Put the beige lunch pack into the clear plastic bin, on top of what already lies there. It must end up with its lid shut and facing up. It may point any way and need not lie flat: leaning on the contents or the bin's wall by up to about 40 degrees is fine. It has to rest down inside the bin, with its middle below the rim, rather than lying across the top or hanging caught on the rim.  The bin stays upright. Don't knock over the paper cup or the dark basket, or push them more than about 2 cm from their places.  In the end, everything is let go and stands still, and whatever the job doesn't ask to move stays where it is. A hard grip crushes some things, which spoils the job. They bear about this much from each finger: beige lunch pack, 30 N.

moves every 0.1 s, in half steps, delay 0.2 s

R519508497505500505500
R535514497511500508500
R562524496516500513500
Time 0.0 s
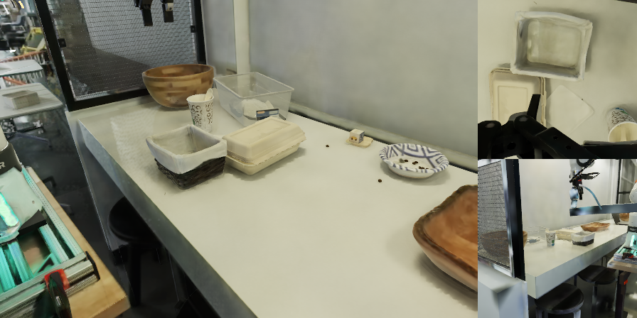C527 R452518450503599488430511570088e374427368

R581532493519500516500
R585534494517500516500
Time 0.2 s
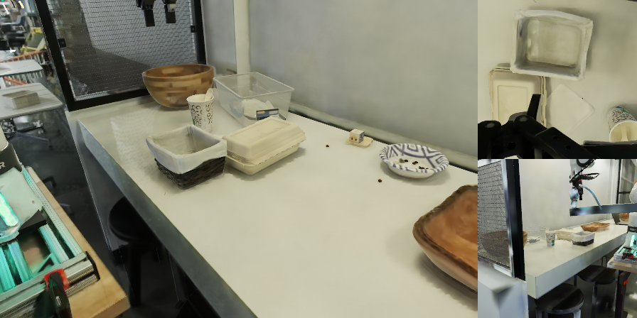C527 R454519449501599490430508571088e375427369

R590534497517500516500
R594534500517500516500
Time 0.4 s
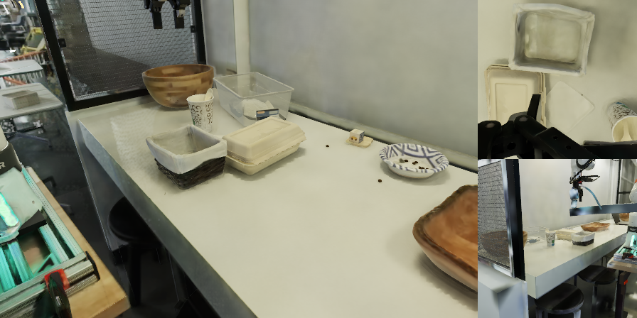C527 R459522448498600494430503571088e378427370

R597534502519500516500
R578524505514498513500
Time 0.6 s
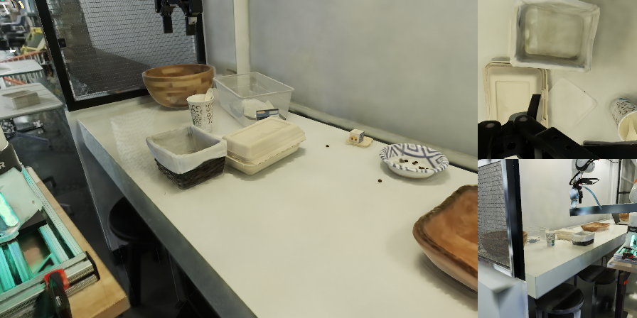C527 R465525447494600498430497572088e382427372

R581526503514498513500
R585528504516498513500
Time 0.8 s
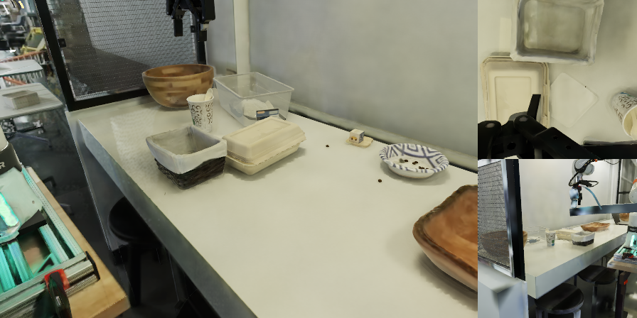C527 R471527446490600502431492572088e386427374

R593532504518498514500
R581526501514498511500
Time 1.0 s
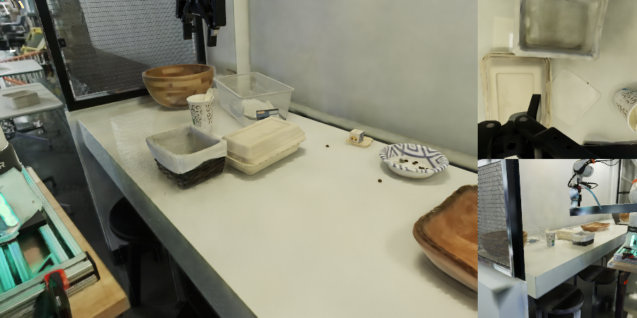C527 R476529446487599505431487572088e390427377

R584532500514498511500
R586534500516498513500
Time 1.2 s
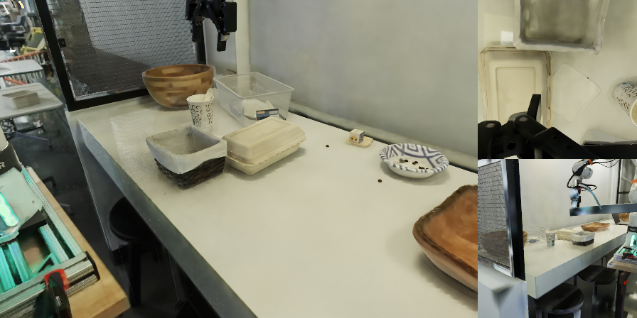C527 R481532445484598509432482571088e395428379

R592538499518500514500
R578530499514498513500
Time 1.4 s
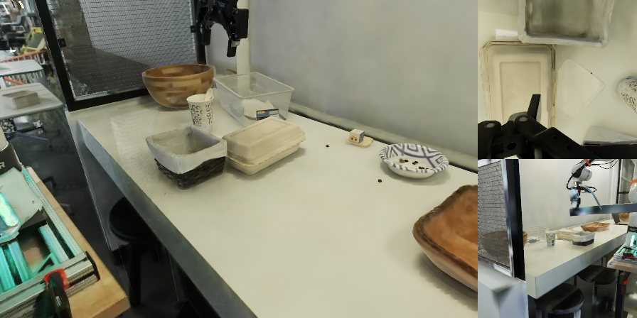C527 R487534444482598512433479571088e399429382

R578534495513498515500
R578534497515498517500
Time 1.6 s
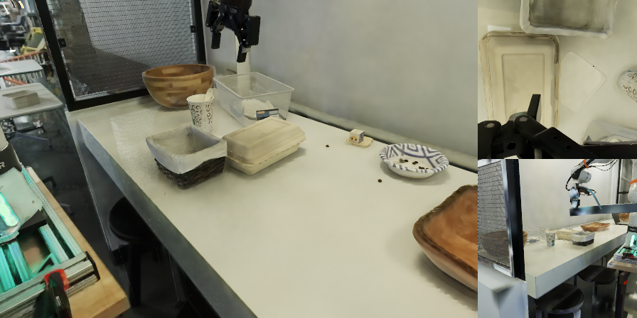C527 R492537444479596516434474570088e404431384

R586538496519498518500
R572530495515498515500
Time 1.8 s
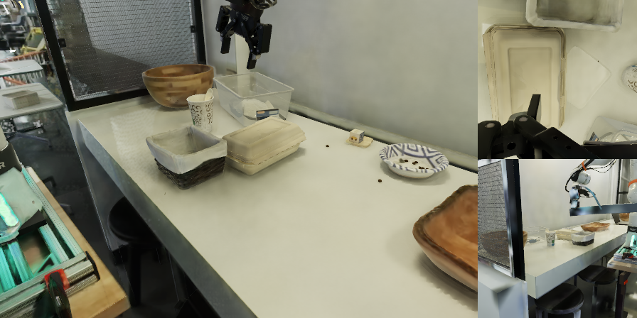C527 R497540443477595519435470570088e410433387

R574536494517498516500
R574540494519496518500
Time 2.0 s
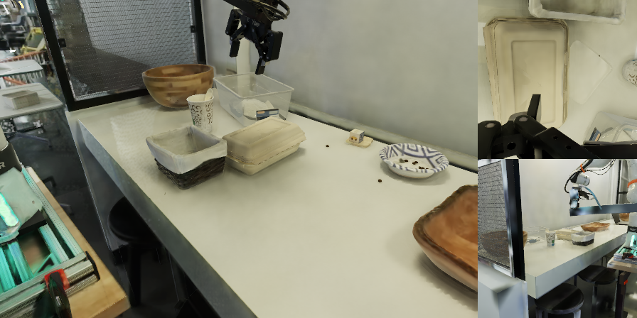C527 R502543442474594523436465569088e415436389

R581544493521496518500
R568536495517496516500
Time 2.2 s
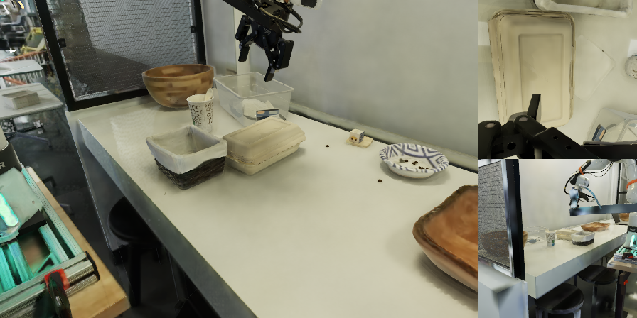C527 R506545441472592526437462568088e419438390

R569544493519498518500
R569550493523498519500
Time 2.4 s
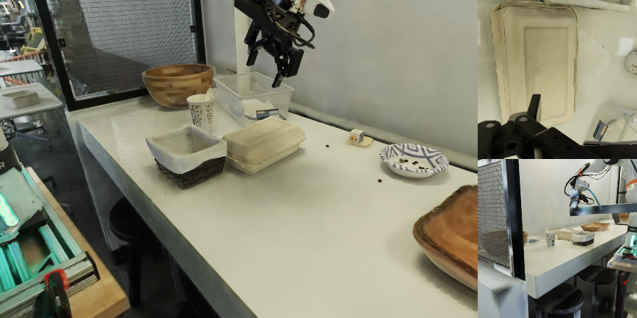C527 R512549440467589531439455566088e426443391

R575556492526498521500
R560544495521498516500
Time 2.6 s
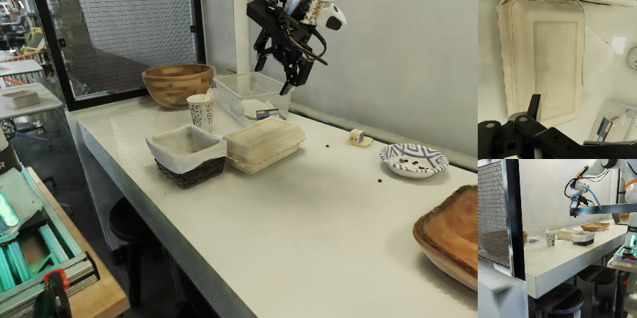C527 R516553439464587534441451564088e432448392

R554552492523498519500
R548558493526498521500
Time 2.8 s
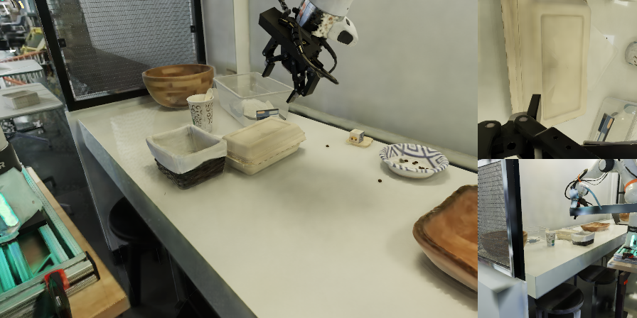C527 R520557438460583539444445562088e438453392

R546558495528498522500
R537566489532498522500
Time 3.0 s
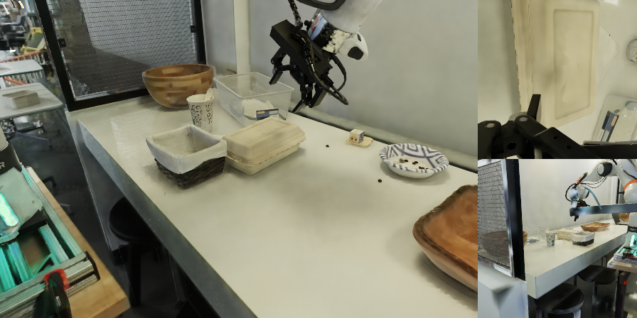C527 R523561436457580542447440560088e444459391

R527566487532498522500
R518554489527498519500
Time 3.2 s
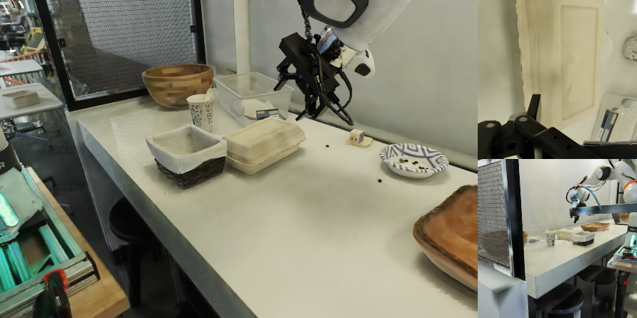C527 R525566435453575547450434556088e449466389

R510542492523498517500
R503530496522498512500
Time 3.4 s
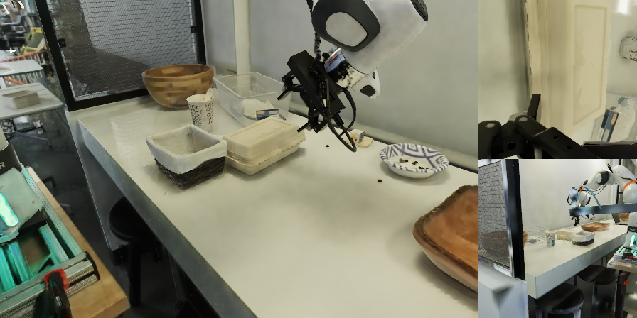C527 R526572434449569552455427552088e453473386

R500520500520498510500
R498512502517498507500
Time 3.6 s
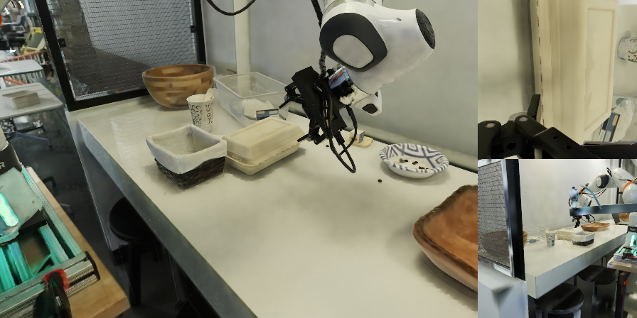C527 R526575432447565554457424549088e456477385

R498506502515498507500
R496504501513498507500
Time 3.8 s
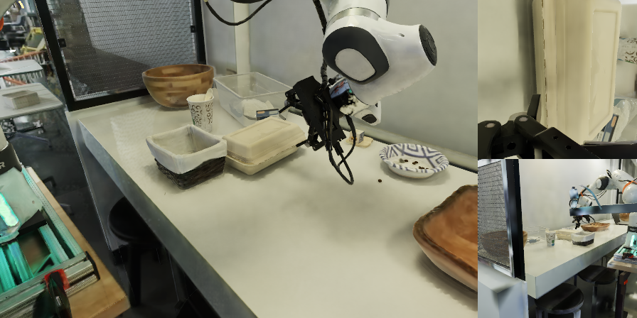C527 R525578432445561557460421546088e458481383

R496504499513500507500
R496504499511500506500
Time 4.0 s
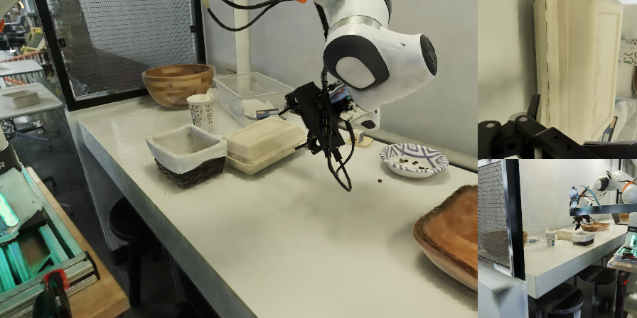C527 R525580432444559558461419544088e458483382

R496502499511500504500
R496502499511500504500
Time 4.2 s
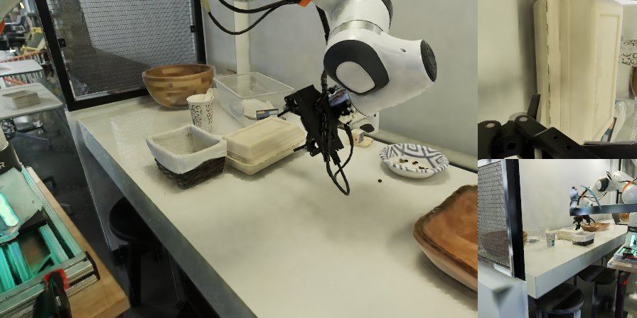C527 R524581431443557559462418543088e459484382

R498498500509498504500
R498494502509498504500
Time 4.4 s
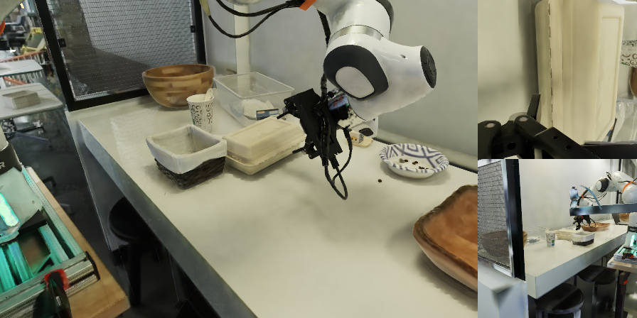C527 R524582431443556560463417542088e459485382

R502492502508498502500
R504490503508500502500
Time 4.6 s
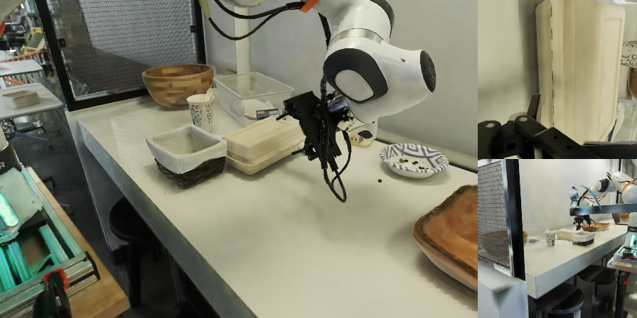C527 R523582431443556560463417542088e459485381

R504490503508500502500
R504490503508500502500
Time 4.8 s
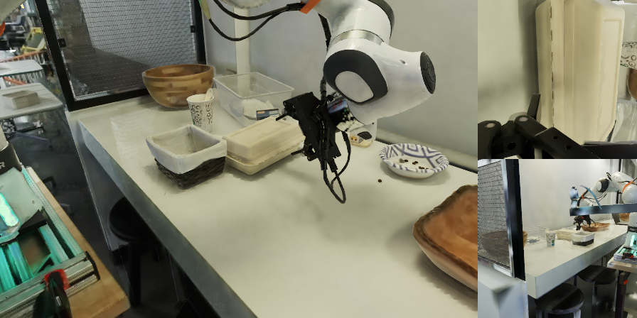C527 R523582431442555560463417541088e459486381

R504492501506500501500
R502496498
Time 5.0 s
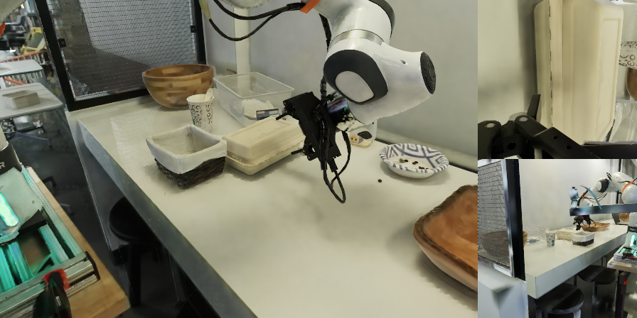C527 R523582431442554561464416541088e459486381

hold
hold
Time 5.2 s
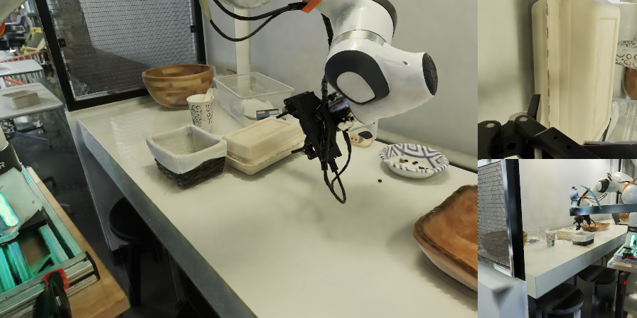C527 R523581431442553562464415539088e460486380

hold
hold
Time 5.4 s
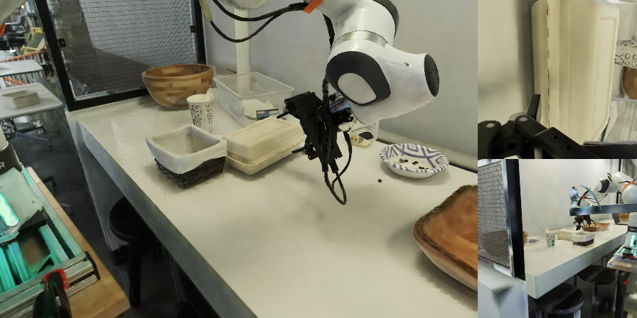C527 R523581431442553562464415539088e460486380

hold
hold
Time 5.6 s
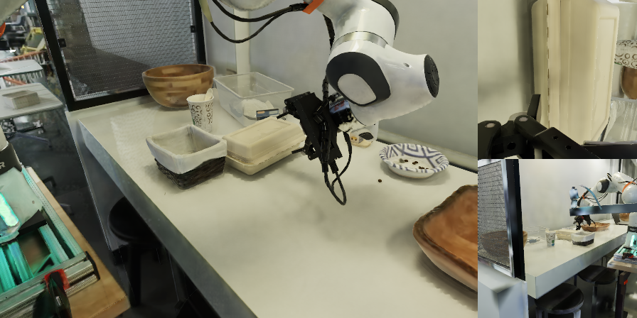C527 R523581431442553562464415538088e460487380

hold
R495510507
R490520512
R484532521498498500500
R479542526
R481538523
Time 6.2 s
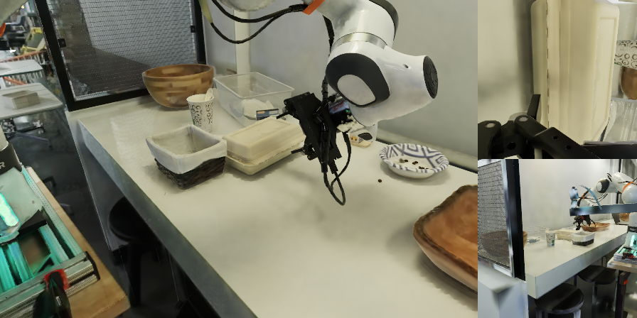C527 R523582432442552562464415538088e460487380

R481538523498498498500
R482532519
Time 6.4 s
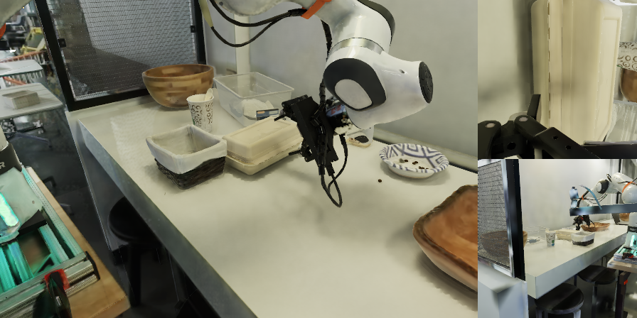C527 R521584433441552562465414537088e460488381

R485528515
R488524512
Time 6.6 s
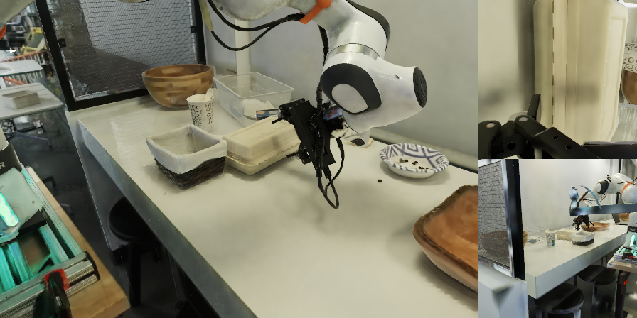C527 R520586435440551561464414537088e460489382

R488520510
R488520512
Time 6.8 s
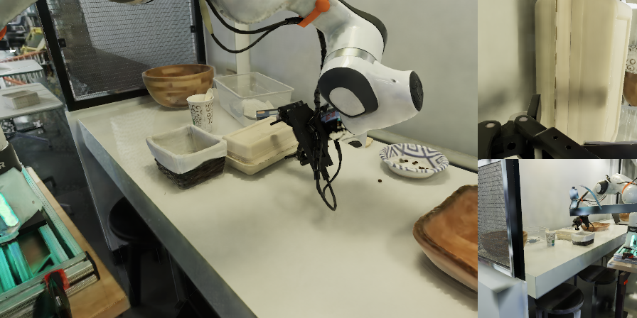C527 R519587436439551561464414536088e460490382

R485520513
R485518513
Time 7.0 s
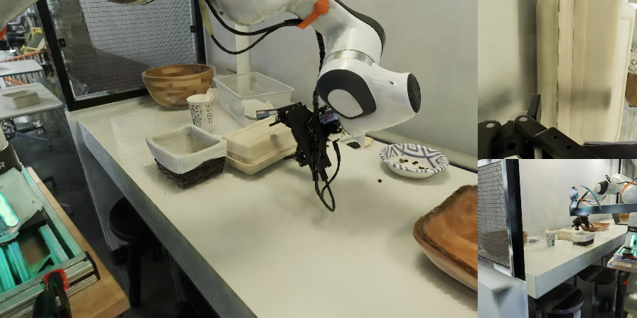C527 R519588437439551561464414536088e460490383

R486518511
R488514508
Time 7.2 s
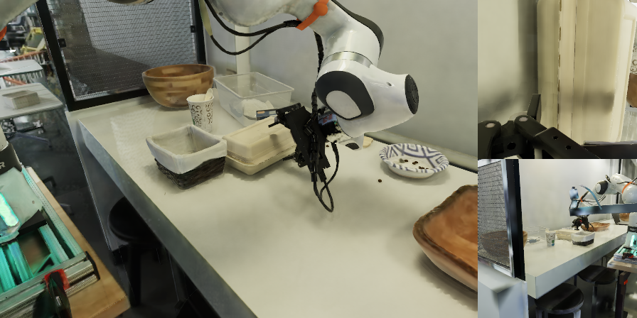C527 R518589437439551561464414536088e460490383

R491510504
R493508503
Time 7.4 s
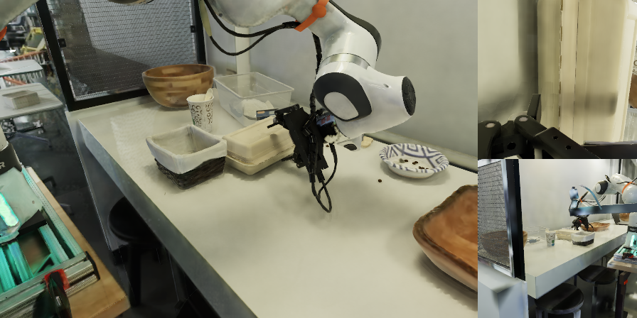C527 R518590438439551561464414536088e460490383

R493508503
R493504503496500497460
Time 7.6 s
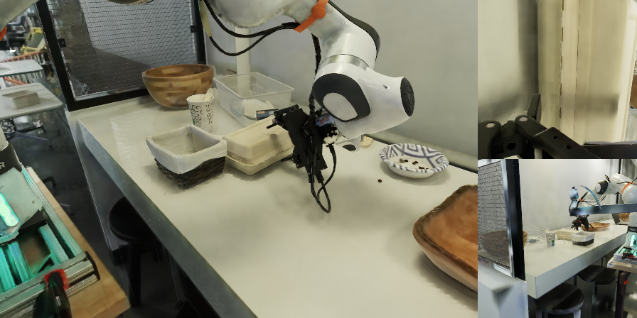C527 R518590438440551561464414536088e460490383

R492500500496500497460
R494496499498500500460
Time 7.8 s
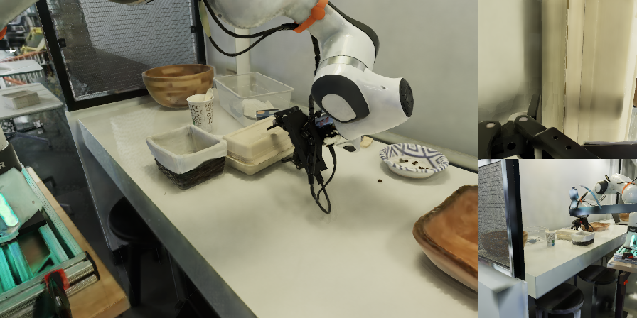C527 R518591439440552561464414537087e460490384

R494496497498500500460
R497500495498498500460
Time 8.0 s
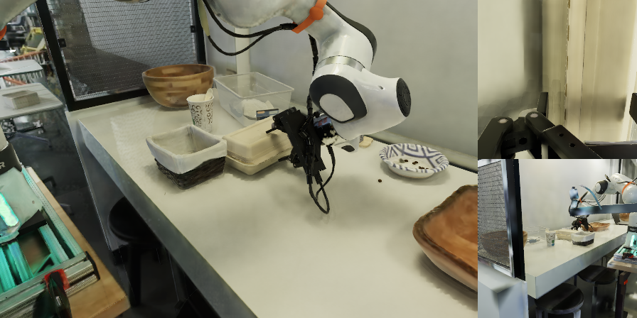C527 R517592439441552561463415537072e460489384

R497506495498498500460
R499506496498498500460
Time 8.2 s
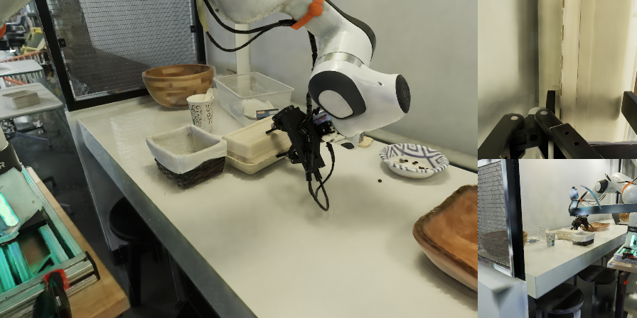C527 R517590439441553561463415537064e459488384

R501504496498498500460
R501504494
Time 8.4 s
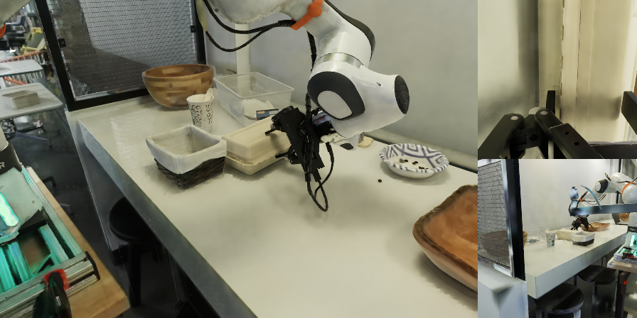C527 R517591439441553561463415538064e459487384

R501504494
R501504496
R501504496
R501504496
R501504496
R501504496
R501504496
R501504496
R498496498
R496488499
R495480503
R493474505
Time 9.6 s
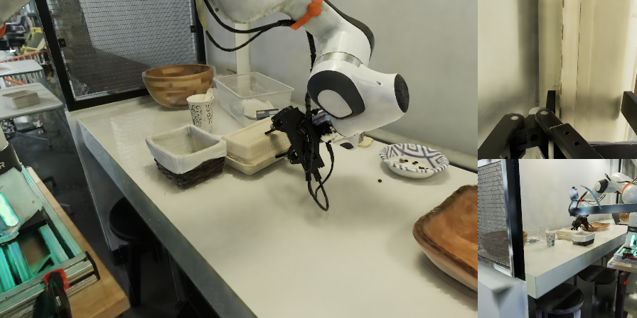C527 R517591439441553560463415538063e459487384

R493458507
R492444509
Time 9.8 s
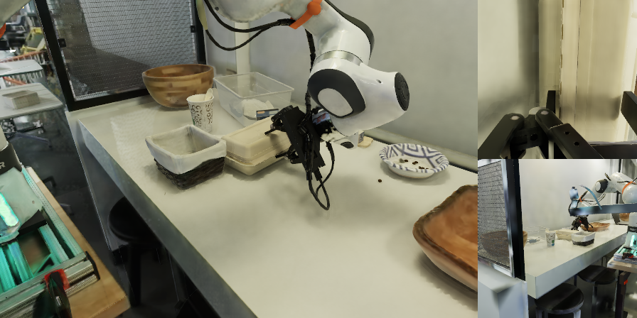C527 R517591439440554560462416538063e459487385

R489414516
R484388521
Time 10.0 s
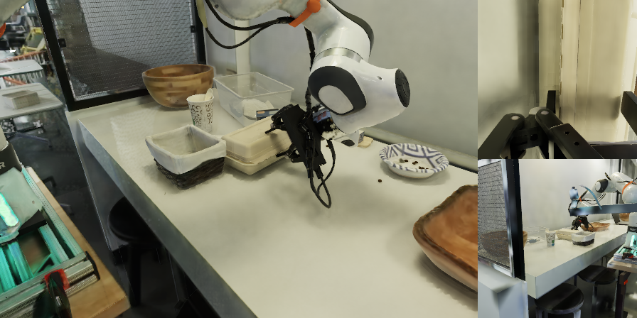C527 R517590439441555559461416538063e459486385

R476362540496504499490
R469346555491504496490
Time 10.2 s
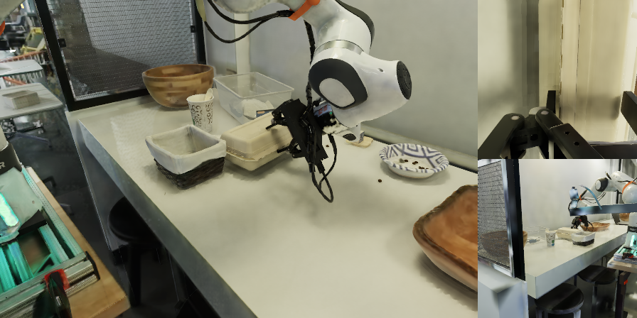C527 R517586439441555559460417538063e458483385

R461346578482504488490
R454356591473506481490
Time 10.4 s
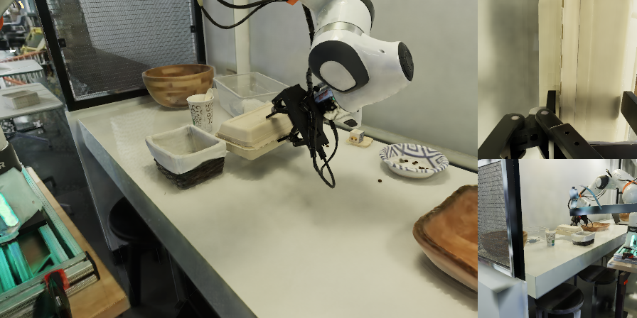C527 R518580440441556559459417538063e457480385

R449376604468506474490
R444392611467508471490
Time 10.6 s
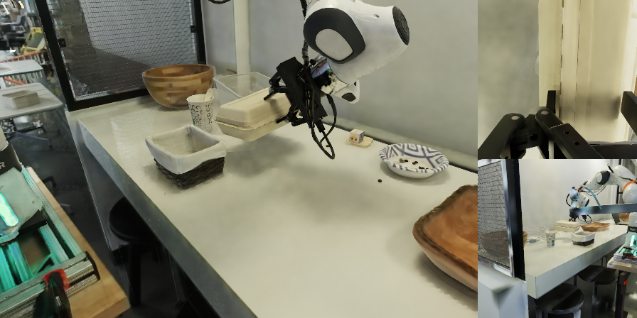C527 R517567446444561556455421541063e451470388

R446414604470512476490
R450434592475516481490
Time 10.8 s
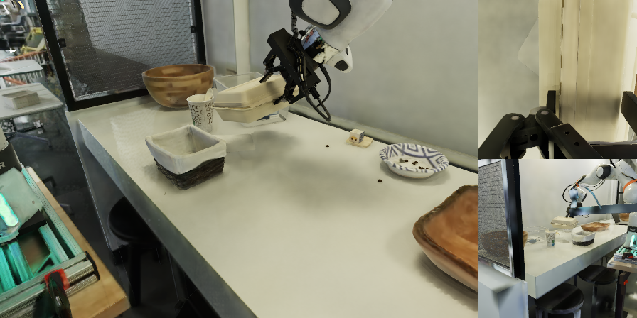C527 R515558455449570550449428547063e445461392

R457452573480518486490
R463462568485532491490
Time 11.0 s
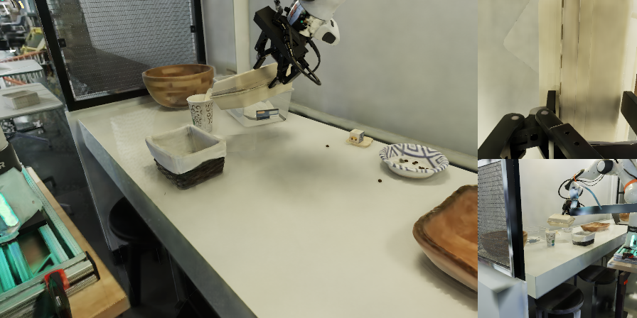C527 R513553462453576546444435552063e439455395

R466466571487542493490
R469474553493538497490
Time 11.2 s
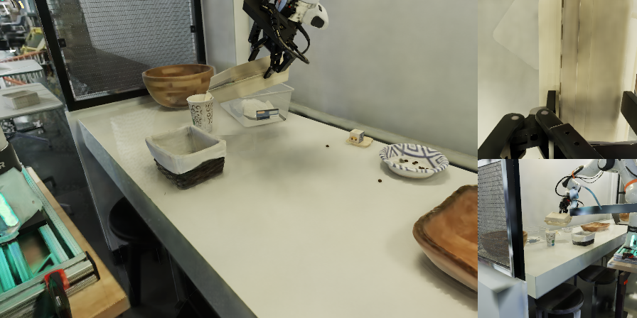C527 R510548470460582542442442558063e433451397

R466472559496542499490
R467472565498550502490
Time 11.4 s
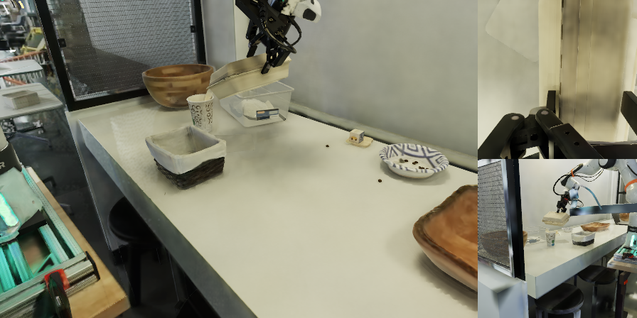C527 R509546475466584542446446564063e430448398

R465472575501558504490
R461472584503562507490
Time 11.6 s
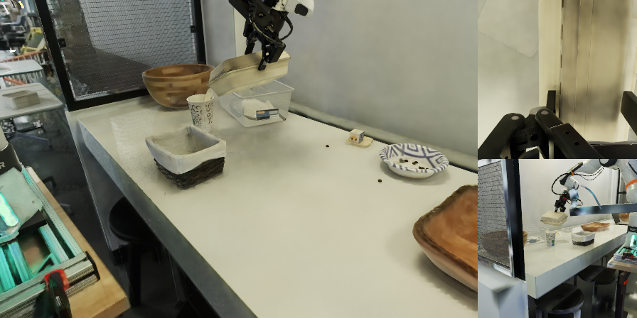C527 R508545478470585543448448568063e428446399

R460476584505562507490
R460478582505564507490
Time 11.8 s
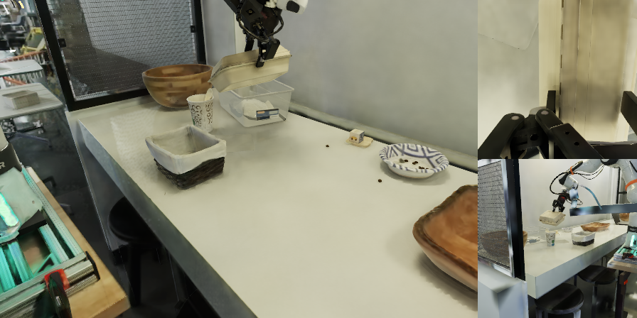C527 R507544485478586546459449576063e424444400

R463482576505564507490
R463484574507564507490
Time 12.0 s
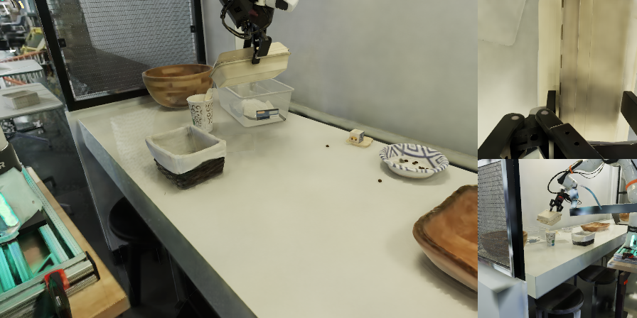C527 R506543490483586548466450580063e421443401

R464488571506562509490
R464492569506562509490
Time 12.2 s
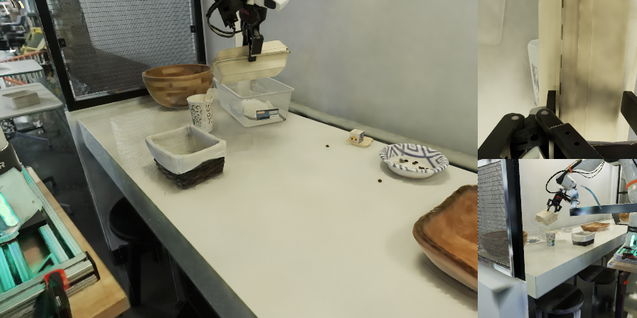C527 R504542497493586550480450584063e418442402

R467494567506562509490
R469498565507562507490
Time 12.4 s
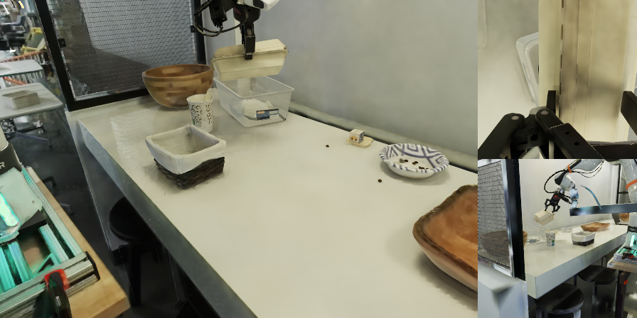C527 R503542502500586551492449586063e416441404

R472502562505562507490
R477506559503562507490
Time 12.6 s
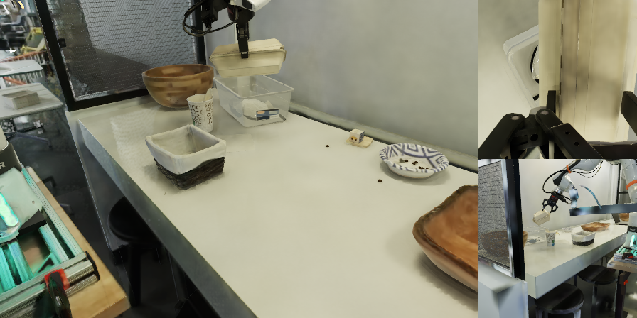C527 R502541508507585552504448585063e414441406

R481514557503562507490
R485518558503564507490
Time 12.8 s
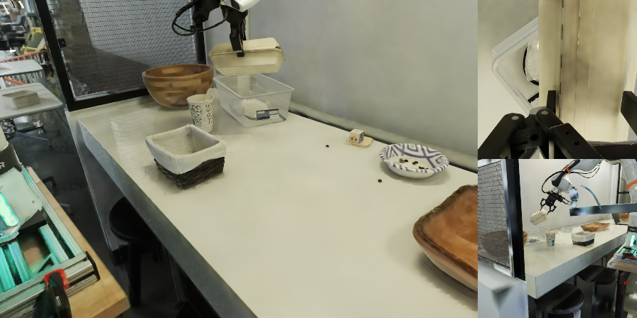C527 R500541513514585551516447583063e412441408

R489524559505564507490
R490528561505564507490
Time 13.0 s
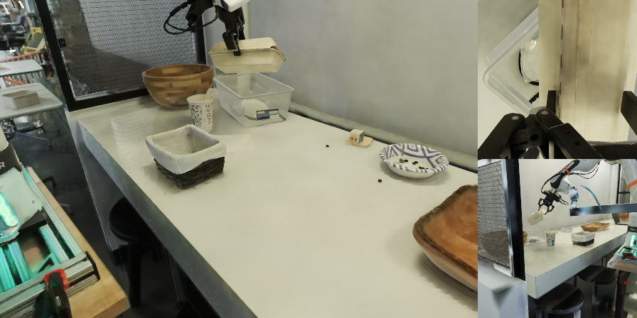C527 R498541517521585548527447581063e409442411

R494530564505562505490
R499530567505562505490
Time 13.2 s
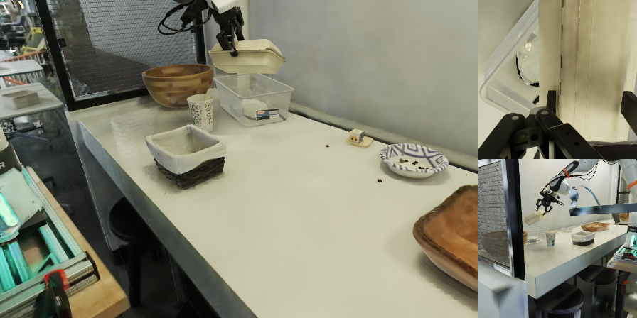C527 R497542520527585545539447576063e407443414

R505534570506562503490
R506536573506564503490
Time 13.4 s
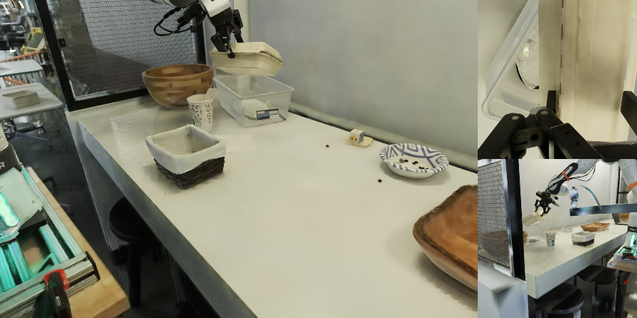C527 R496544523531585542547448571063e405444418

R509546571504564503490
R509552569504562503490
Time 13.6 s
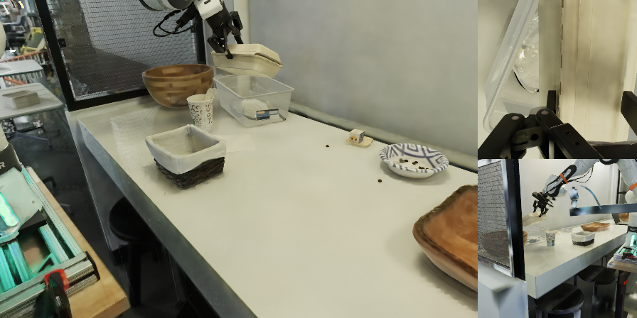C527 R495546528538585537558447562063e400448424

R510556565502558502490
R513560560502554502490
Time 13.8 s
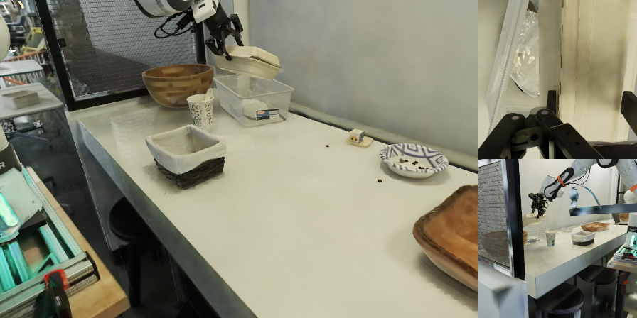C527 R495548532543584532566446552063e396453430

R515562550502542502490
R517560540502530502490
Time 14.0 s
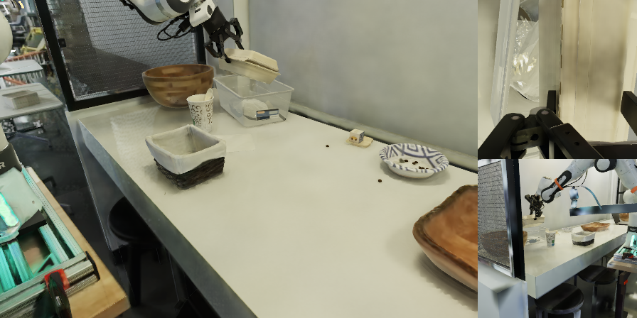C527 R494551536547584527572446543063e393458436

R514556531501520504490
R512546523501516506490
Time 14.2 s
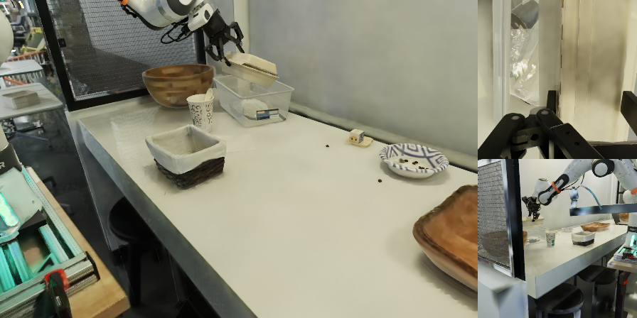C527 R495554539550584522575446537063e391464440

R509540518503512507490
R507536516502510509490
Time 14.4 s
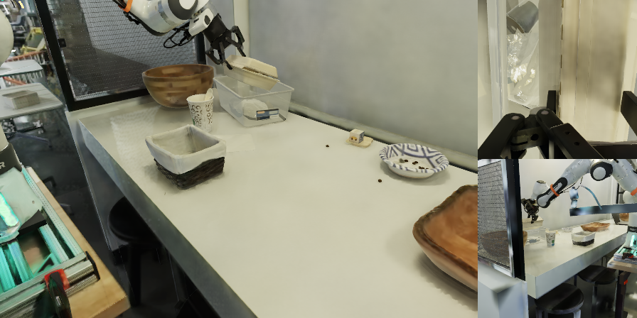C527 R496558541551583521575445535063e391467442

R508536514504510509490
R506538511504510509490
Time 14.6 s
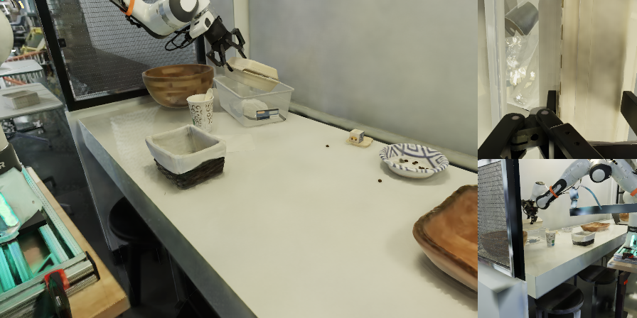C527 R497559542552583520575444535062e392469444

R502534511504510511490
R500534512504510511490
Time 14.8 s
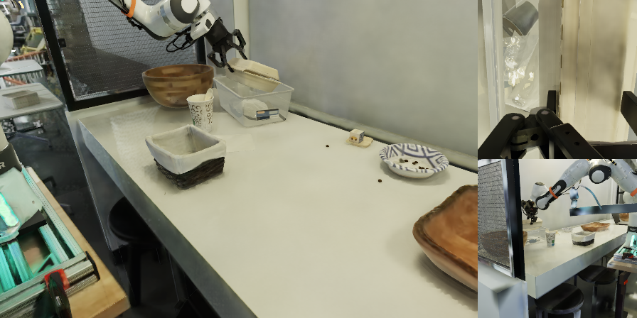C527 R497560542552583520575444535062e392471444

R500534512506510511490
R498532512506510511490
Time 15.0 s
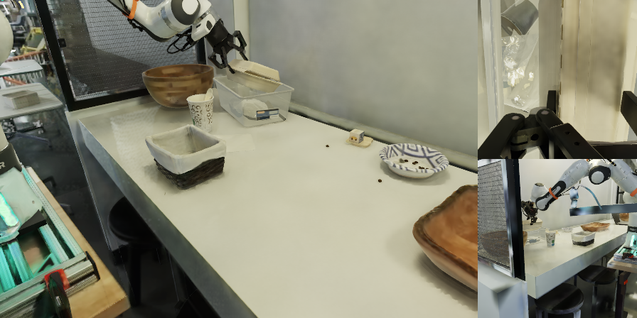C527 R498561542553583519575444535062e392471445

R496530509506508511490
R496528509506508511490
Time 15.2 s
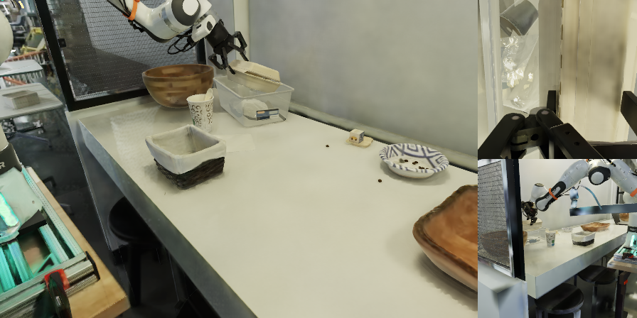C527 R498562542553583519575444535062e392472445

R494524509506508511490
R494524511506508511490
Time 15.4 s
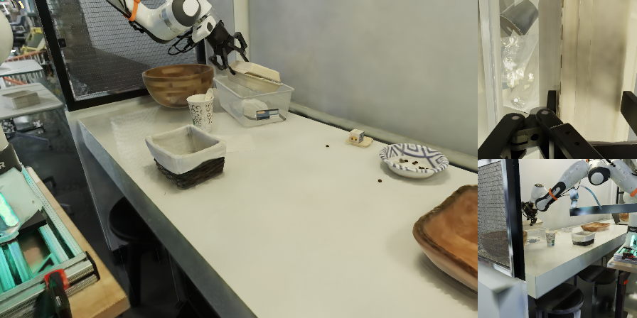C527 R498562542553583519575444535062e392472445

R494524511506508511490
R496522509504508511490
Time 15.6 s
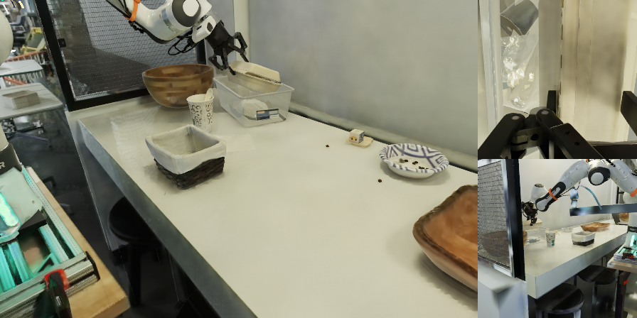C527 R498562542553583519575444535062e393473445

R497516506502506509490
R499508504501504504490
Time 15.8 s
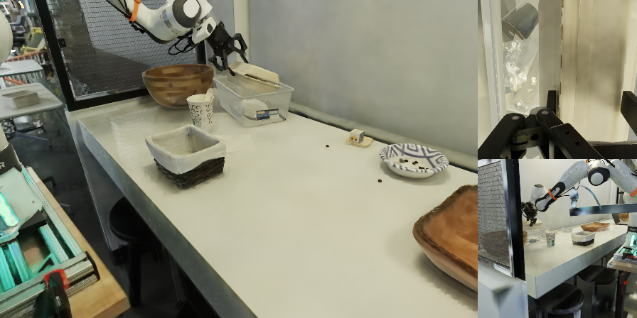C527 R498564543551584519577445533062e393473445

hold
hold
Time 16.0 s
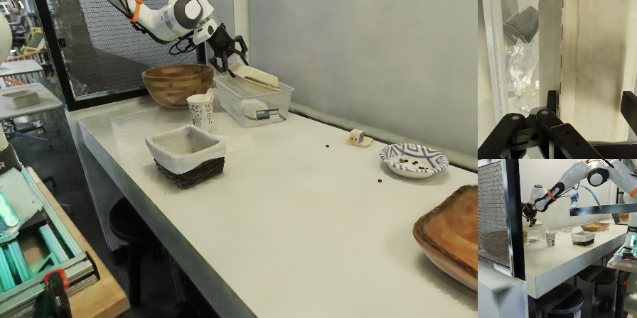C527 R498565543550585519579447531062e394474446

hold
hold
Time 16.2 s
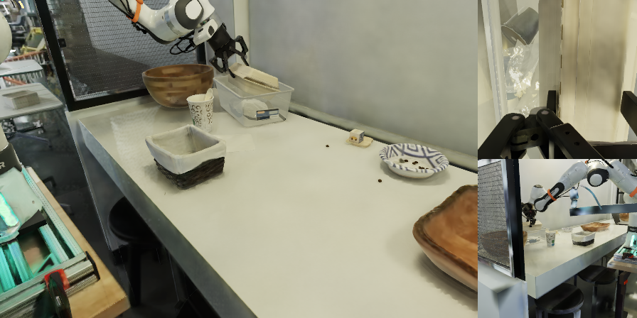C527 R498565544550585519579447531062e395474446

hold
hold
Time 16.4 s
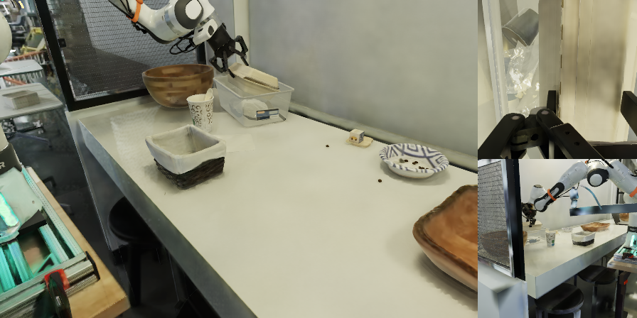C527 R498565544549585519579447531062e395475446

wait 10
R501500496
R501500496
R501504496
R501510496
R502512498
R502516500
R504518503
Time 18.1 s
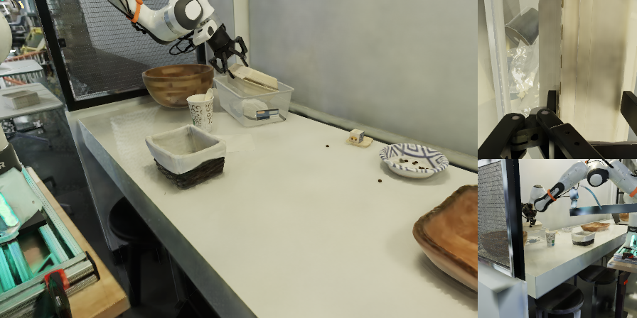C527 R498566543549585518579447531062e395475446

R503518505
R503520507
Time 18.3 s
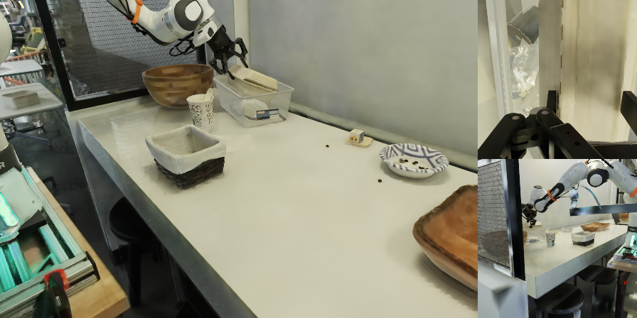C527 R498567543549585518579448531062e395475446

R504520509
R504518511
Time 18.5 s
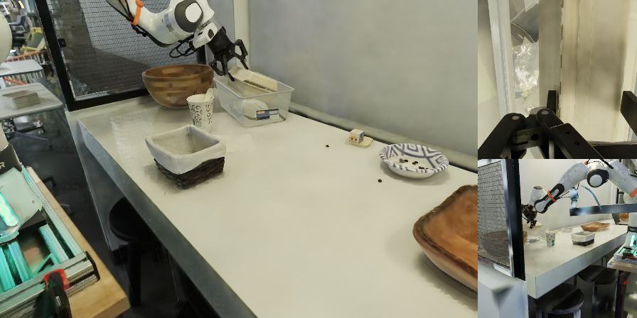C527 R498569542549585517579448532062e395476446

R504518513506498499490
R506518513506498499490
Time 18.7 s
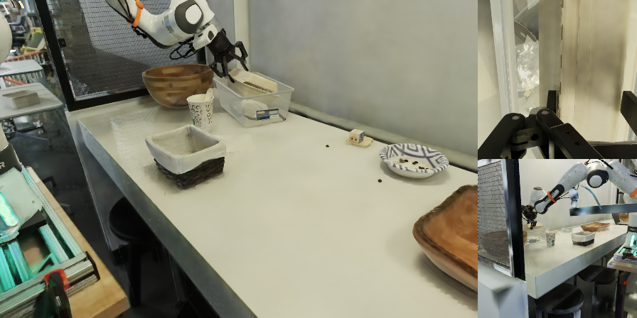C527 R498570542549585516579448532062e395476446

R503518515506498499490
R503520515506498499490
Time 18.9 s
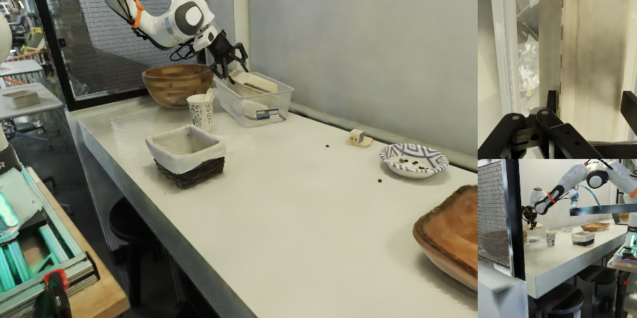C527 R498571542550585516579448532062e395477447

R503522515508498502490
R505520515508500502490
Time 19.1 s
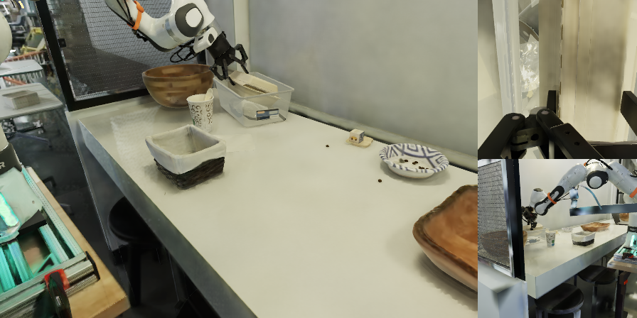C527 R498572542550585516579448532062e395477447

R505522515508500502490
R507520516508500502490
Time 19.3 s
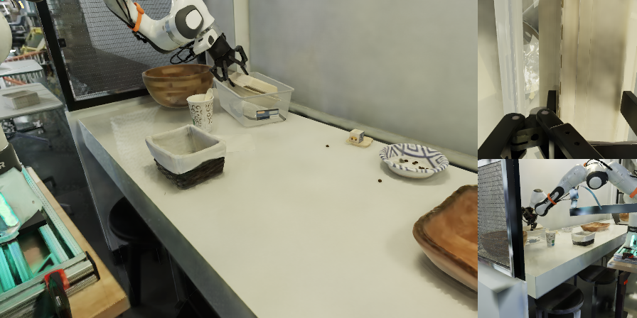C527 R497573542550585516579448533062e395478447

R507520516508498500490
R507520518508498500490
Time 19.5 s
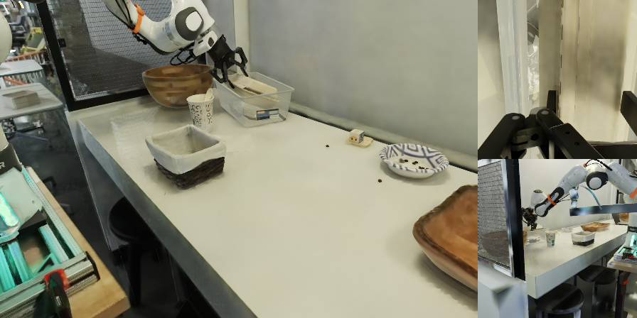C527 R497575541550585516579448533062e395479447

R507520518508500500490
R507516516508500502490
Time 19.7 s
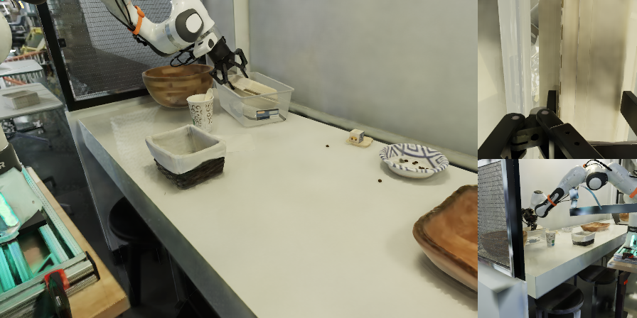C527 R497576541550585516579448533062e395479448

R507512516508500502490
R507510516506500501490
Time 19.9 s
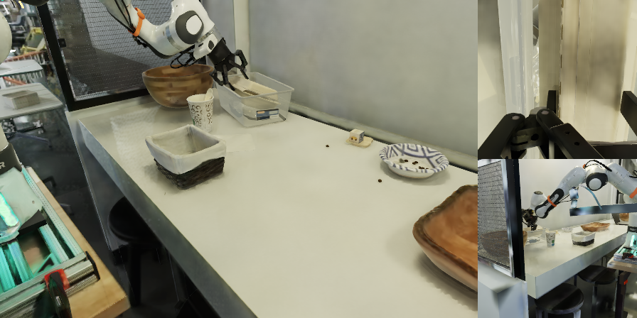C527 R497577542550585517578447533062e395480448

R505510515506500501490
R505510515506500501490
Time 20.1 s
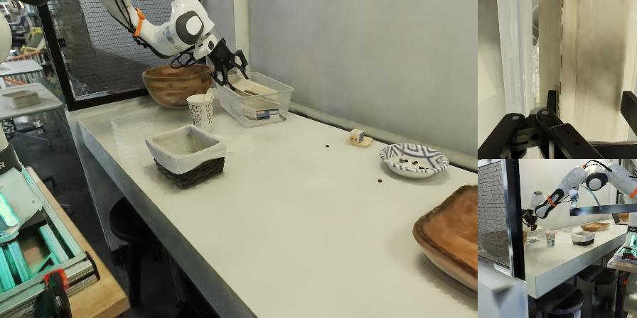C527 R497577542550585517579447532062e395480448

R505510515506500501490
R505510515506498501490
R506508513
R502508509
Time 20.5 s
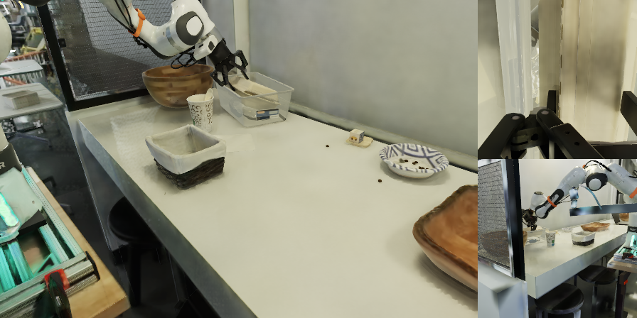C527 R498577542550585518579447532062e395480448

R499506506
R500500500
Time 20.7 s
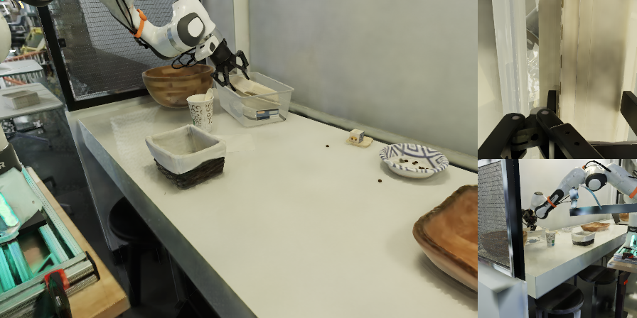C527 R498578543550584519579447531062e396481448

R500500500500500500490
hold
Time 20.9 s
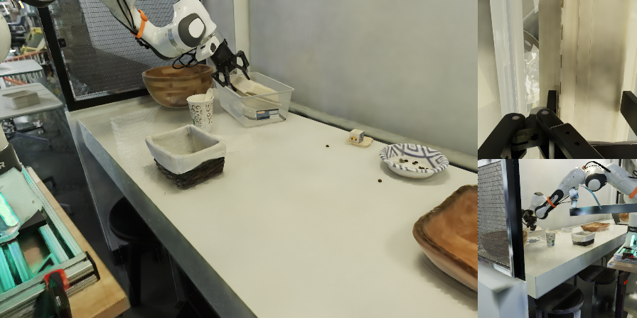C527 R499578543550584520579446531062e397481448

hold
R502498498500500500514
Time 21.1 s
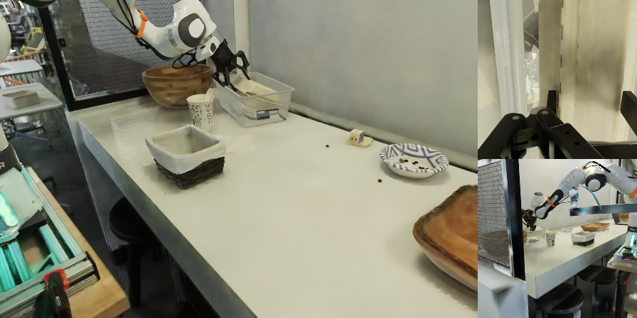C527 R499578544550584520579446530062e397481448

R504496499500500500509
R500492498500500500509
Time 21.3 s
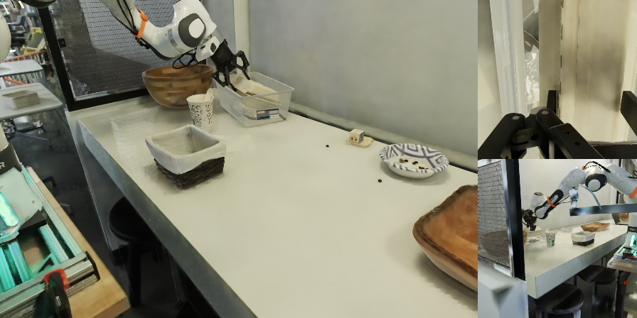C527 R499578544550584520579446530062e397481448

R500486498
R493472495
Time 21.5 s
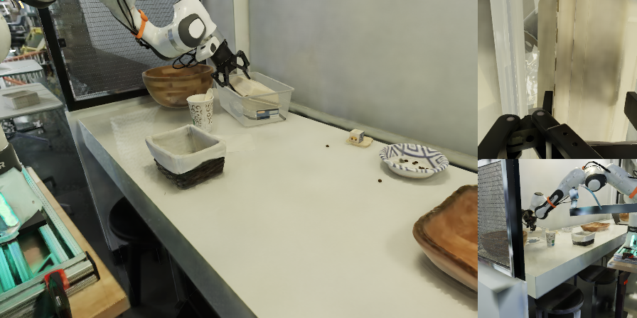C527 R499578544550584520579447530070e397481448

R487460491
R478438488
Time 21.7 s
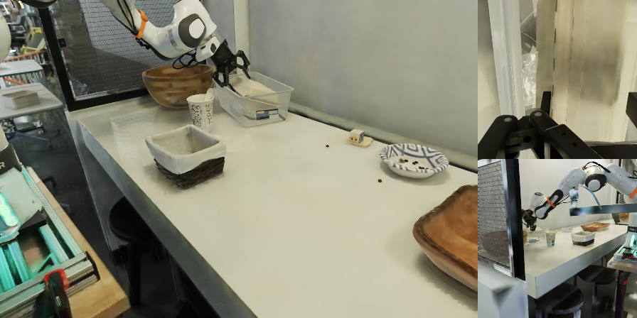C527 R499578544550584520579446530071e397482448

R467418481
R460396474496500499517
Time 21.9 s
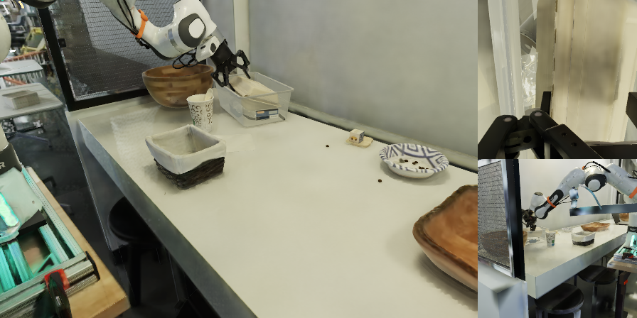C527 R498577544550584520579446530071e397481448

R453386460496500501517
R454390453493502503514
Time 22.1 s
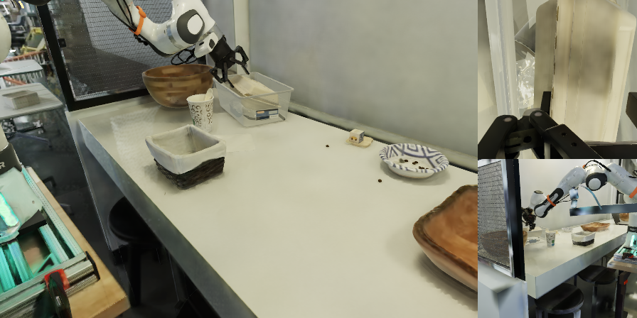C527 R497573546550584522578445530072e395479447

R457400447491502502506
R465422447491502502500
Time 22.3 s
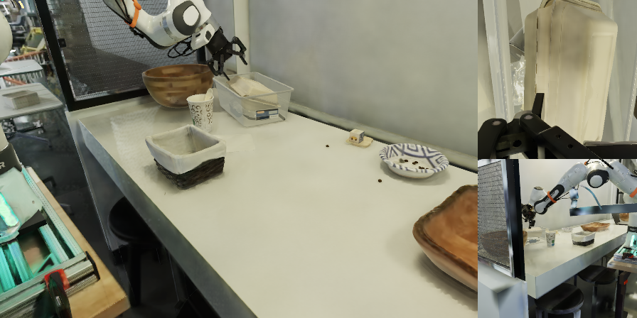C527 R495566547551583523578444529085e393475446

R471440448491502502500
R479462451491502502500
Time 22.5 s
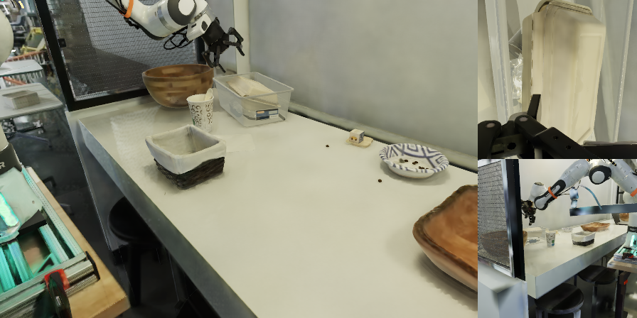C527 R493559546551583523578445529088e391471444

R486476455491502502500
R490484457492502500500
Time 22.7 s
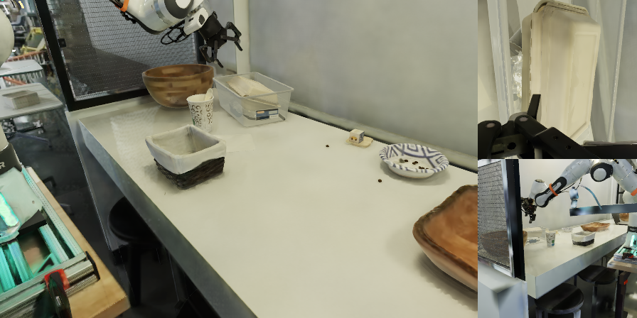C527 R491555546550583523578445530088e389468443

R491486460492502500500
R491484462494502501500
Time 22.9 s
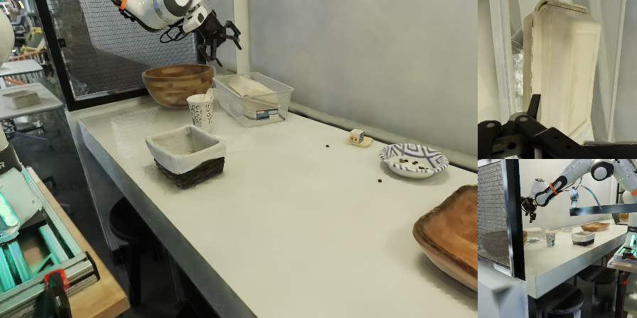C527 R491555545550584523578445530088e389467443

R491482464494502501500
R490484468494502501500
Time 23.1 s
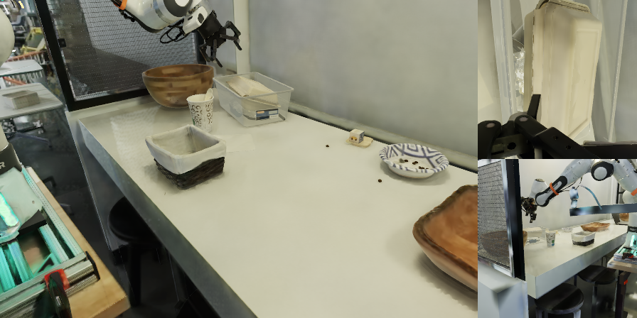C527 R491555544550584522578445530088e389467442

R491490474
R493498482
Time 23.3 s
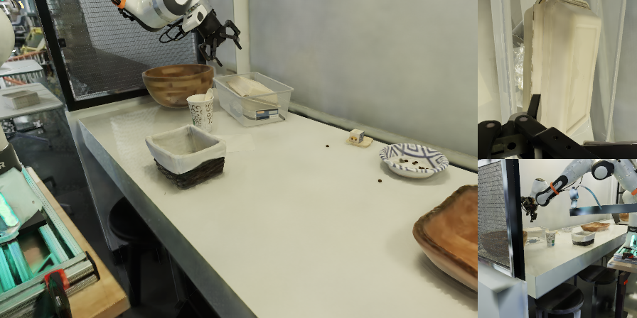C527 R491553543551584521578445531088e388465442

R498504491
R502506498
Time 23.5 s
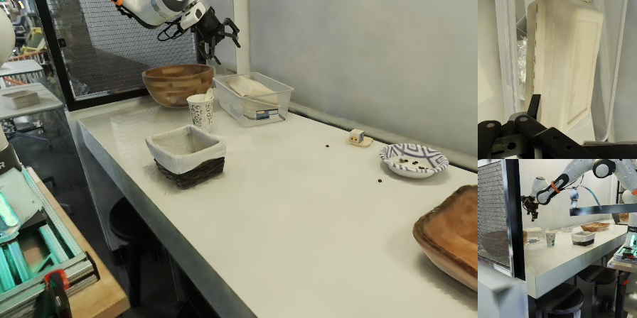C527 R490552541550584520578446531088e387463441

R504504503
R505502507
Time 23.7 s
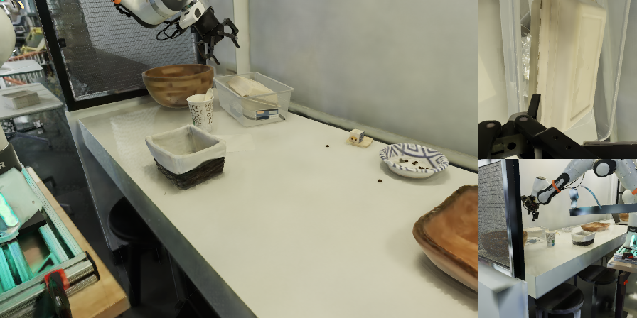C527 R489552539550585519579447532088e387463440

R505500507
R505500507
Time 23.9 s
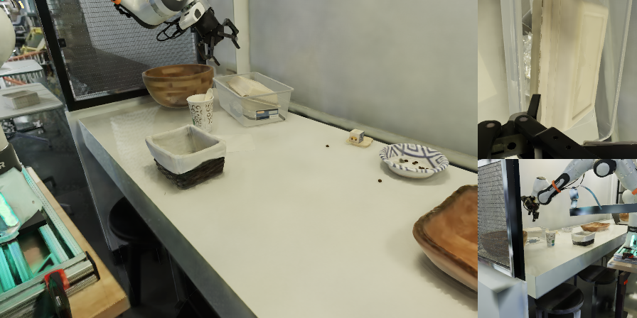C527 R489553539550585519579447531088e387463440

R505500507
R505500507
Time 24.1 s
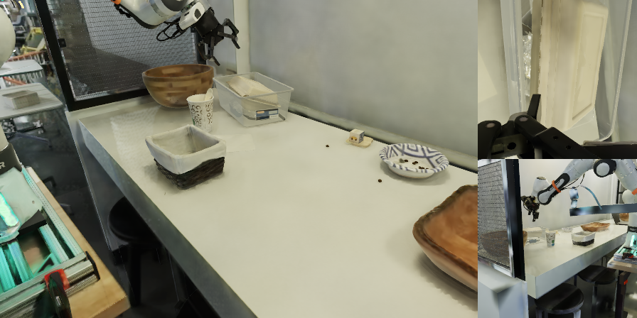C527 R489553539550585519579447531088e387463440

R505500507
R505500507
R505500507
R505500507
R505500507
R505502505
R506502503
R506500501
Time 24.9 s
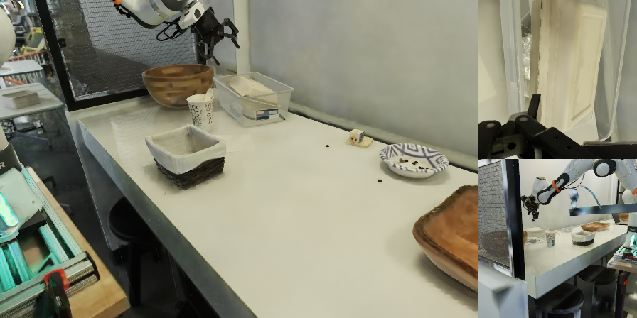C527 R489553540550585519579447531088e387463440

R504500501
hold
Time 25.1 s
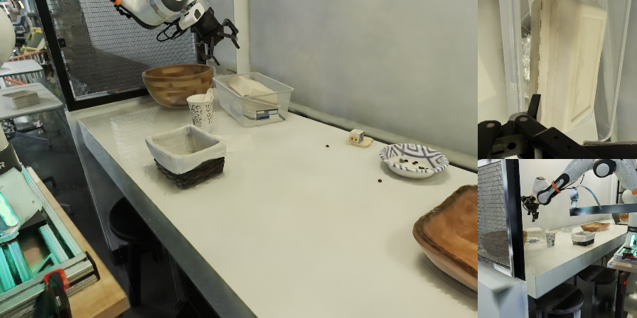C527 R489553540550584519578446531088e387463440

hold
hold
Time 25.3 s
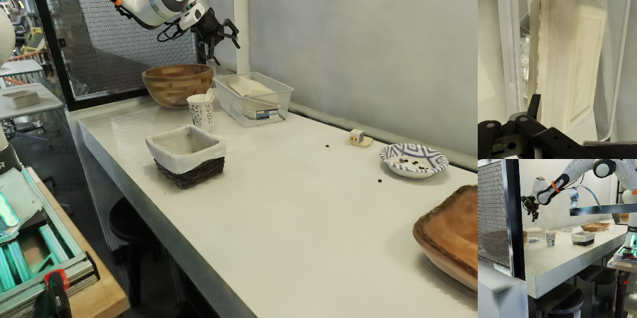C527 R490553540550584519578446531088e387463440

hold
hold
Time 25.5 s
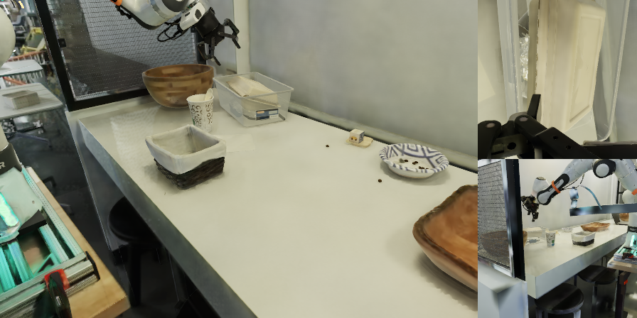C527 R490553540550584519578446531088e387463440

hold
hold
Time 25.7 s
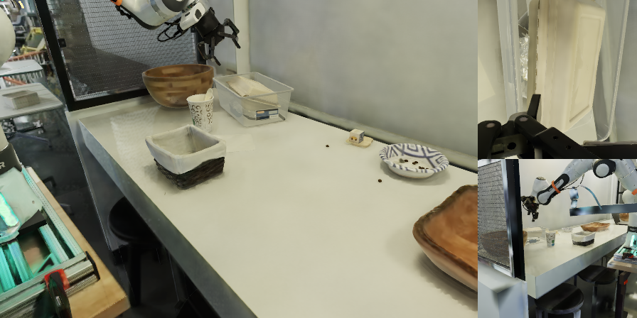C527 R490553540550584519578446531088e387463440

hold
hold
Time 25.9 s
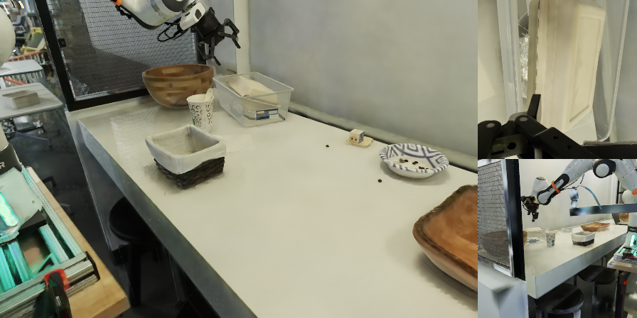C527 R490553540550584519578446531088e387463440

hold
hold
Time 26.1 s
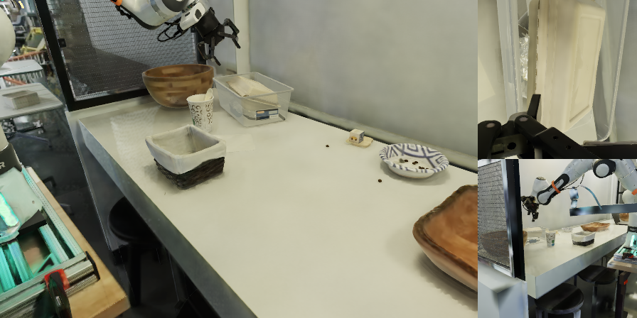C527 R490553540550584519578446531088e387463440

hold
hold
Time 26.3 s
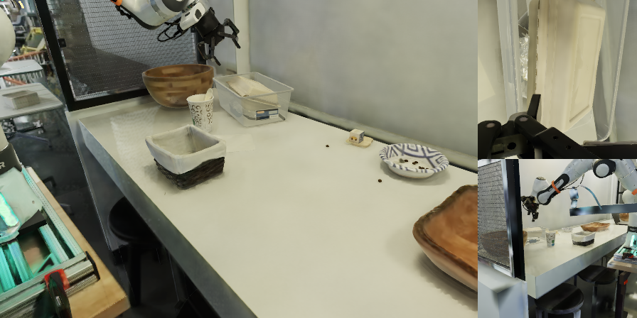C527 R490553540550584519578446531088e387463440

hold
hold
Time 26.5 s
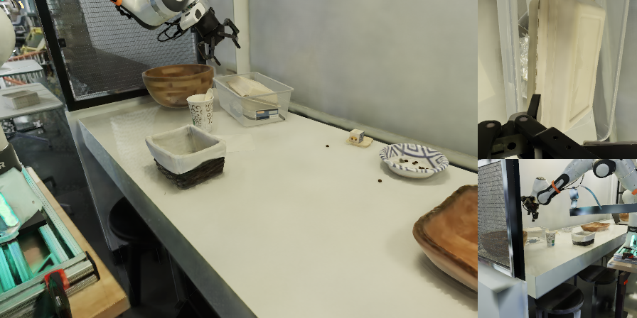C527 R490553540550584519578446531088e387463440

done
